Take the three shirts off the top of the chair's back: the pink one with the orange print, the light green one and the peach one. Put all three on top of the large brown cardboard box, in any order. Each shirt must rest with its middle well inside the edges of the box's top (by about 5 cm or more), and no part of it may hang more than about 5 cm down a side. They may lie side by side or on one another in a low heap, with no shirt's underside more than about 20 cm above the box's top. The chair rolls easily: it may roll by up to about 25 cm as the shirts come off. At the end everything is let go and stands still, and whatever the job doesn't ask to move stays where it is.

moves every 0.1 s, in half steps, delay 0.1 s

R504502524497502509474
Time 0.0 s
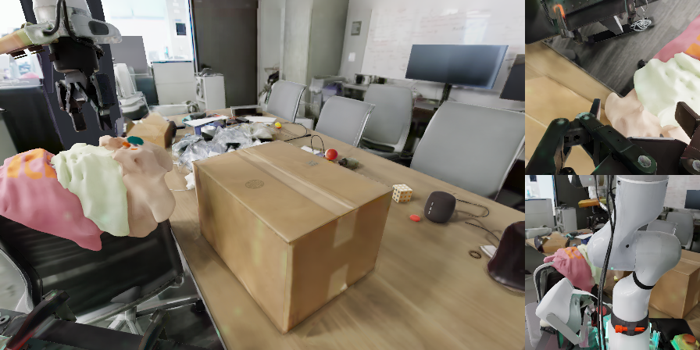C527 R416543379508598482412515545084e421441277

R508504547495504517474
R511506575493506528476
R513510597490508536486
R513510597488508537495
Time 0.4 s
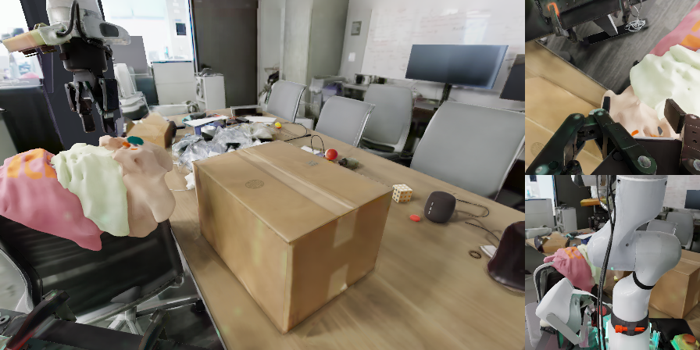C527 R417543386499598481412508547057e423441284

R511512600486506539500
R507512598484506539500
R504508595486504539500
R503506599486506539500
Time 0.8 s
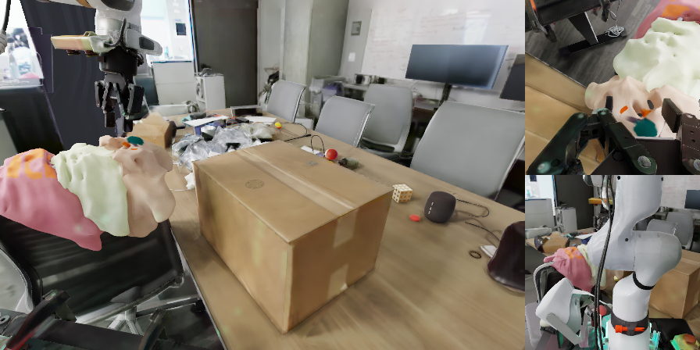C527 R420546398484596478414497550058e427444298

R503506601487506541500
R505506601486506539500
R503512601485504541500
R501520601485504543500
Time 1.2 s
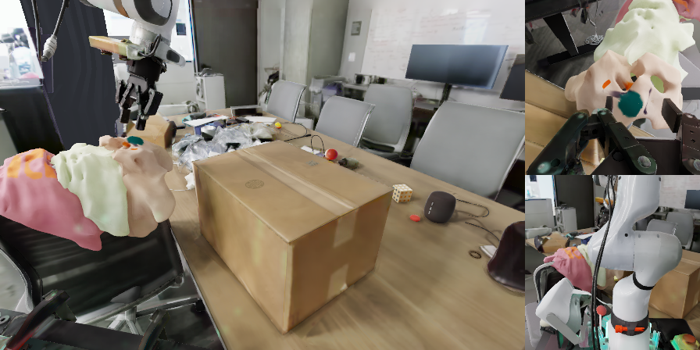C527 R421548413465590474418484555058e434452315

R497520590487504541500
R495532588485504543500
R490538585483504545500
R488532571486502539500
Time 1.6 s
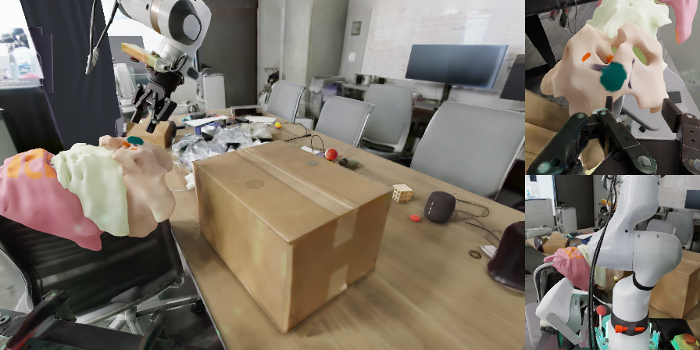C527 R420553424448580470424473559058e441464330

R484540570484502539500
R477546569485502541500
R478536561486500537500
R473544555486502537500
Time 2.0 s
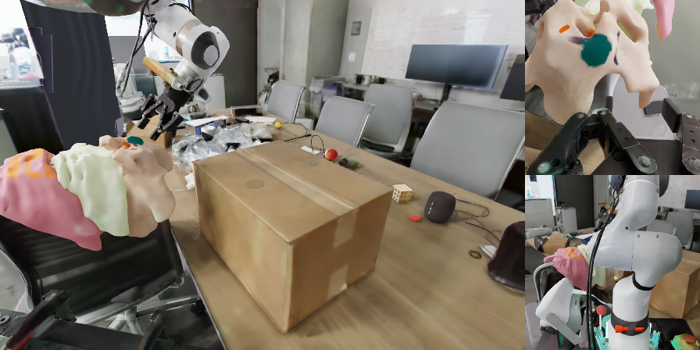C527 R418561432435568465430465561058e446480342

R472542548486502535500
R468538540487504531500
R472532535488504526500
R474524525489504520500
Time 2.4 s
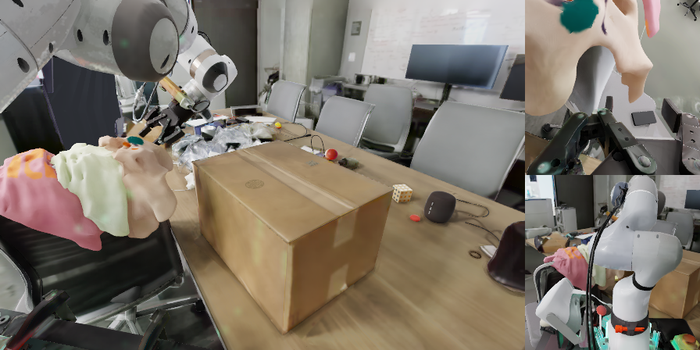C527 R413569437427556462435458563058e448497350

R476512514493504515500
R479504508494504511500
R480498503493502509500
R480494501495502507500
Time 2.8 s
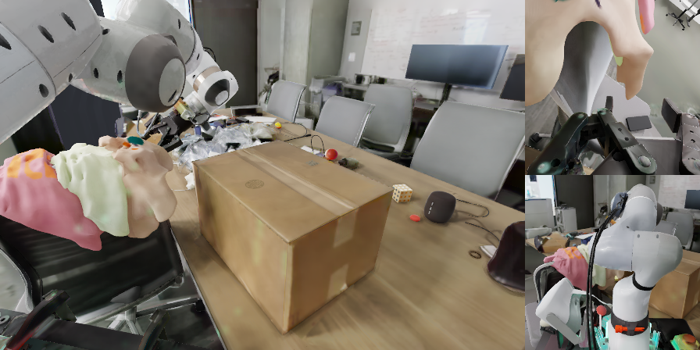C527 R411573439423552462438456565058e448505352

R480496499495502505500
R479500497493502505500
R479500497493502505500
R484500499495504505500
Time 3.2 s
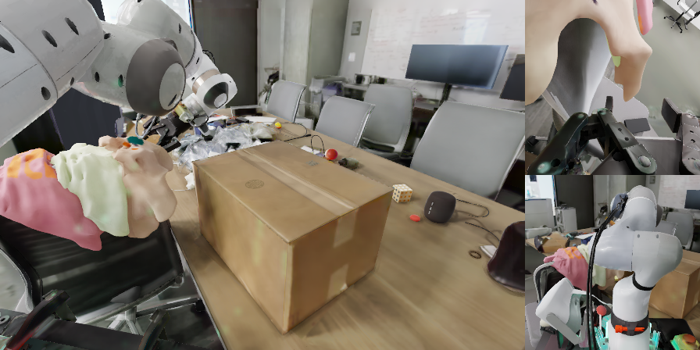C527 R409574439423550461438455565058e448506352

R488496500494504503500
R490494502496504503500
R492492501
R492492501
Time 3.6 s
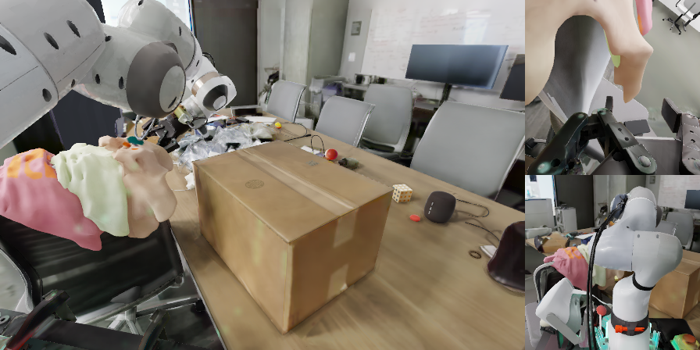C527 R408574438422549461439455565058e448507352

R494494499
R496496499
R498498498
hold
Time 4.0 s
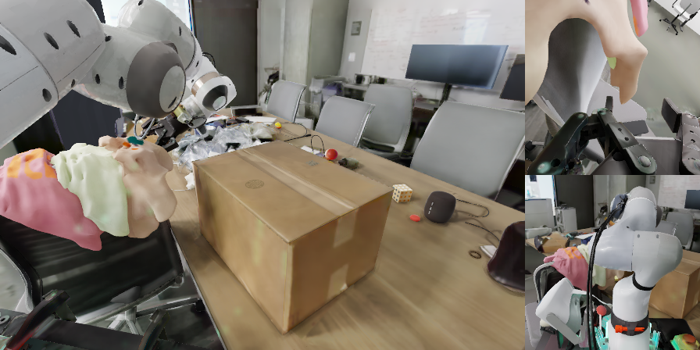C527 R407574439421548461440455567058e448507352

hold
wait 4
R488506492500498498500
R475516482
R459526475499496496500
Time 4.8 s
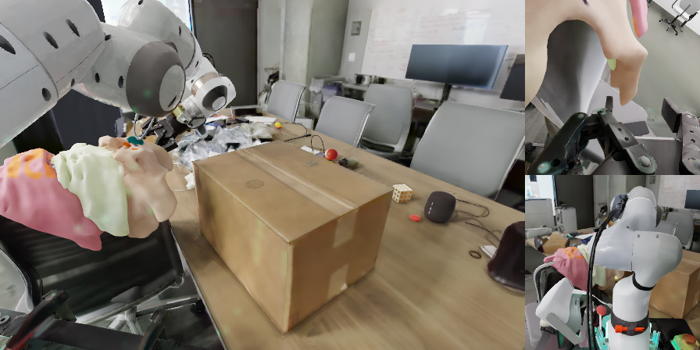C527 R406574438421548461440456567058e447505352

R450532468499494496500
R448532466502494498500
R450532466
R458528469
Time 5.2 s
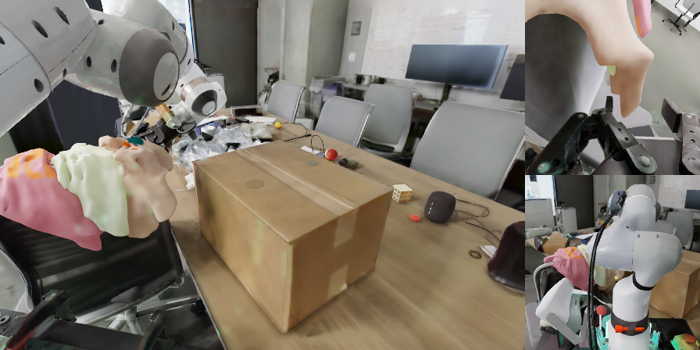C527 R398579434423548459439459567058e446502352

R463524472
R474514478
R483508487
R491502493504498501460
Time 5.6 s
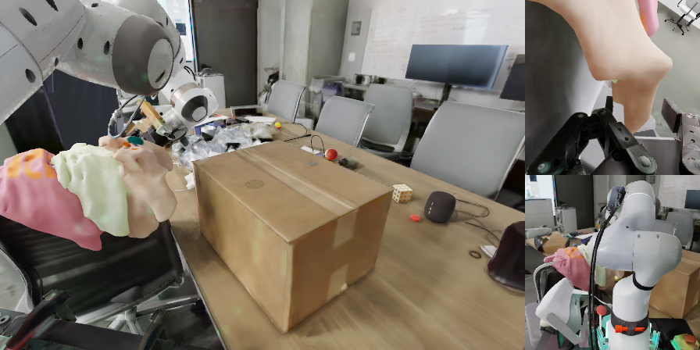C527 R394583431423548458438459567058e444498351

R495500497504498501460
R496500501506498501460
R496500503506498501460
R496500503506498501462
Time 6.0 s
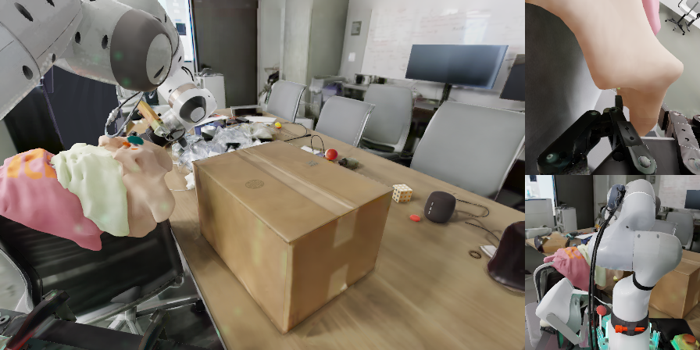C527 R393583430423549458438459567034e444497351

R496500503504498501466
R496500501504498501468
R496500501502498502470
R498500500500500502470
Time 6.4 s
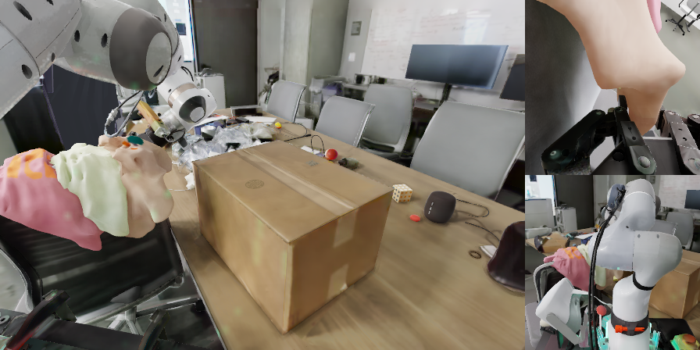C527 R393583430423549459438458566030e444497351

R498498500500500500470
R505488503
R511478506
R520464509
R528452511
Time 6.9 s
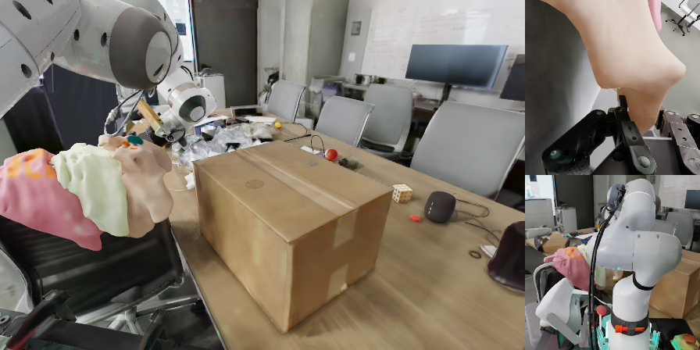C527 R393582430423549459438457565029e444496350

R541436513501500496490
R551422514503500491490
R557406514506500487490
R563400513507498483490
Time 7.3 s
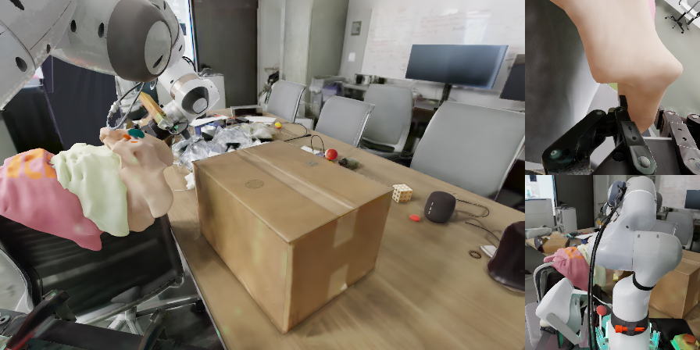C527 R398574433424552462438455564028e445492348

R563406510506498479472
R562418504504496479474
R550448495501496484474
R537474492496496489474
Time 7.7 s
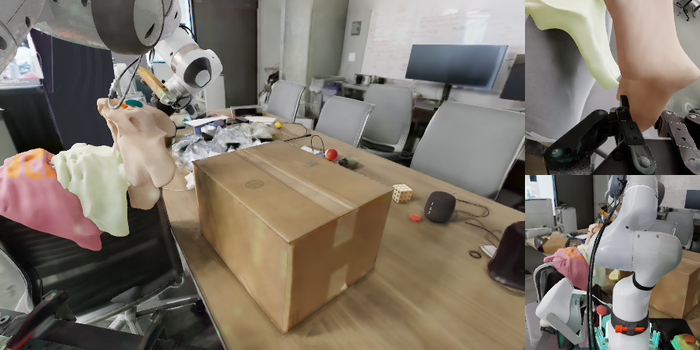C527 R403561436427559466435455562026e445485345

R529496489492496491490
R524508486493496493490
R522508488493496493490
R522508488493496493490
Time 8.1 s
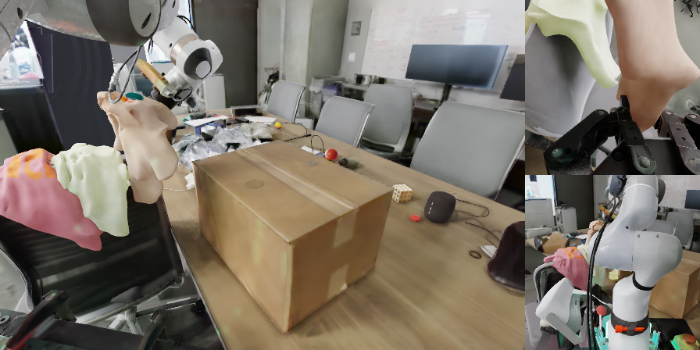C527 R405559436429561466434457561026e445483344

R517504491493496495490
R512502498
R507500505
R503500508
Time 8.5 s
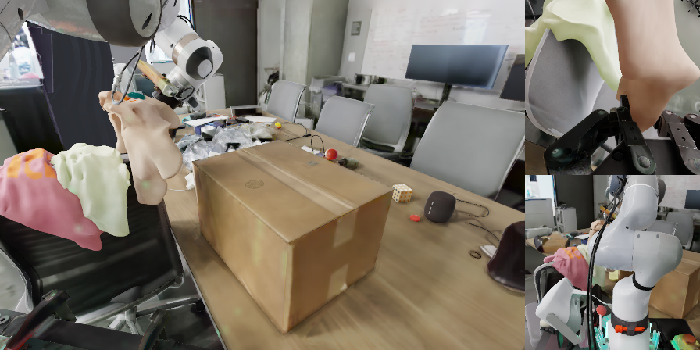C527 R407559434431562463432460562026e445484345

R501500508
R499500504
hold
hold
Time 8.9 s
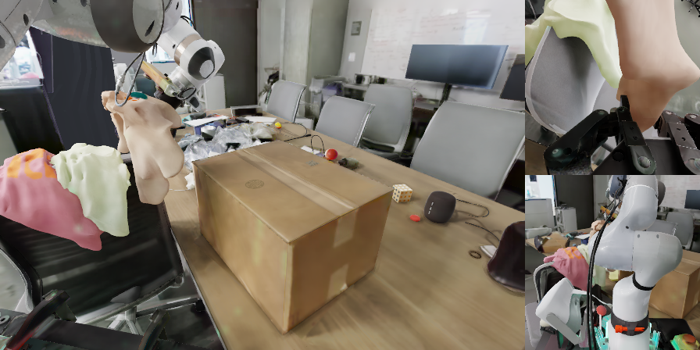C527 R407560435430562463432460562026e445485345

R496498501
R496498499
R496500499
hold
hold
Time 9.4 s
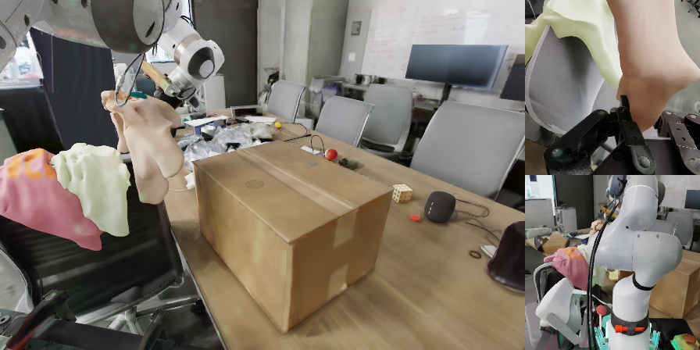C527 R407559435430562463432460561026e445485345

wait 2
R516484499503502493490
R531466501506502489490
R562444497510506476490
R592428494512510465490
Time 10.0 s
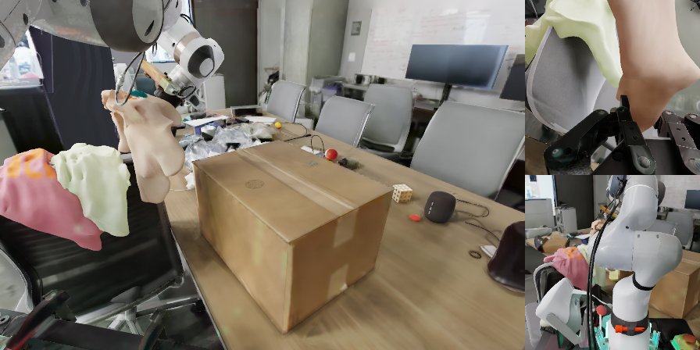C527 R409558435433565464431462561025e445483344

R605430488511512459490
R606438480511514459490
R593456474510512464490
R591472472510512464490
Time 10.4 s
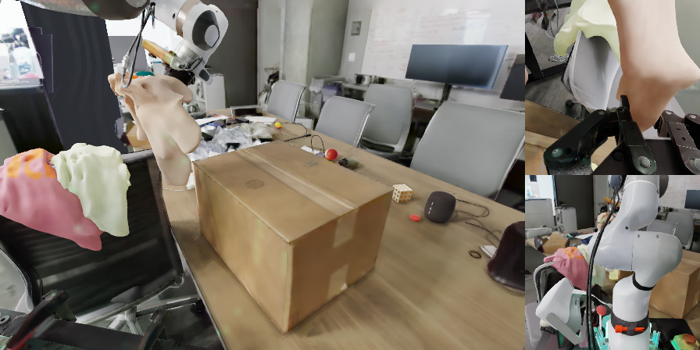C527 R425547435445578470427473563025e444475339

R592482470510512464490
R588486471510512466490
R592488470510512466490
R595492472512510463490
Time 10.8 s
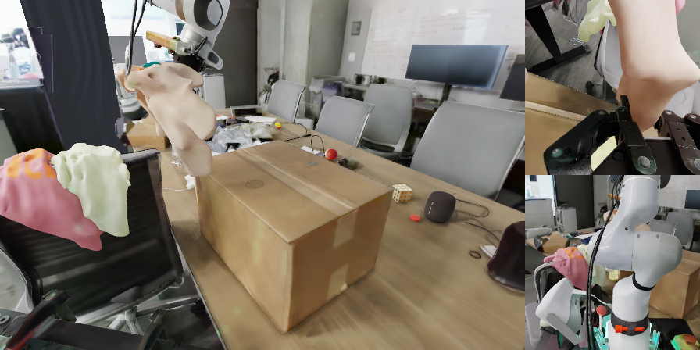C527 R438544433458587476426483566025e444468333

R595494472512510465490
R595498472514508465490
R595502472514508465490
R597504471514508465490
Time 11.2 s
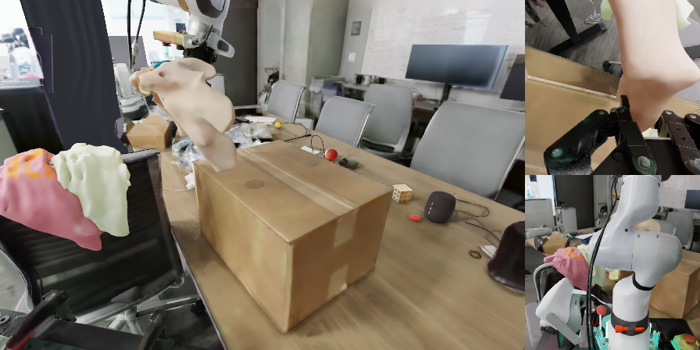C527 R453543431473595481427493568025e443462328

R596504469514508465490
R596504469514506465490
R596502469514506465490
R567500474512504476490
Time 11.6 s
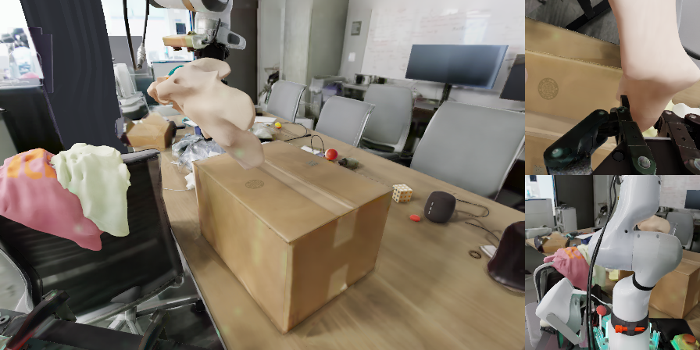C527 R468544429490599487429502571025e442458323

R567502474512504476490
R573504475514504473490
R587506473515504467490
R593510472514504465490
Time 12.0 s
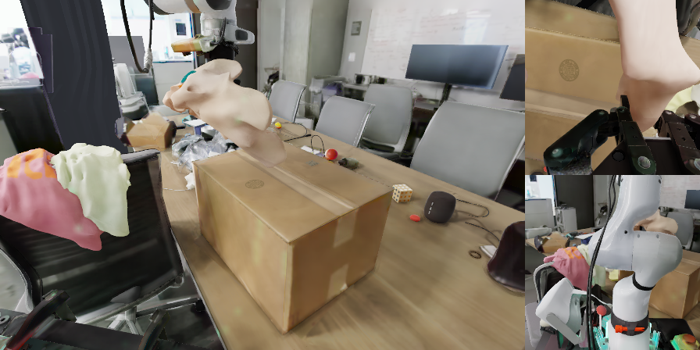C527 R478544428500600491431507572025e442456320

R592514470514504465490
R586516471515504467490
R584522471515504467490
R584528471515504467490
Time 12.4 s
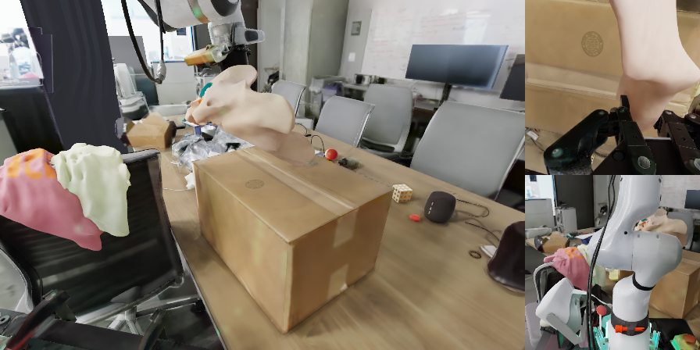C527 R493547426518598496436514575025e442454317

R582532472515502467490
R578538470515502467490
R576542471513502469490
R573546473513502469490
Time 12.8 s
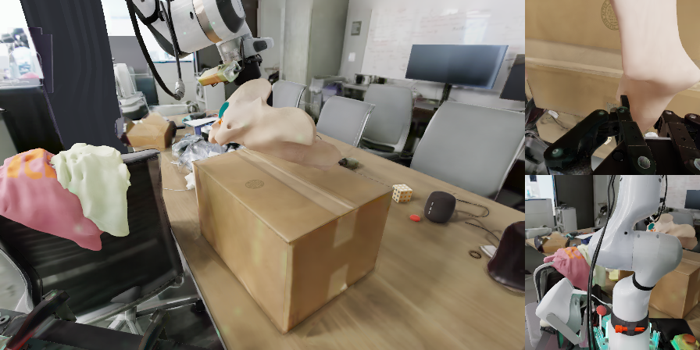C527 R509553423537593501442522578025e443454316

R549534479510500478490
R542548485509500482490
R541558489509500482490
R543566491509500482490
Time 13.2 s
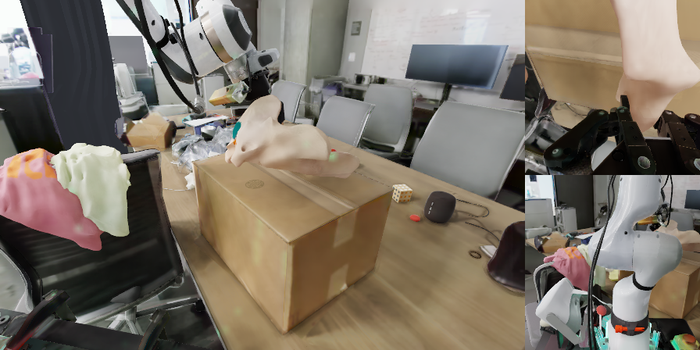C527 R516558420546588504446525580025e443454317

R529554493508498488490
R513552496505498495490
R504546497
R498542498
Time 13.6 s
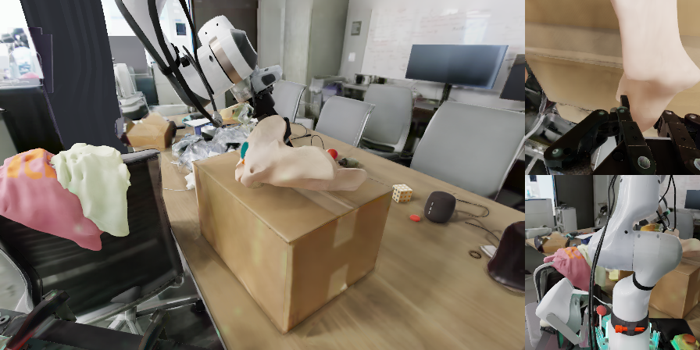C527 R521567420552585505449526582025e445457321

R498540498
R497532496
R499526496
R499522496
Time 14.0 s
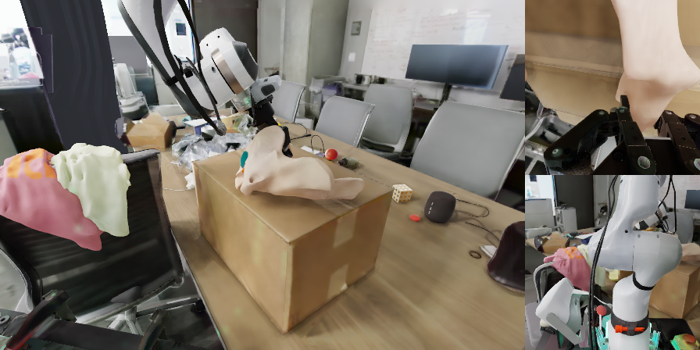C527 R521572420552585505449526582026e446459323

R499520496
R499522496
R497522496
R497520496
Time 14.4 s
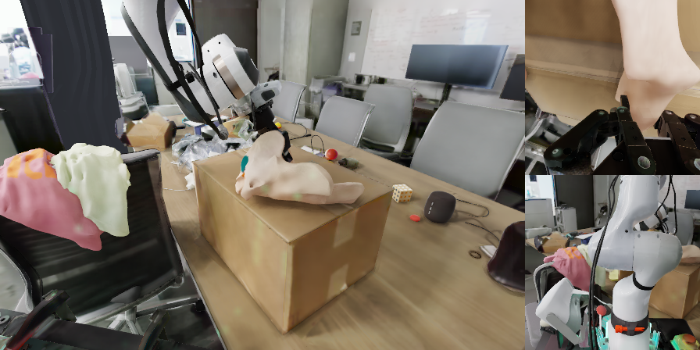C527 R521575420552585505449526582026e446460324

R497514496
R499508496
R499504496502494500539
R499502496502494500539
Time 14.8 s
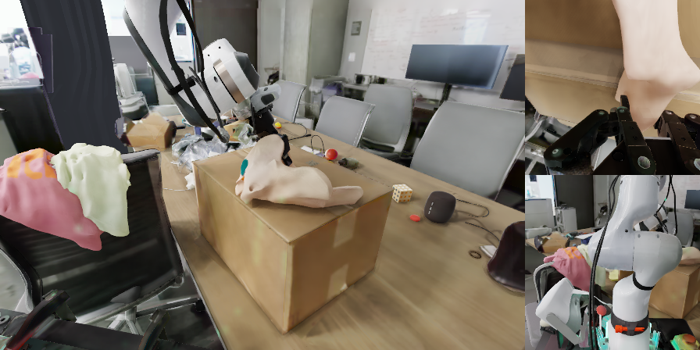C527 R521577420552585506449526582026e446461325

R499504496502496500539
R497504494500498500531
R495502495500498500522
R495498497500500500514
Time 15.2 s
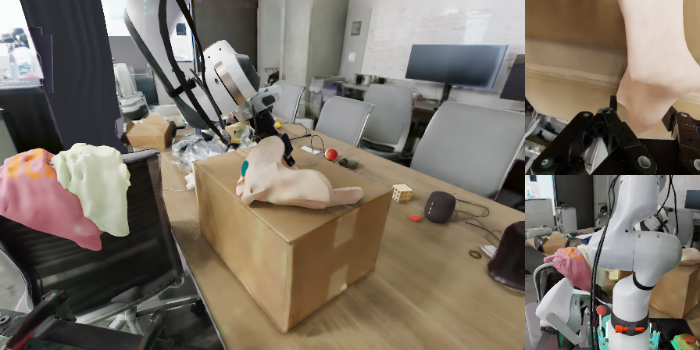C527 R521578420552585507448526581058e446461325

R498498498500500500506
R500496498
R500496498
R500496498
R500496498
hold
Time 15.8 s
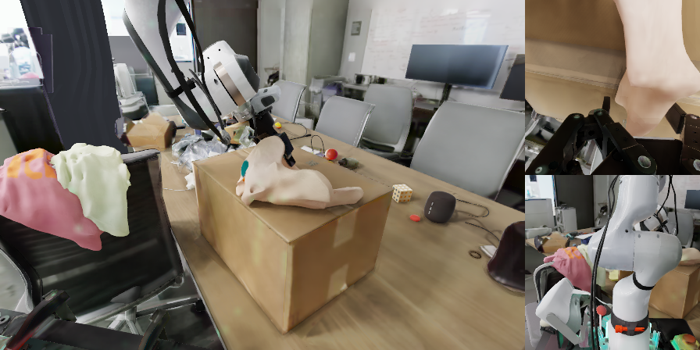C527 R521577420552585507447526581064e446461325

hold
hold
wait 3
R486476498
R471454495
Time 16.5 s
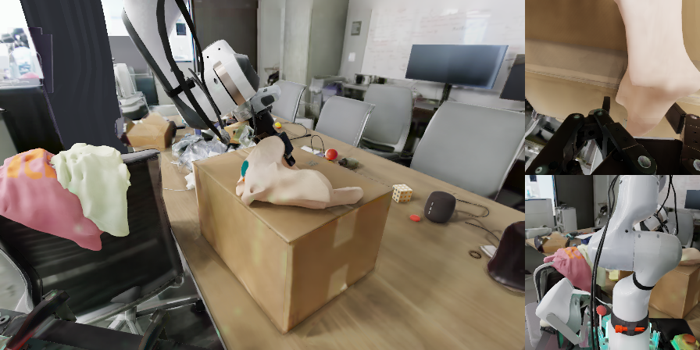C527 R521577419552585507447525581064e445460324

R443422487497504509500
R419398477495508517500
R397390467491512532500
R384390461489514542500
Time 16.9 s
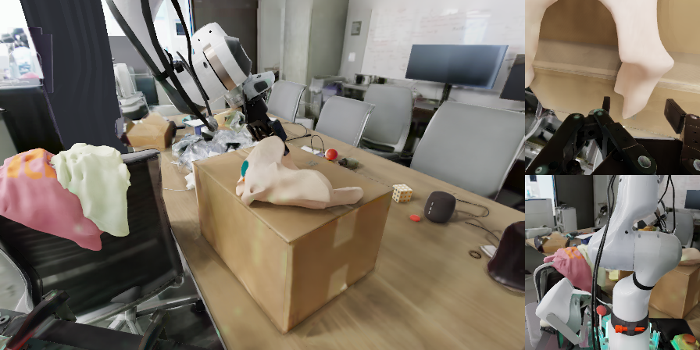C527 R513565419549587506450523583064e442455318

R381408456488514551500
R385426455489512555500
R391452458489512557500
R398472463489512557500
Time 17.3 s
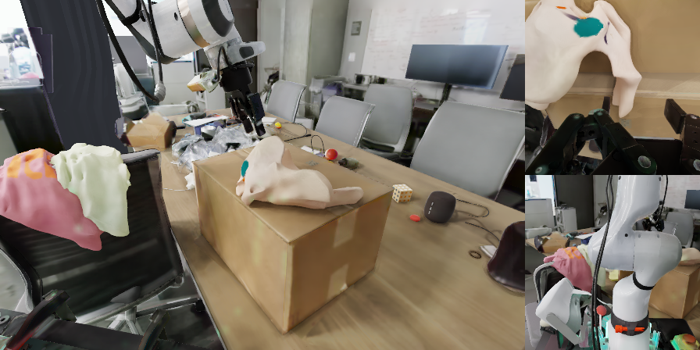C527 R496552412527596498453515587064e438449308

R427486478491506542500
R430504484491506540500
R424518485491506544500
R433520489493504540500
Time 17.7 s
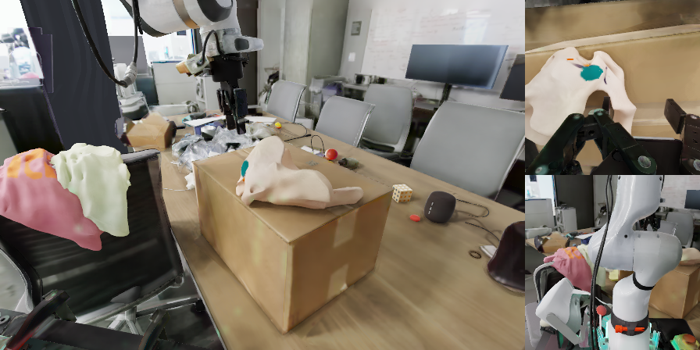C527 R485551406507599492457510590064e437447305

R433528487495504539500
R430540484493506542500
R433542485495506539500
R430548480493506544500
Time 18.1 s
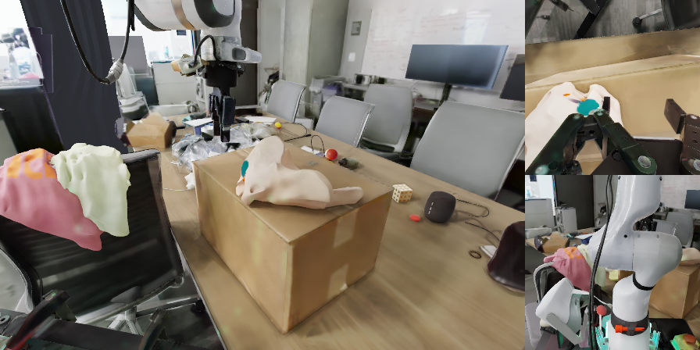C527 R476555402490599488460507591064e438447305

R425548476494508546500
R432540481495506541500
R426538482495506543500
R418538484496508545500
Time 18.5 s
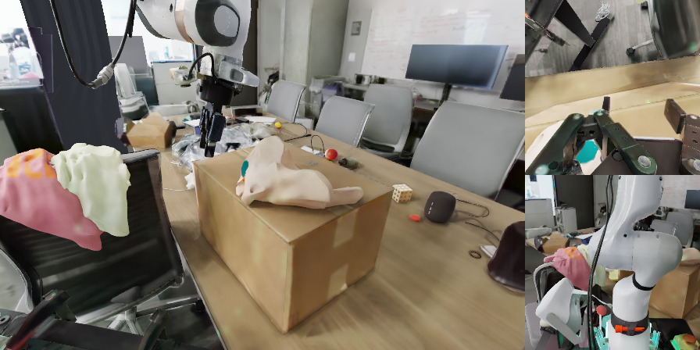C527 R467562397473595485463504593064e439448307

R427532490497506541500
R424534493497506541500
R418534496495508543500
R423530499495506541500
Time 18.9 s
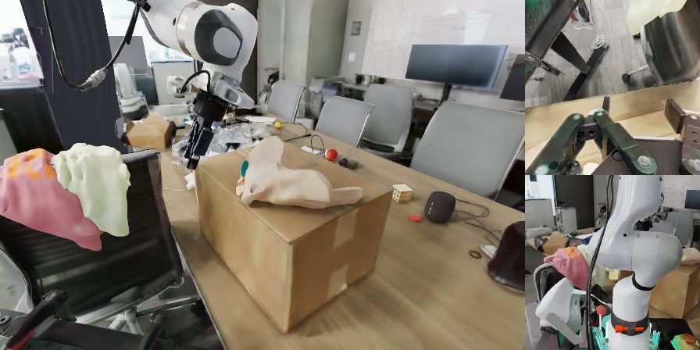C527 R456567392456588483467502594064e440449309

R419534500495506541500
R417536502495506543500
R415536502495506543500
R413540503495504539500
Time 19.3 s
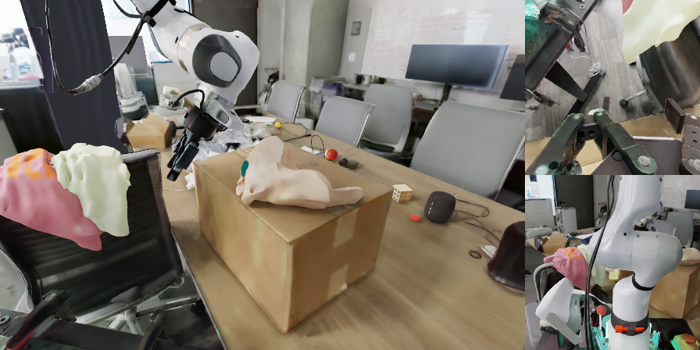C527 R444573389441578480470502595064e442452313

R417538504494504536500
R424534507495502531500
R435528509497502529500
R454518514500502522500
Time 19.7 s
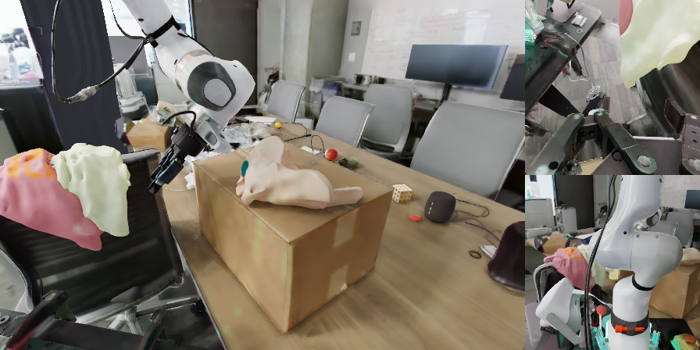C527 R433579387433570476470504595064e443455317

R462514515501502518500
R466510516503500516500
R468508516502500514500
R470506515502500514500
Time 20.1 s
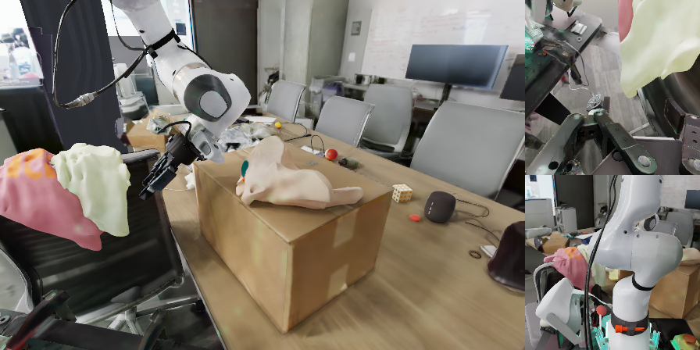C527 R429582386430567474469506595064e444456320

R471506517504502513500
R472508517504502513500
R472508517504502511500
R472508517504500511500
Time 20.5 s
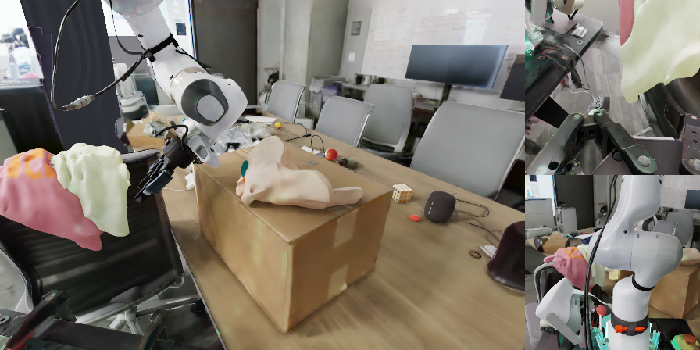C527 R427583385430565472469506595064e444457321

R477506520504502511500
R481504521506502509500
R486502523506502509500
R488500524506502509500
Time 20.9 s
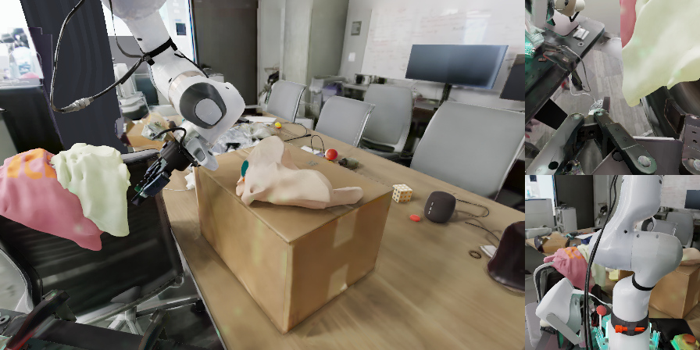C527 R426584384429565471468507594064e444457321

R488498524506502509500
R488498524506502509500
R490500522505502507500
R495500519503502506500
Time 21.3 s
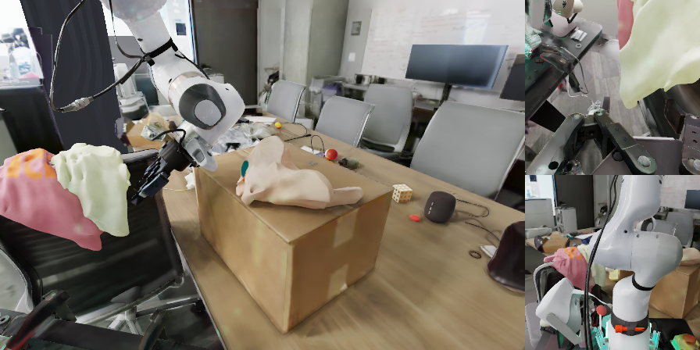C527 R425584385428563472468505595064e444458322

R498500514
R502500510
R503498504
hold
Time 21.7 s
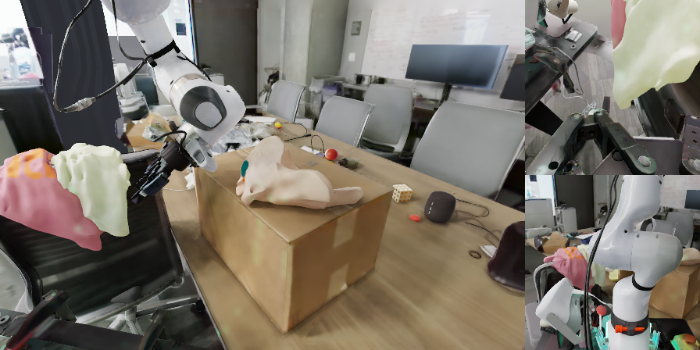C527 R424585388427563474469503595064e445459323

R502496498
R501496496
R501498496
hold
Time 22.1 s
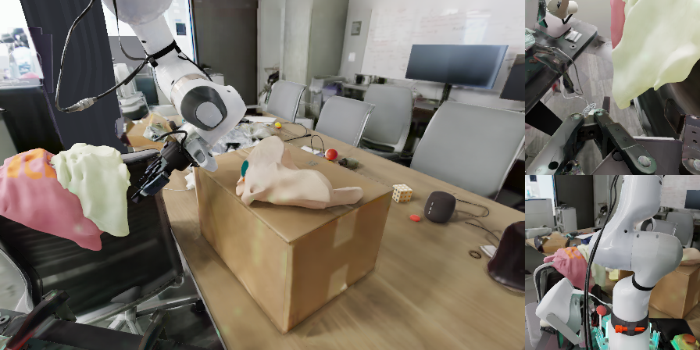C527 R424584388426562474469503595064e445459323

hold
hold
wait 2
R482516491498496498500
R467532485494492499500
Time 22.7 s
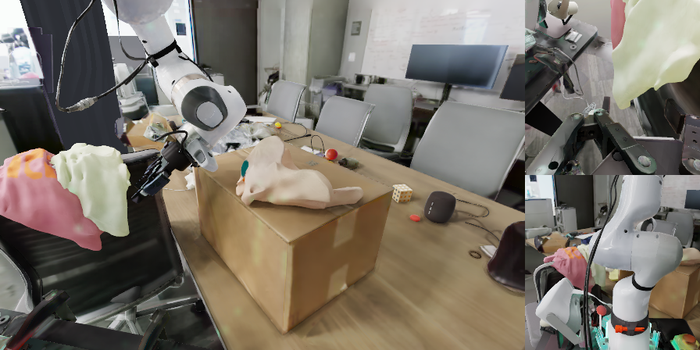C527 R424584388426562474469503595064e445459324

R450548478491488497500
R441562474487486496500
R443564473488486492500
R449564476490486490500
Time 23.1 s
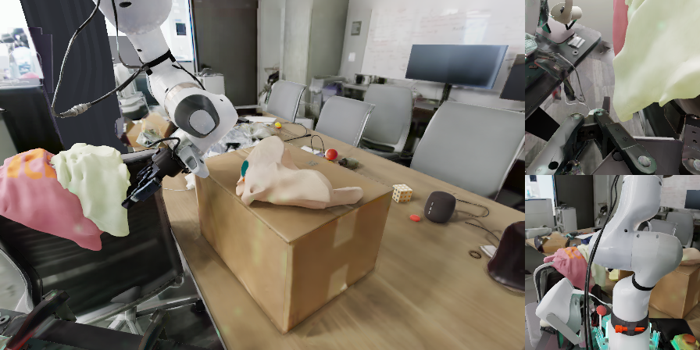C527 R417588385426559468464506593064e445461326

R471550485494490487500
R488538490496494487500
R501526496498498486460
R508520497498498488460
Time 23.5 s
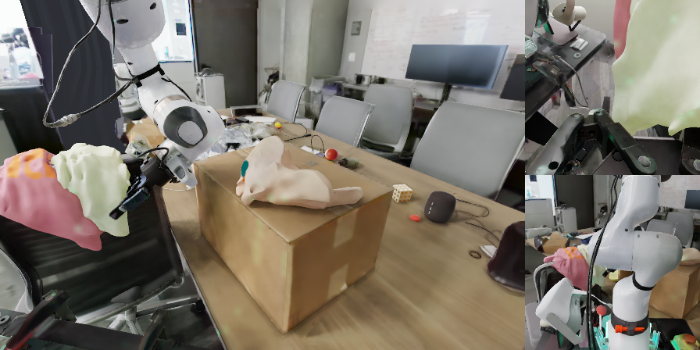C527 R410594383427557463460509591062e443464330

R510518496498498488460
R510518496498498488460
R508518497500498488460
R509518494500498488461
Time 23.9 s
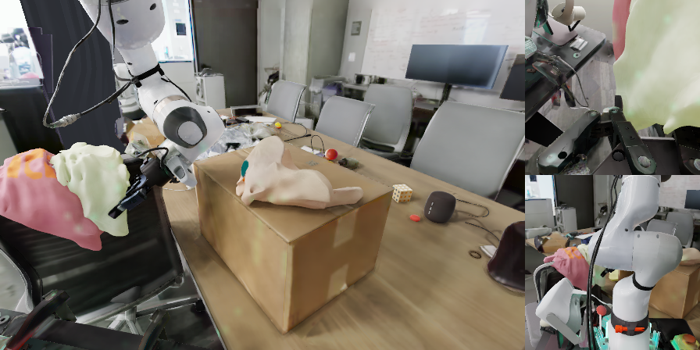C527 R410594383427558463461509591038e443464330

R509518492500498490463
R509516492501496492463
R510516490501496492463
R510514490501496492490
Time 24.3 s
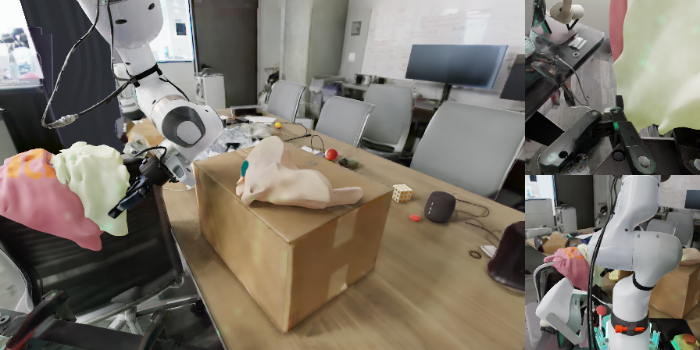C527 R410594383428559463461510591037e443464330

R512512488499494492490
R514508485497492492490
R515502483495490493490
R517498481495488493490
R520492476493486493490
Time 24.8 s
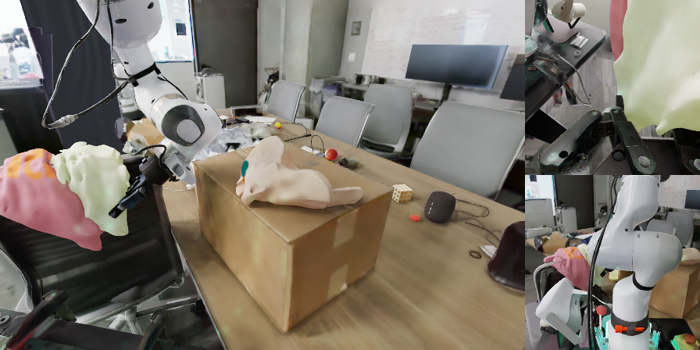C527 R410594383430560461459512591036e443464330

R522484474491484493490
R525474469489482496490
R528464465487482496490
R538450463489484498490
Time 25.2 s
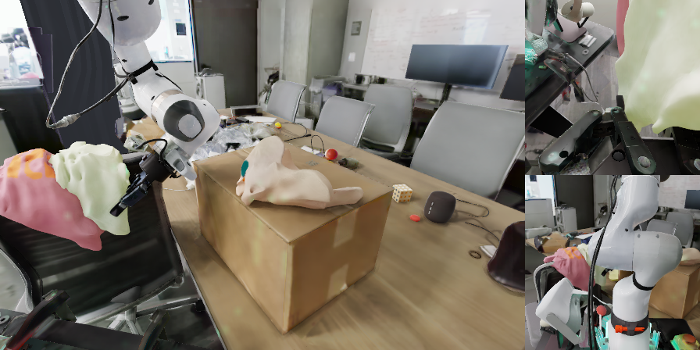C527 R412592382434560455455516588035e442464330

R546436462491486497490
R552426463493490497490
R555420464495492497490
R542436471496494499490
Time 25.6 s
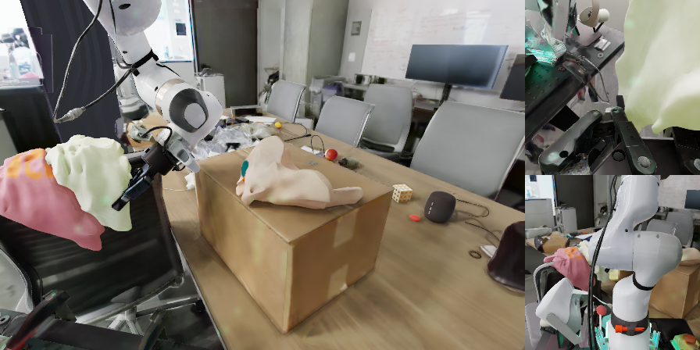C527 R417584379437559450451519585035e442462328

R527454477
R511472484
R504482485
R502484486
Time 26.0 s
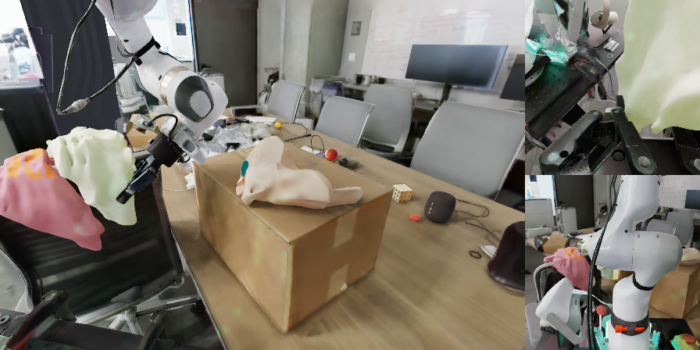C527 R420581377438559449450520584035e442460325

R502486489
R503488493
R503492495
R501496496
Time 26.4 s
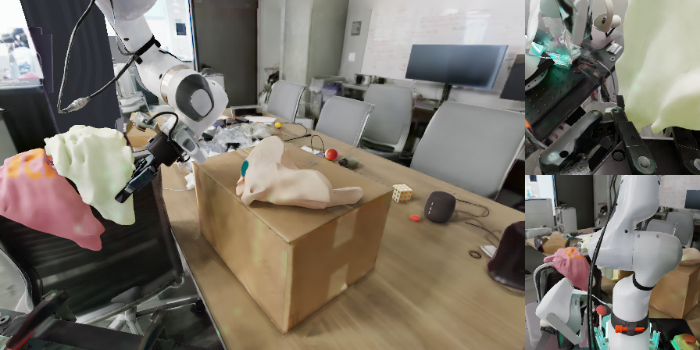C527 R421579376438558448449521584035e442459324

hold
hold
hold
hold
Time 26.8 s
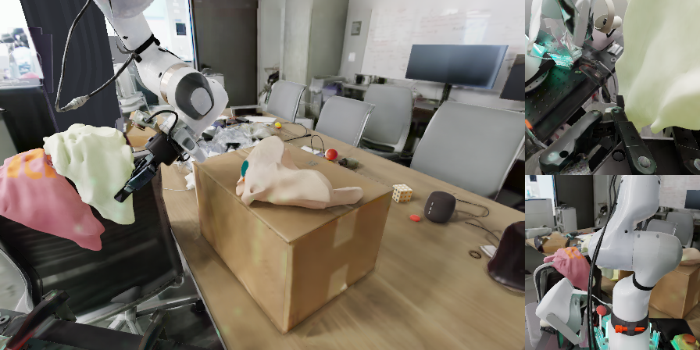C527 R421578375438558448449521584035e442458323

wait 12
R513482502502502500490
R525462502504504501490
R550430510511514502490
R568402517515524504490
R586384528521534504490
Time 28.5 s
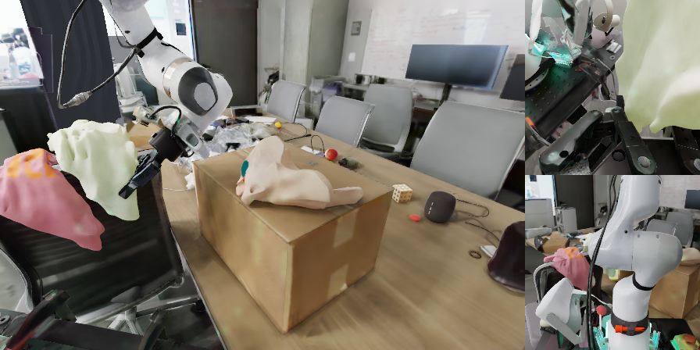C527 R427574377437561453453518587035e442456320

R592376539525540506490
R596384548527538503490
R599394554526534500490
R588416552521524494490
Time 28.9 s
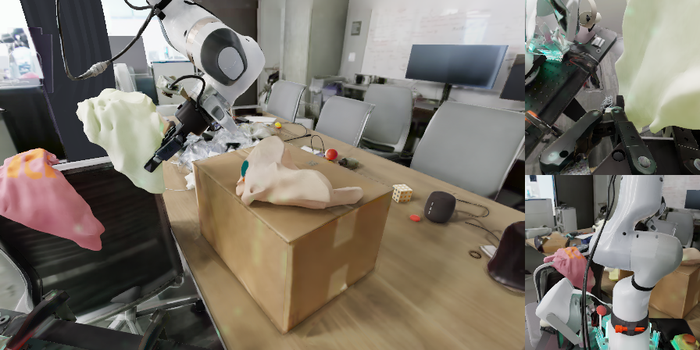C527 R444558383431568474471507595035e443451310

R580434551517516493490
R572448551515512491490
R550466540509508494490
R557472539507506491490
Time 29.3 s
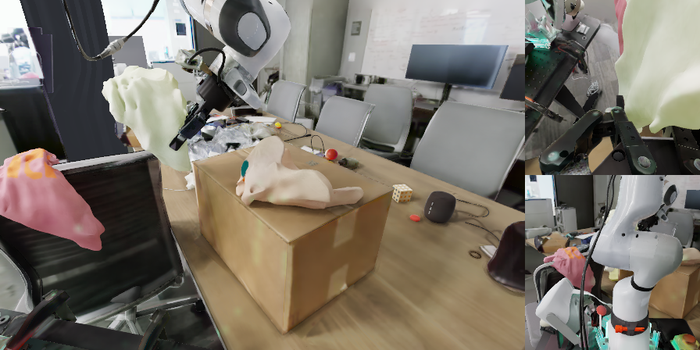C527 R455550388434573484478500597035e444449306

R568474539506504485490
R584474542505502481490
R571482536503502483490
R575486538503502481490
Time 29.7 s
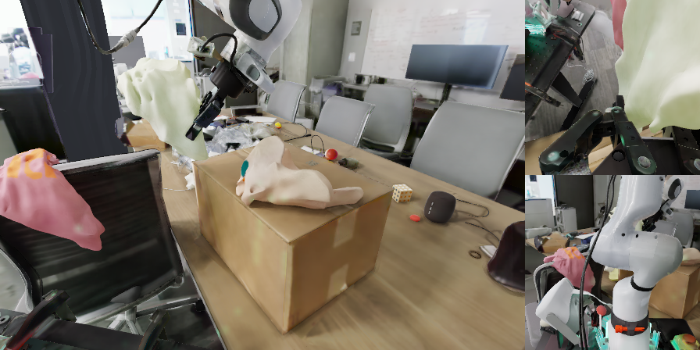C527 R464545392439578489479497598035e444449306

R580490539503502479490
R591490543502502475490
R574492538501502482490
R578492539501502480490
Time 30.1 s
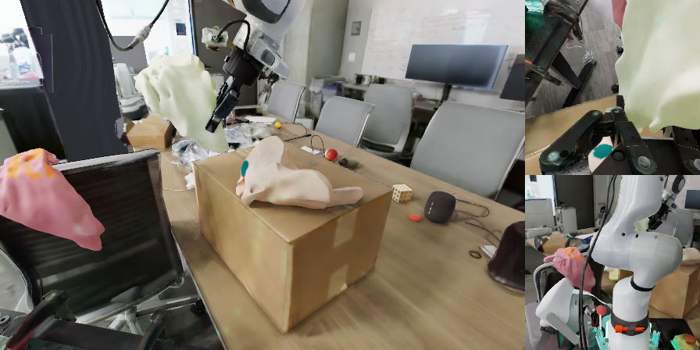C527 R476542396448585492478496597035e446450307

R584492540500502478490
R597492542502502473490
R575494538501502480490
R579494537501504480490
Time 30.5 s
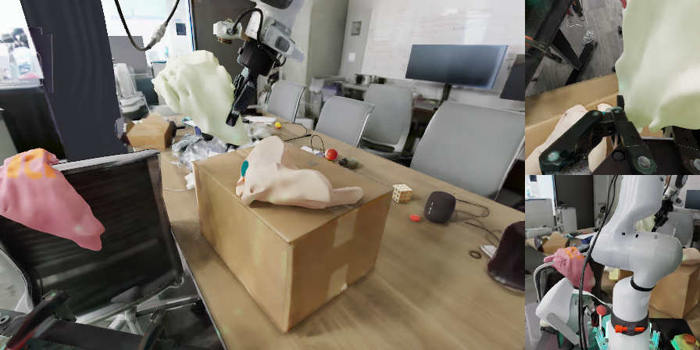C527 R486540399457590493477497597035e447451308

R584494538502504477490
R596492540504504475490
R577496533503504481490
R579496533503504479490
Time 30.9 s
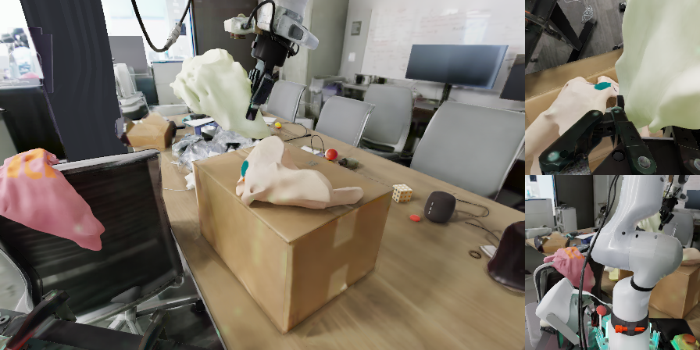C527 R497538402468595496477496597035e448452310

R587496534504504477490
R598494536506504475490
R576496531505504481490
R580498529505504481490
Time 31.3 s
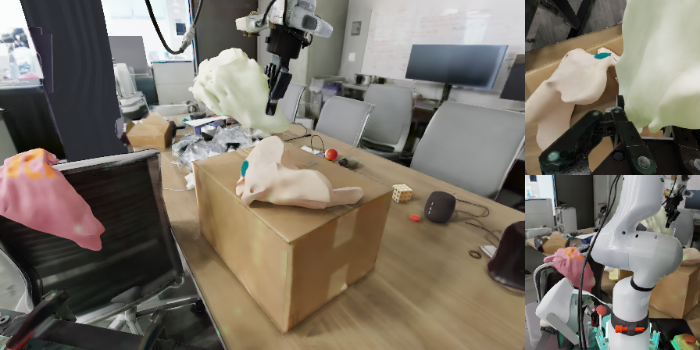C527 R510536405480598500478496597035e450453311

R586498530504504479490
R598498530506504475490
R580500527505504481490
R583504524505502481490
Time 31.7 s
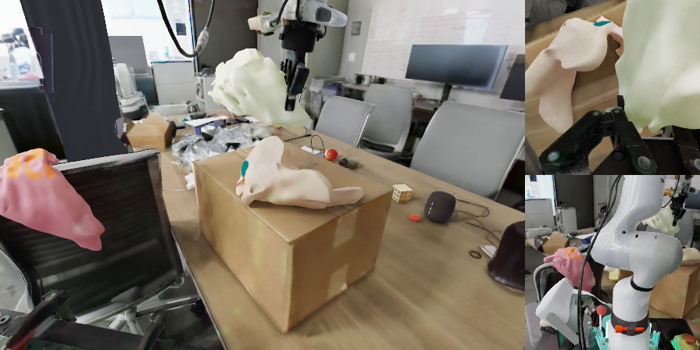C527 R520534407489599503479495598035e451454312

R589506523504502479490
R601506523506500477490
R581508521505500481490
R582514516503498481490
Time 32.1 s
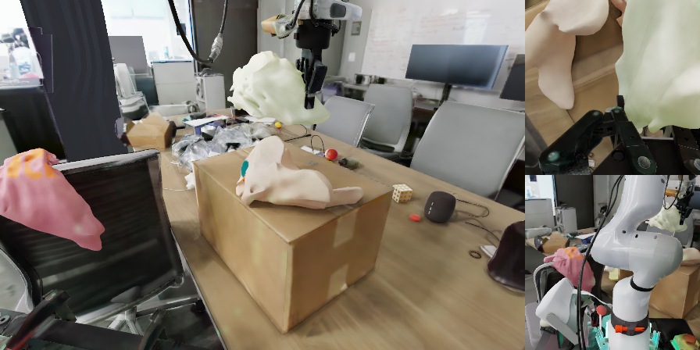C527 R533533409501600507480493598035e453456314

R588520513503496481490
R600522513502494477490
R581522512501494484490
R583528508497492484490
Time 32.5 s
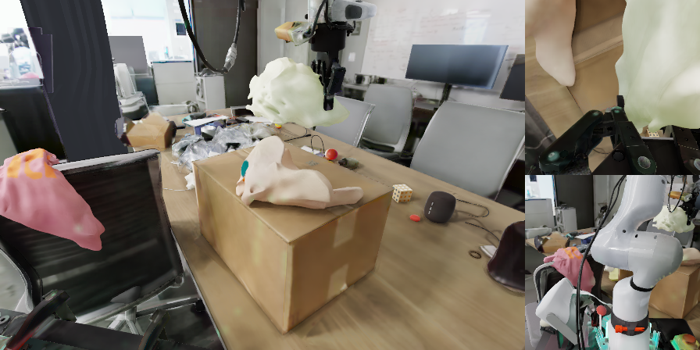C527 R545535408510599509479493598035e456458315

R584536506495490483490
R596542504495486481490
R576538505495488485490
R575546501493488485490
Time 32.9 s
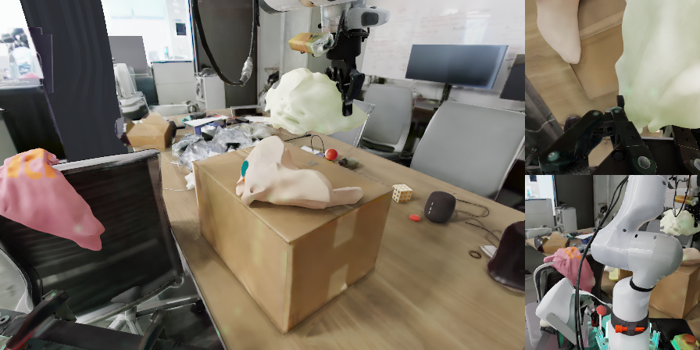C527 R556539407518598508474497597035e459461317

R577550499493486485490
R583558496491484483490
R567550499492486487490
R560562498492488487490
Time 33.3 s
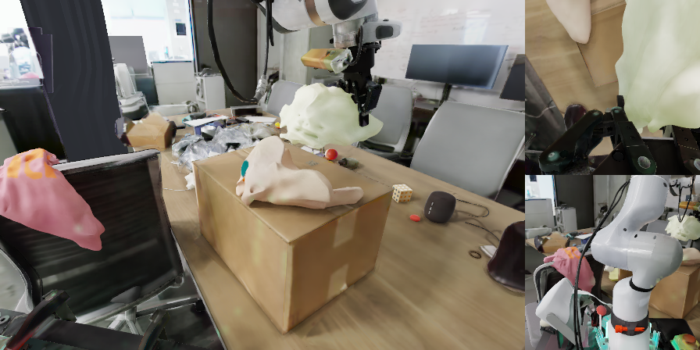C527 R564544405523597506469501595035e462464319

R557570498492486489490
R555578499492486489490
R543562501492490491490
R529562503495492495490
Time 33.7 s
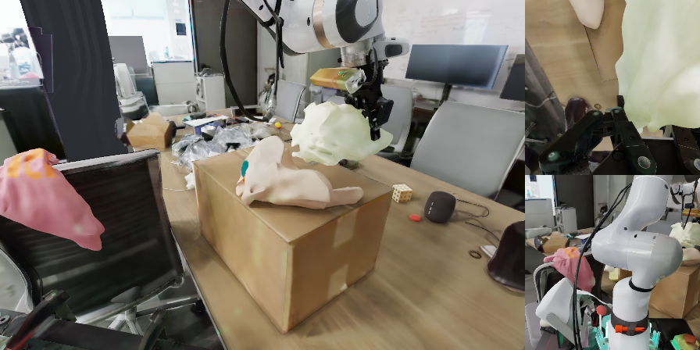C527 R572554403528596504464506593035e465468321

R518556509497494496490
R512552510
R510550508
R507542507
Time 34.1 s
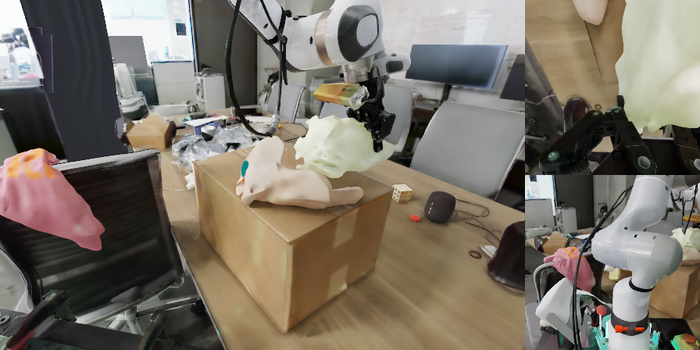C527 R574560403529596504463507593035e467471323

R505538505
R503534506
R503534504
R503534504
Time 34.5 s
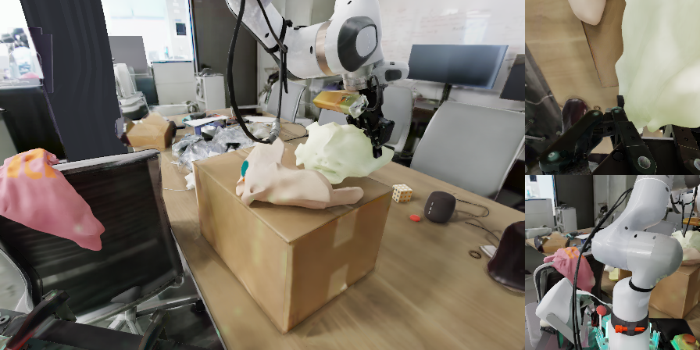C527 R574563403529596504463508593035e467472324

R500536502
R500534502
R500528502
R500522502
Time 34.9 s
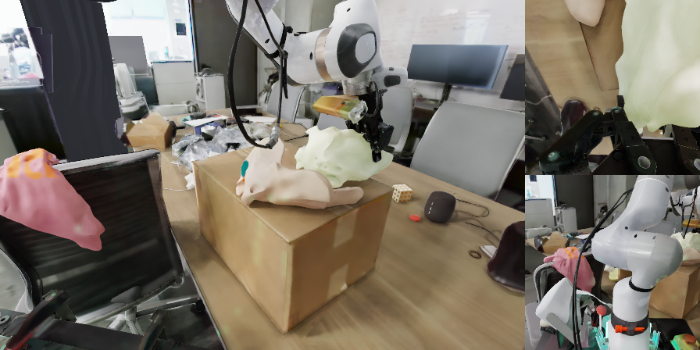C527 R574566403529596504463508592035e468473324

R500518502500500500530
R500518502500500500530
R500518502500498500530
R500516502500500500522
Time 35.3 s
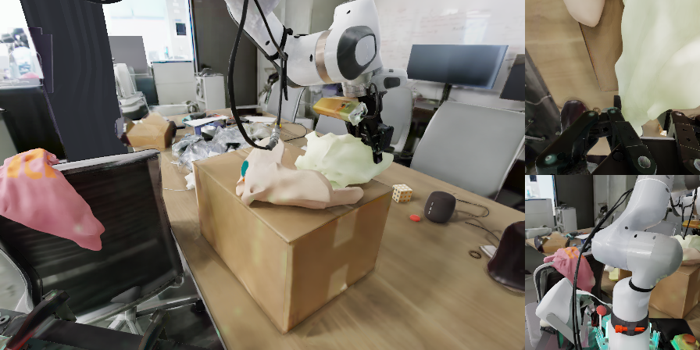C527 R574566403529596504463508592046e468473325

R498514502500500500514
R498508502500500500506
R498504502
hold
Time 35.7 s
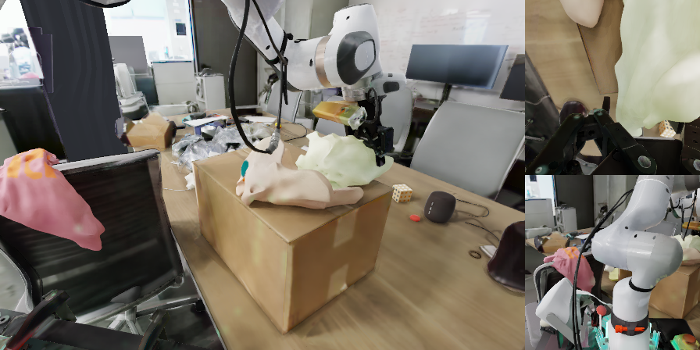C527 R574569404529595504463508592064e468474325

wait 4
R491470497
R481444497
R461402499499498504500
R440372496495496509500
R406364494493492519500
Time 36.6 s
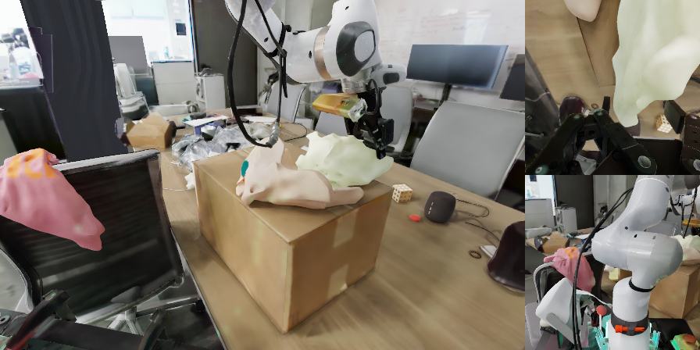C527 R573560405530595505462507592064e466470323

R383368494490488526500
R376402497491486528490
R376438499493486528490
R380466500495486527492
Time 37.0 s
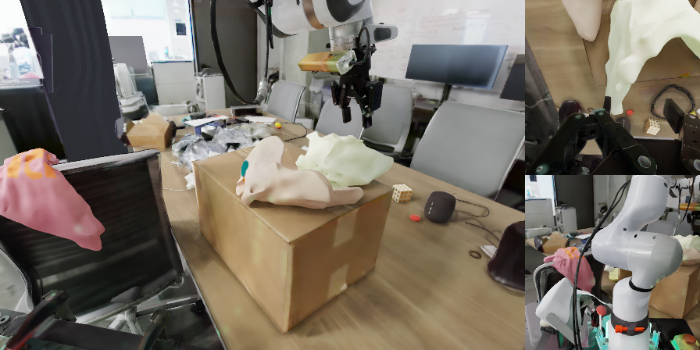C527 R560543405522598503458507590058e461463318

R402488499496488525500
R400496497496488525500
R396498496497488527500
R384496496498488527500
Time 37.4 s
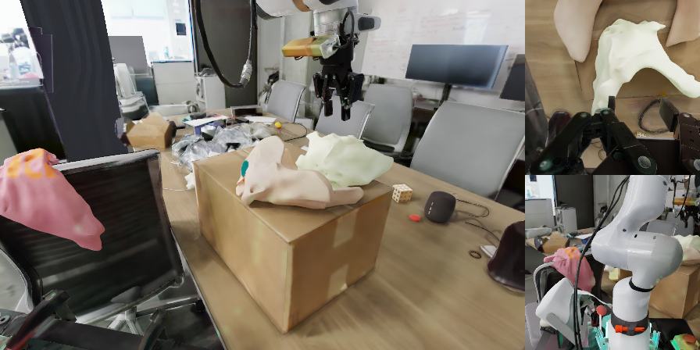C527 R547541406512599501452505588054e458460316

R398494495498490523500
R393496494500490522500
R389498493498490525500
R379500492498490527500
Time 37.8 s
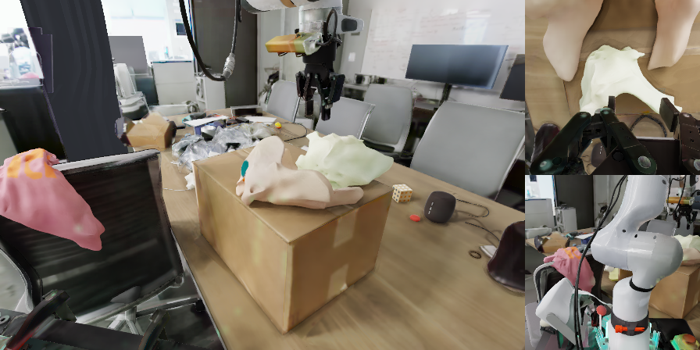C527 R534541408505600501449502586054e455457315

R397498491498490525500
R397498491500490524500
R393500492500490524500
R383502494498490527500
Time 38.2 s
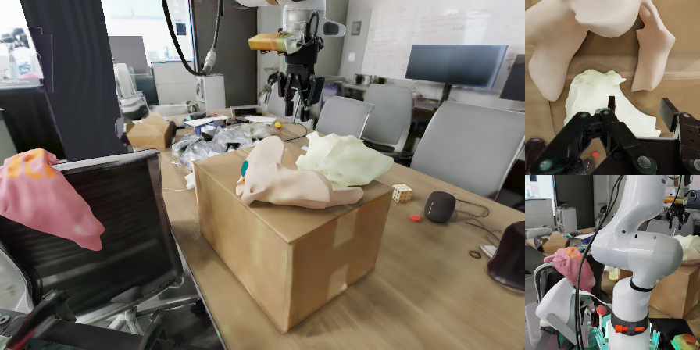C527 R522542408497600500445498584054e452455313

R399500493500492522500
R397498493500492522500
R393500494500490522500
R383500494498490525500
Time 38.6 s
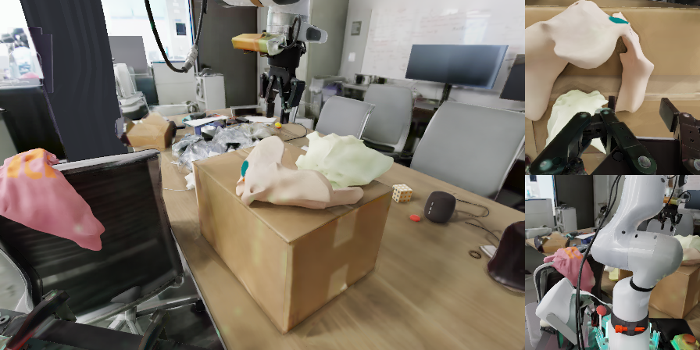C527 R510543409489599499443495582054e450453312

R401498493500492522500
R399498493500492522500
R397496493498492525500
R387498493498490525500
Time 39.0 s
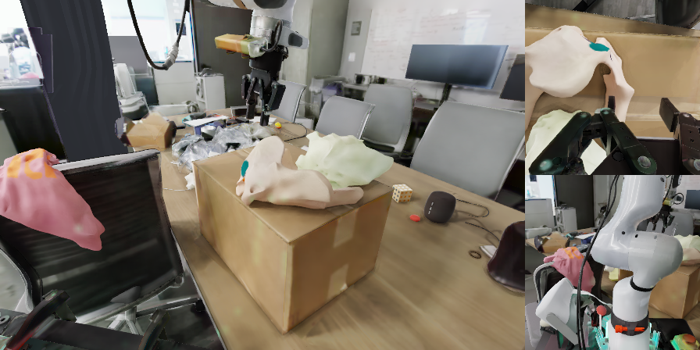C527 R497544410482598497440492580054e447452311

R404496494500492522500
R402494495500490522500
R398494495500490522500
R388494495498490525500
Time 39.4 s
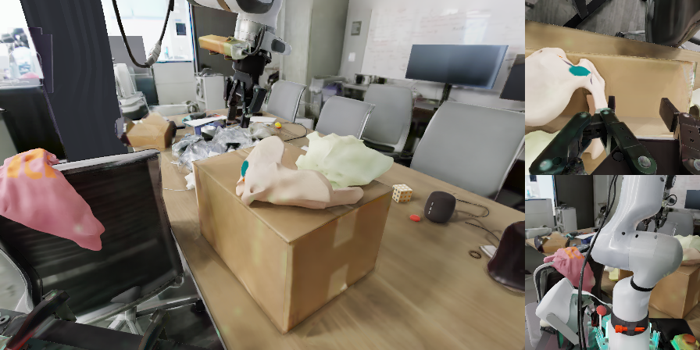C527 R486546410477597496438489578054e446451310

R404492496500492522500
R402492497498492523500
R400490495498492523500
R390490497498490525500
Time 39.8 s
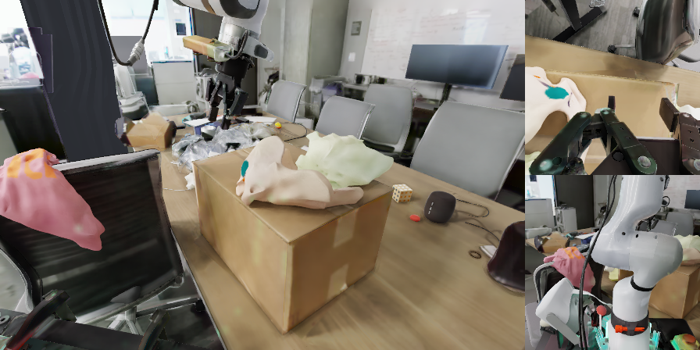C527 R474547411470595493436485576054e444451310

R406488496499492520500
R404488496500492522500
R400488497498492523500
R390488499498492525500
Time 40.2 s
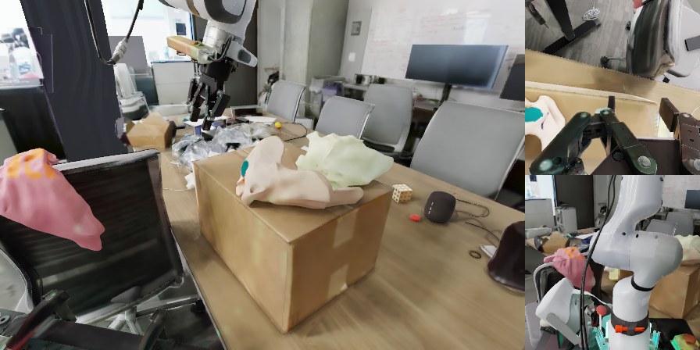C527 R460547412463593491434481573054e442451311

R408486498498492523500
R406488498498492523500
R402488499498492525500
R392490500498492525500
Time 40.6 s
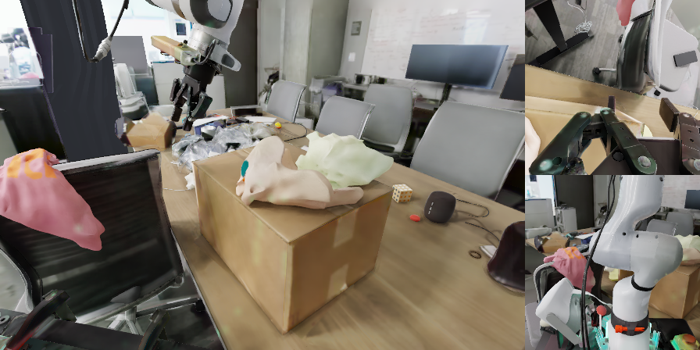C527 R448547413457590488433477571054e440451311

R409492500498492523500
R409494500498492523500
R405496500498492527500
R395500502497492529500
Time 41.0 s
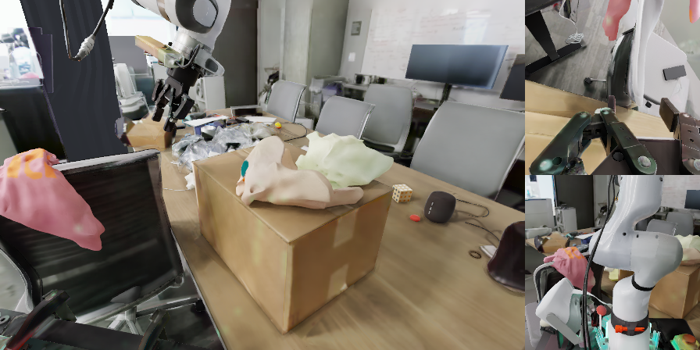C527 R437548413453587486432474568054e439451312

R411500501498492525500
R411502501498492525500
R407504500498492527500
R397506502499492531500
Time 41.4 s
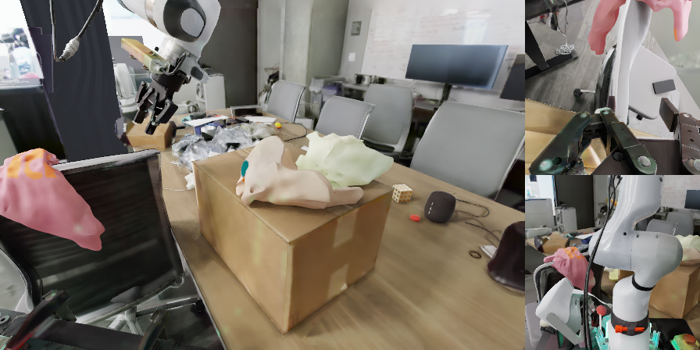C527 R423549413446582483432469566054e438451314

R413504501498494527500
R413508501500496526500
R409510501501496528500
R401512503501496530500
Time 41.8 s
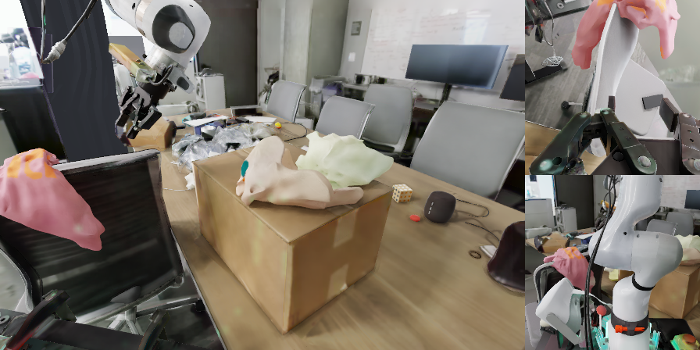C527 R412552412439577480433464565054e438452316

R417512504502496526500
R416516506504498526500
R412520507504498526500
R404522506505500528500
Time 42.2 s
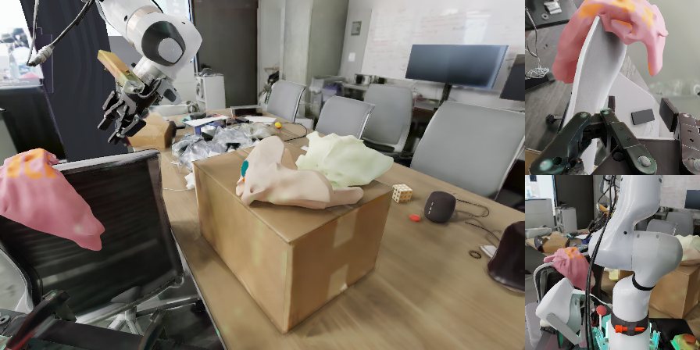C527 R399555411432570477435457563054e437454319

R420518508504500524500
R418522506504502524500
R422522505504502524500
R422522505504502524500
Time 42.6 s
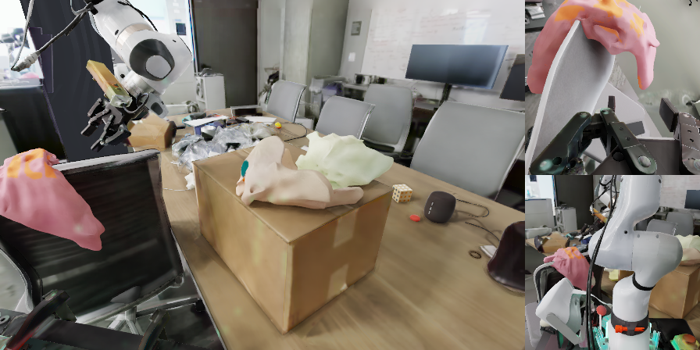C527 R387559410426563476438451562054e436456322

R428522506504502522500
R445514510505504517500
R455510510505506515500
R461506509504506513500
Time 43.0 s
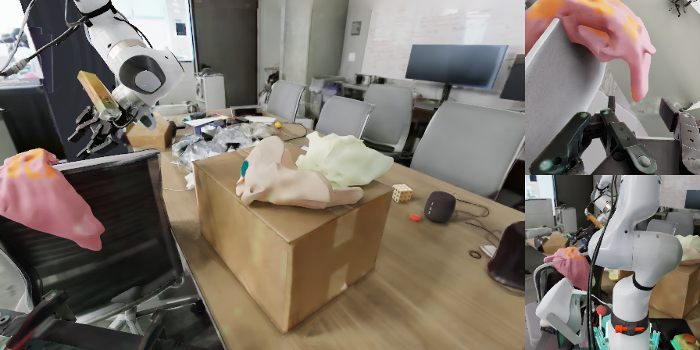C527 R379563409423559476441447561054e436457324

R465506508504506511500
R467504510504506511500
R467504510504506510500
R469504511504506510500
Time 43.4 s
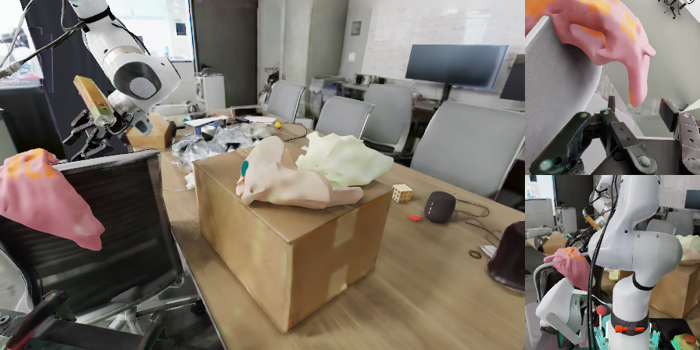C527 R376565408421557477443446562054e436458325

R469504511504504510500
R469504511504504511500
R476500512504506510500
R482498513504506510500
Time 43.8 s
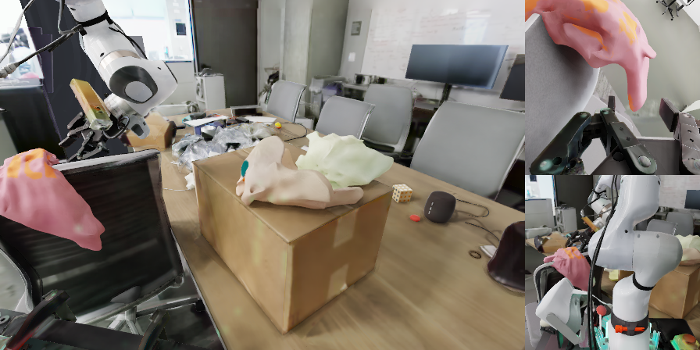C527 R373566408420556477444445562054e436458325

R486496513503506508500
R488494514503504508500
R488494514503504508500
R488494514503504508500
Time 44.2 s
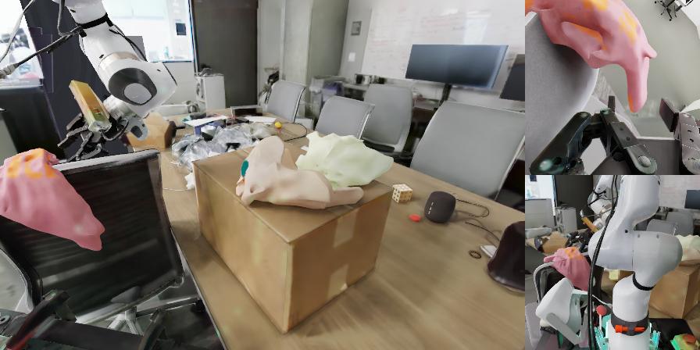C527 R373566408420555477445444562054e436459326

R490496512503504506500
R495498509
R499500506
hold
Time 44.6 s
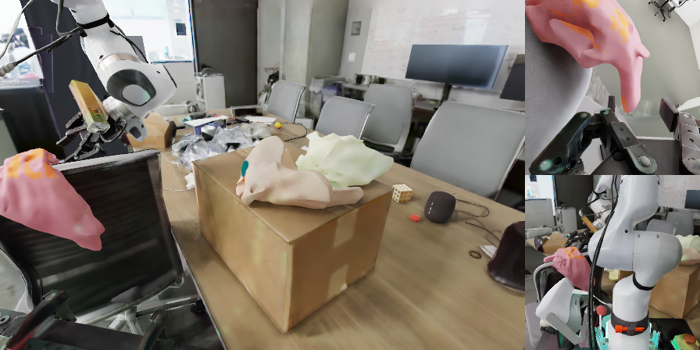C527 R371566409418553479447442562054e435459326

hold
hold
hold
hold
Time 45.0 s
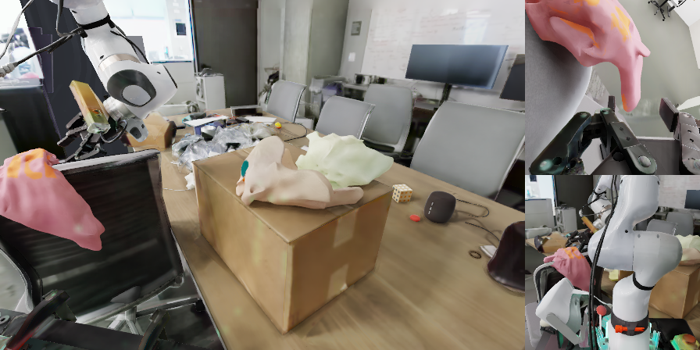C527 R371566409418553480447442562054e435459326

R485506496500500502500
R470516493501502504500
R455526487501504506500
R446536481499504506500
R443540477499506506500
R445538477501506508500
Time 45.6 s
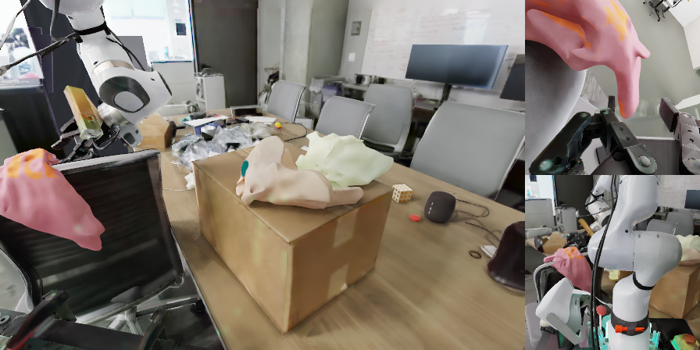C527 R364569408416551482450440563054e434460328

R452534480501506506500
R458528481501504506500
R471518485
R480510489
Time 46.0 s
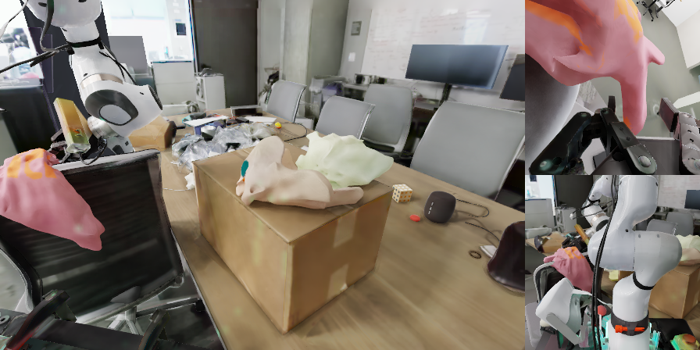C527 R358574407414548484454439564054e433462330

R488504492500500502460
R493502493500500500460
R493500493500500500460
R493500493500500500460
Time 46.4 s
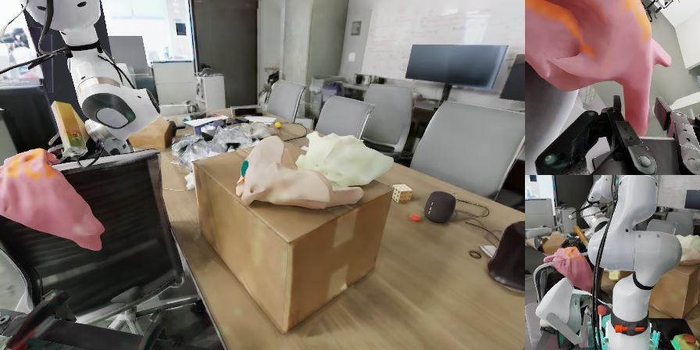C527 R357575406414548484454438564033e433462330

R493500493500500500467
R493498493500500500473
R493496495500502500476
R493494497500502502477
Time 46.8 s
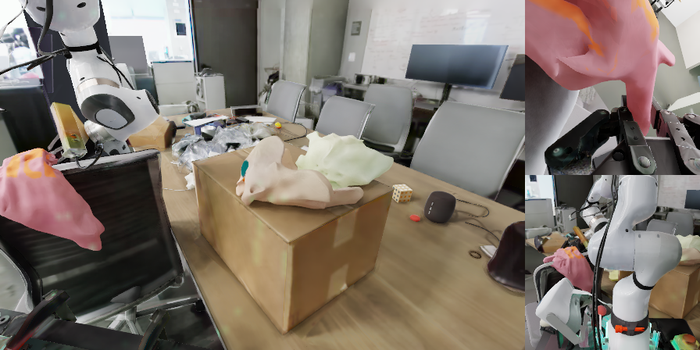C527 R357576406414548484454438564023e432462330

R496494499500502502477
R500492500500502502477
R506486497498502500490
R509478494
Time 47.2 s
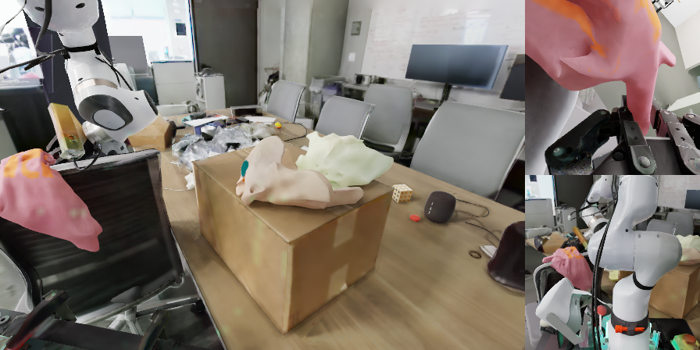C527 R356576405414548484454438564023e433462330

R517470491495500497490
R522460488493500497490
R528450485491500495490
R533440482487500494490
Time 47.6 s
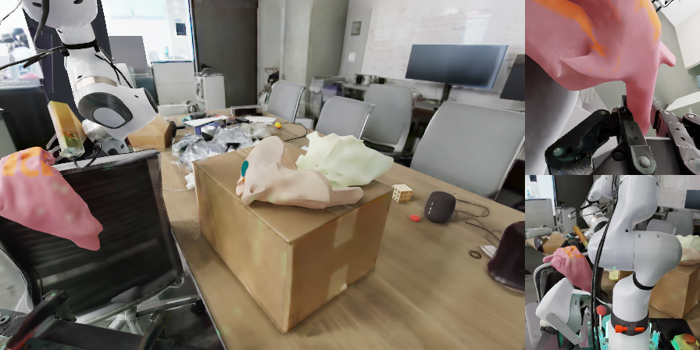C527 R357574405414548485454438563023e433461329

R541428481485500493490
R550416481482498491490
R554408485480498491490
R556404486480498489490
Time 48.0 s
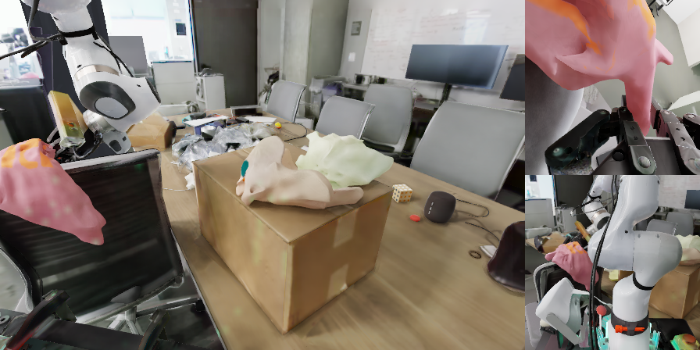C527 R361568403415550484453441565023e433457324

R541424491485500493490
R528444495487500494490
R519470493491498495480
R516490489491496497481
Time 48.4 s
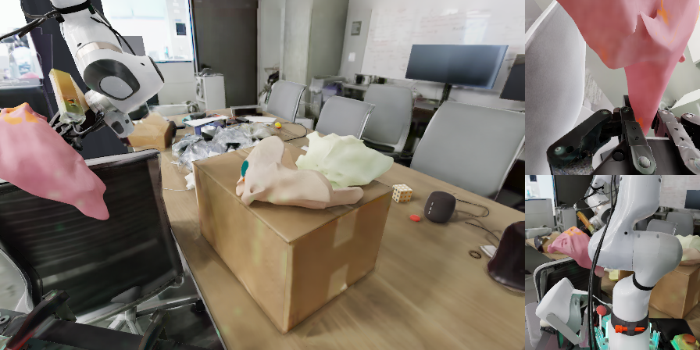C527 R365557403416551483453445569019e432453318

R516498487491494497481
R516500487491494497481
R514500489493494497490
R511498496495496497490
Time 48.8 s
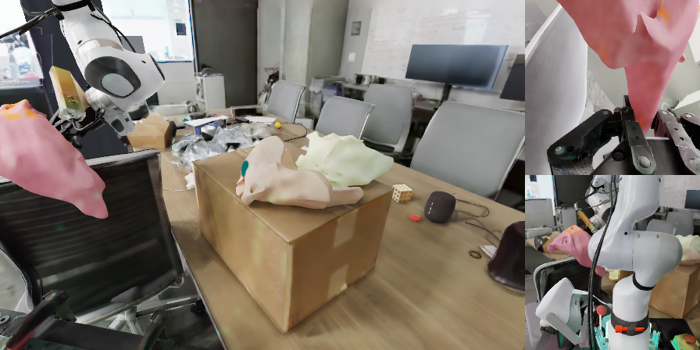C527 R367558401416551481452447570019e432452317

R504498501
hold
R496500503
R496502501
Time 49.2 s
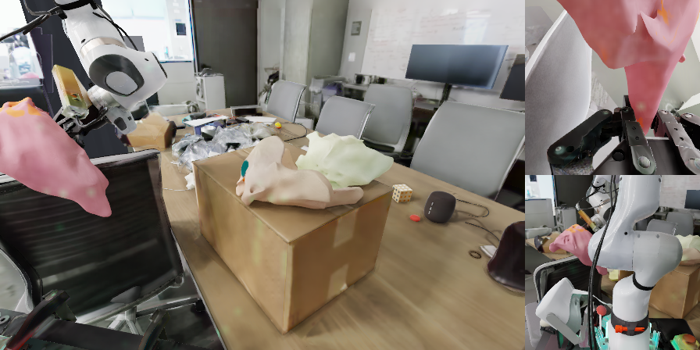C527 R368557401417552479450449570018e432452317

R496504501
hold
hold
hold
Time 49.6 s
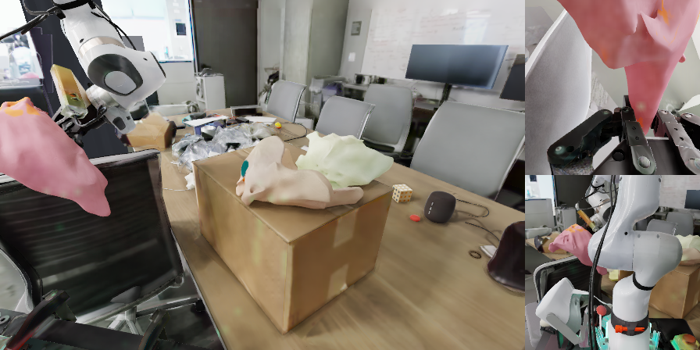C527 R367557401417552479450449570018e432452317

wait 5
R517482503502500498490
R536464506501498496490
R559452512503496491490
R576442517506494489490
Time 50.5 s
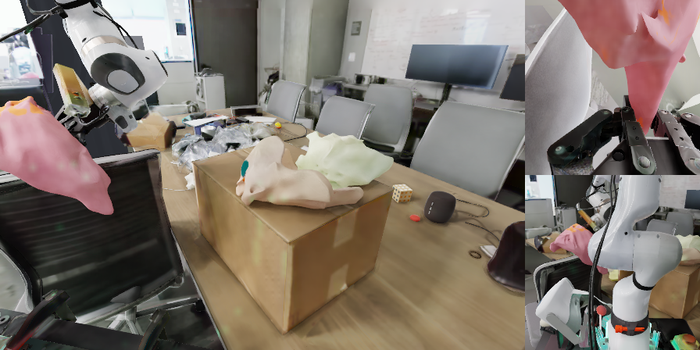C527 R370555403418553479449449569018e433452317

R582440518508492488490
R587446522512490488490
R588452526514488487490
R588458529514488487490
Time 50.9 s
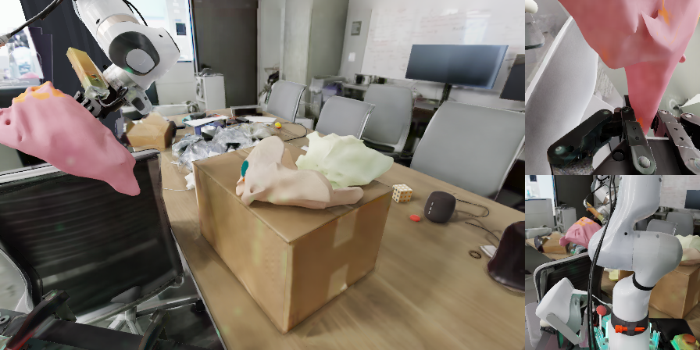C527 R381549407422559479443449564018e434452316

R567468521513490492490
R567472525515488493490
R570476527517486493490
R581478533521482492490
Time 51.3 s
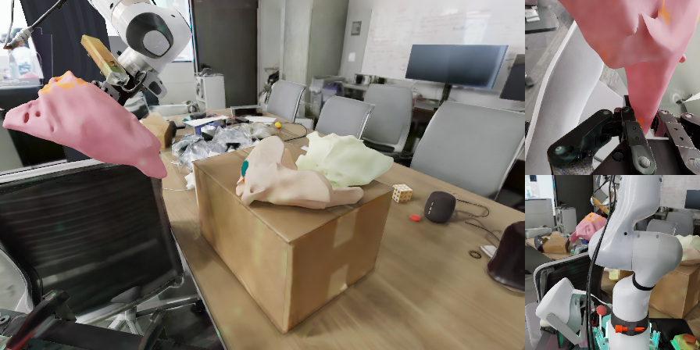C527 R393544413428567480436449558018e435452316

R566482529517484495490
R567484533518484497490
R569488537518482497490
R578488543522480496490
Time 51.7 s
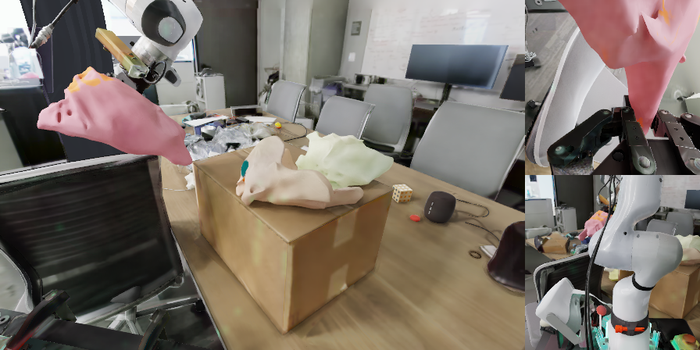C527 R404542418433572482431447549018e437453317

R565490535518484497490
R568488539518484497490
R570488541520482497490
R579486545522480496490
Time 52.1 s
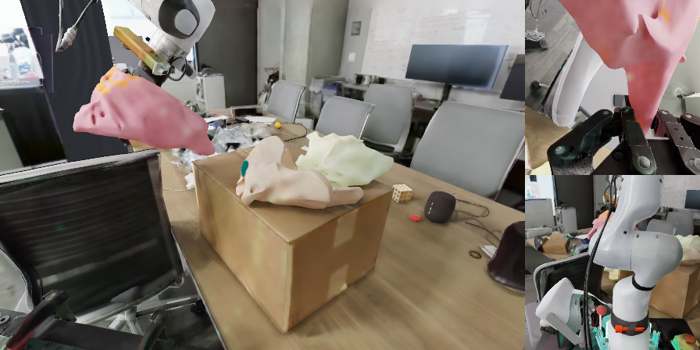C527 R414541424437576485426446540018e440455320

R565488537518482499490
R568490539518482499490
R572492542520480497490
R579492547524478496490
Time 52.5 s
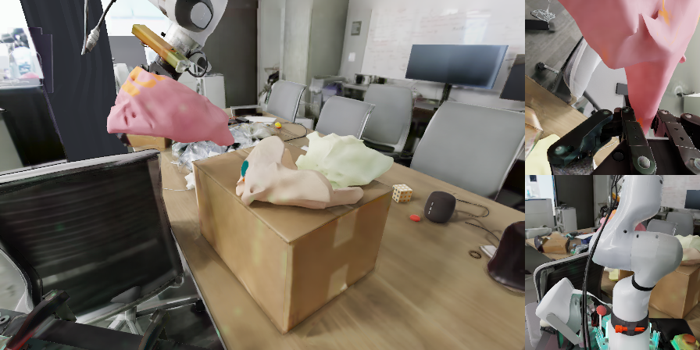C527 R425539430440579488422446530018e443458323

R563492538520482497490
R568498539520482497490
R572506540520480497490
R581510545524478496490
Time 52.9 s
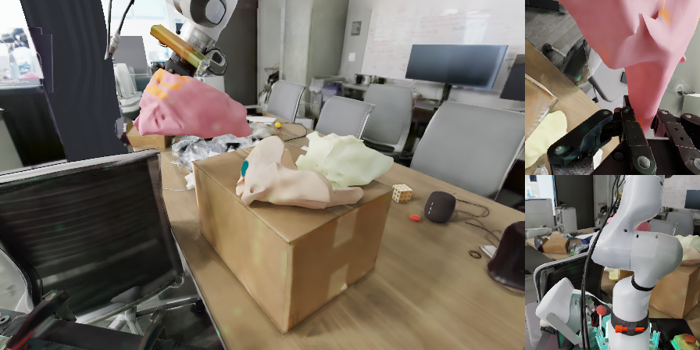C527 R435539436444583492418447520018e445461326

R565510537518482499490
R567516537520482499490
R570524539520482497490
R577530544524480496490
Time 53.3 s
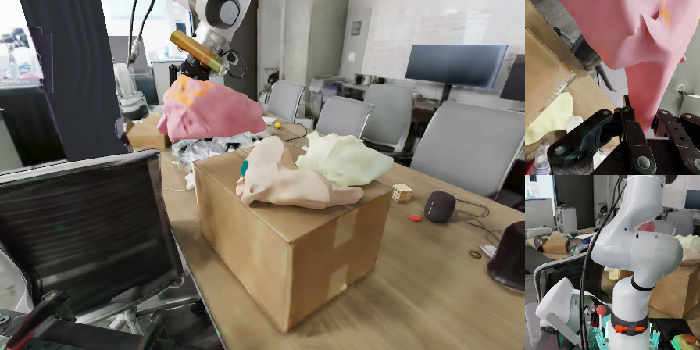C527 R444541441447585495416447511018e448465329

R564524540520484497490
R560538540520486497490
R558552543522486496490
R558560543522486496490
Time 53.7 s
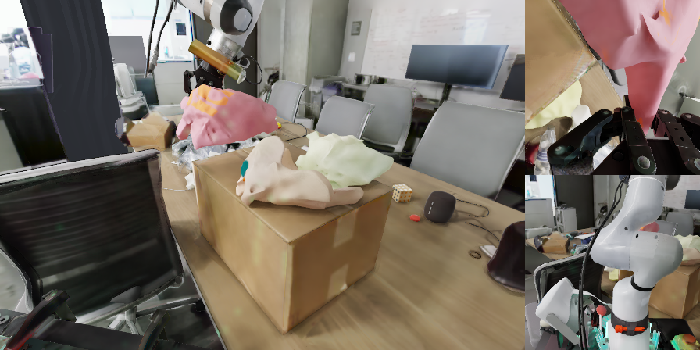C527 R454547445449586499414449500018e452471333

R545548535518488497490
R531548525514492500490
R518544519510494500490
R511544514510496500490
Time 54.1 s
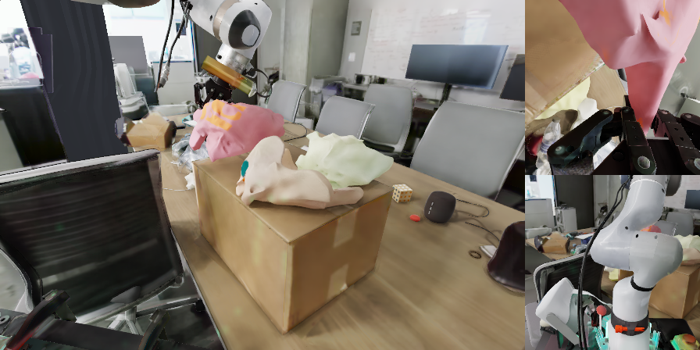C527 R458555448450587501413450495018e454475335

R508540511508496499490
R508530509508496499490
R505526505508496499490
R505522503508496499490
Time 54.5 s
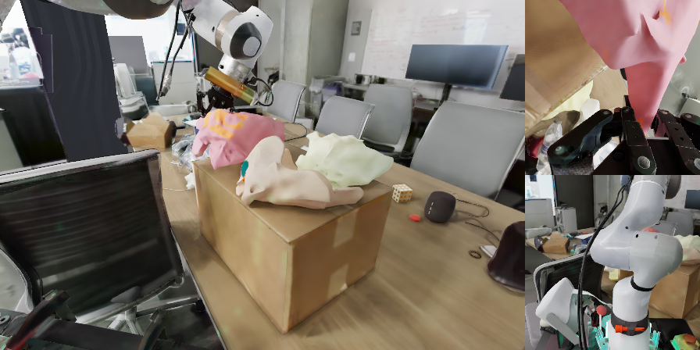C527 R459560449450587501413450495018e455477337

R505522503506496499490
R502522502506496499490
R502524500506496499490
R502522502508496499490
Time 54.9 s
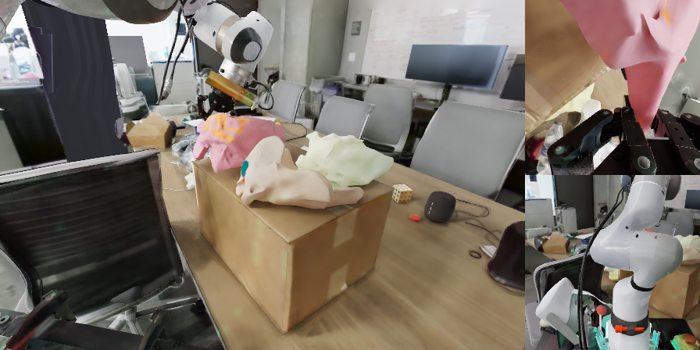C527 R459562450450587501413450495018e455478337

R502518500506496499490
R500512500506496499490
R500508500506496499540
R500506500506498499540
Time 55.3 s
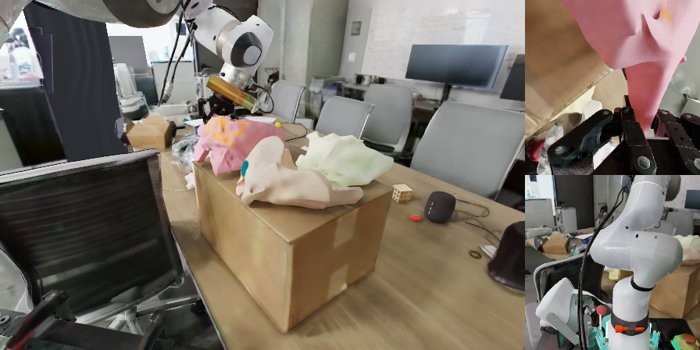C527 R459564450450587501413450495018e455479338

R500504500508498499540
R500504500508498499537
R499504496506496501529
R497500494502498502520
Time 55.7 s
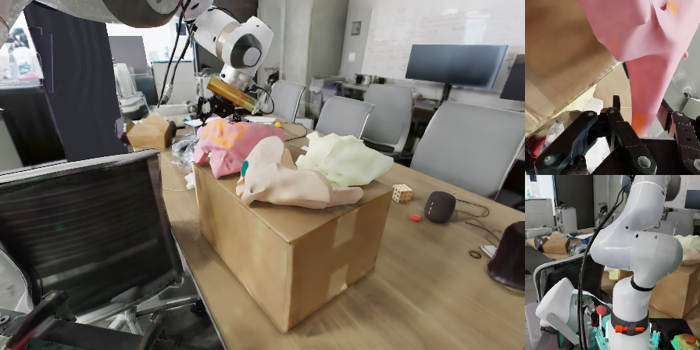C527 R460565451451587502413451493048e455479338

R497494492502498502512
R499492494
R501492496
R502496498
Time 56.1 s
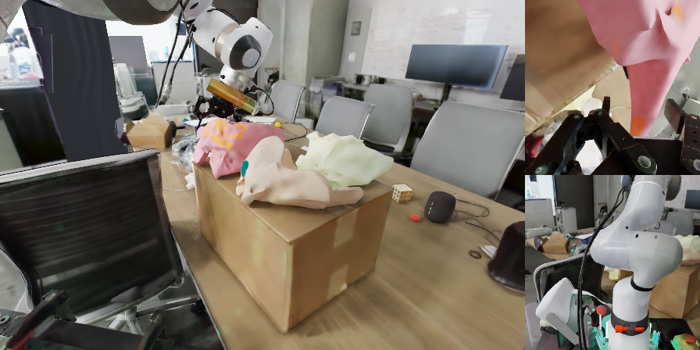C527 R459565450451587503413451492064e455478337

R500498500
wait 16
R511482502
R520464501
R534434498
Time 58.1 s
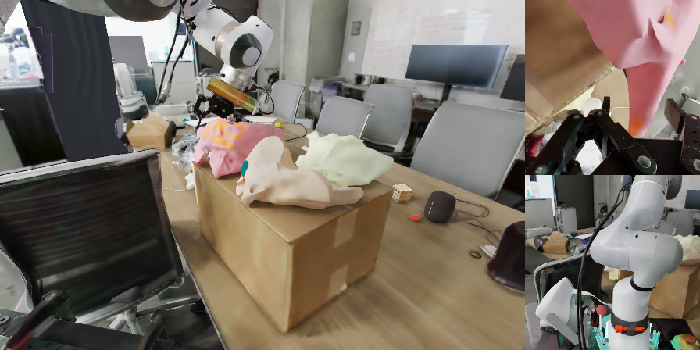C527 R460564450451587503413451492064e456477336

R543408491
R535386478496500501520
R525374469494500501520
R508380466494502501518
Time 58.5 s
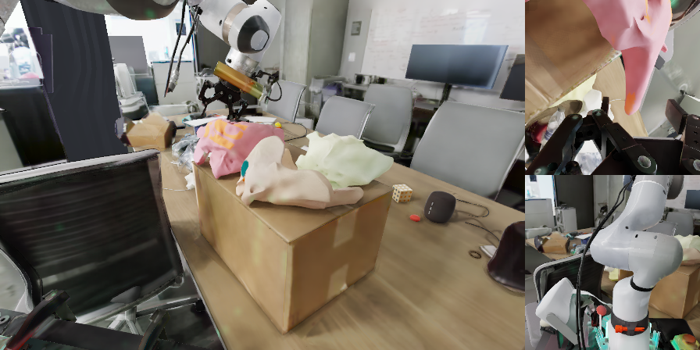C527 R466551450450587505413451490075e456476335

R498390464494502501509
R495426470494502501500
R496458474492502501500
R496482478492502501500
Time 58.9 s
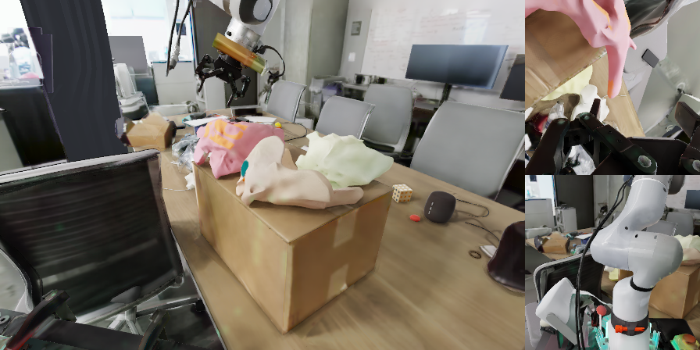C527 R466538448451587506413452490084e456473333

R497494480492502501500
R499496482492500501500
R499496482492500501500
R500494486494500501500
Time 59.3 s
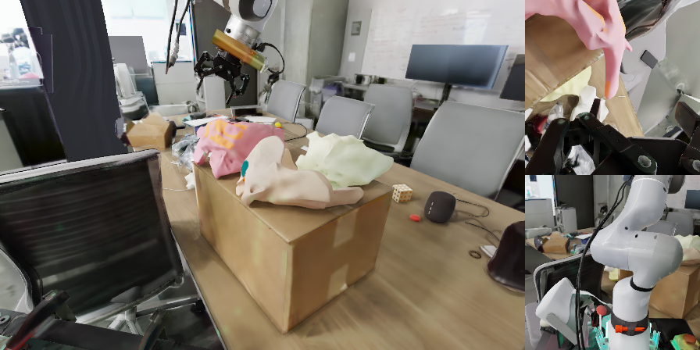C527 R465538447450587504413451491084e456472332

R503494491
R503494495
R502496498
hold
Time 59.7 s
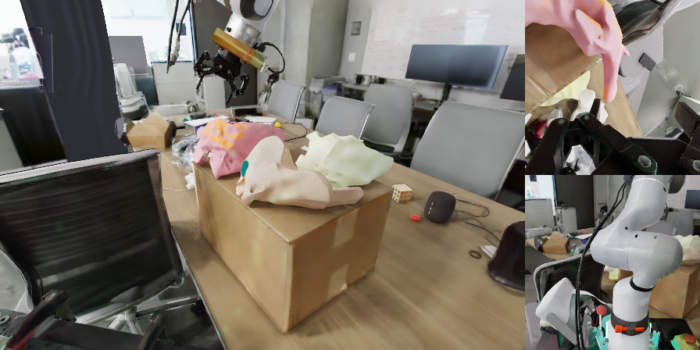C527 R465537446450586503414450492084e456472332

hold
hold
hold
hold
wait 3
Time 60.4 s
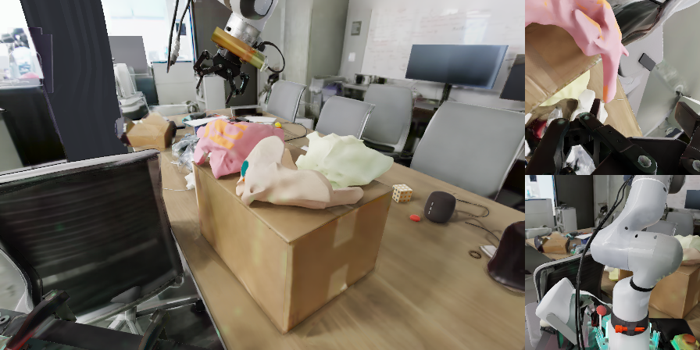C527 R465537446450587503414450492084e456472332

hold
hold
hold
hold
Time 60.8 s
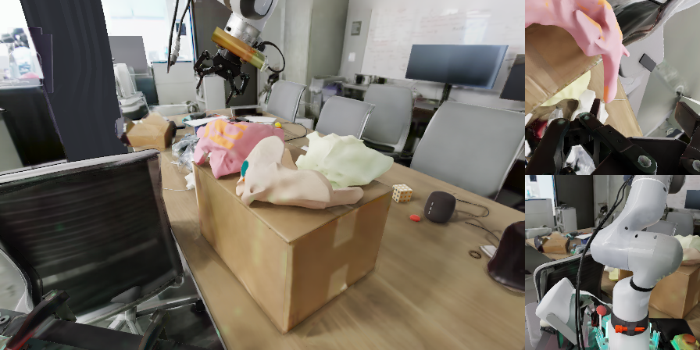C527 R465537446450587503413451492084e456472332

hold
hold
hold
hold
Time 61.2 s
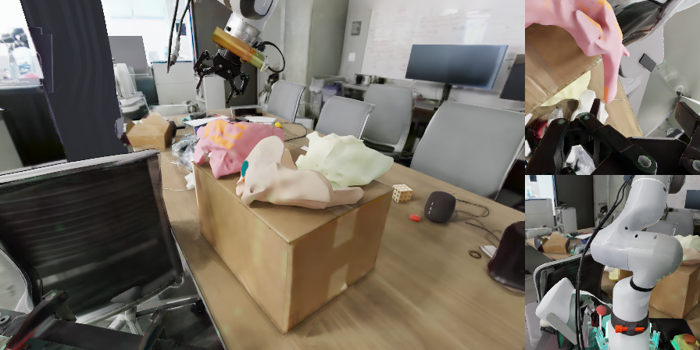C527 R465537446450587503413451492084e456472332

done
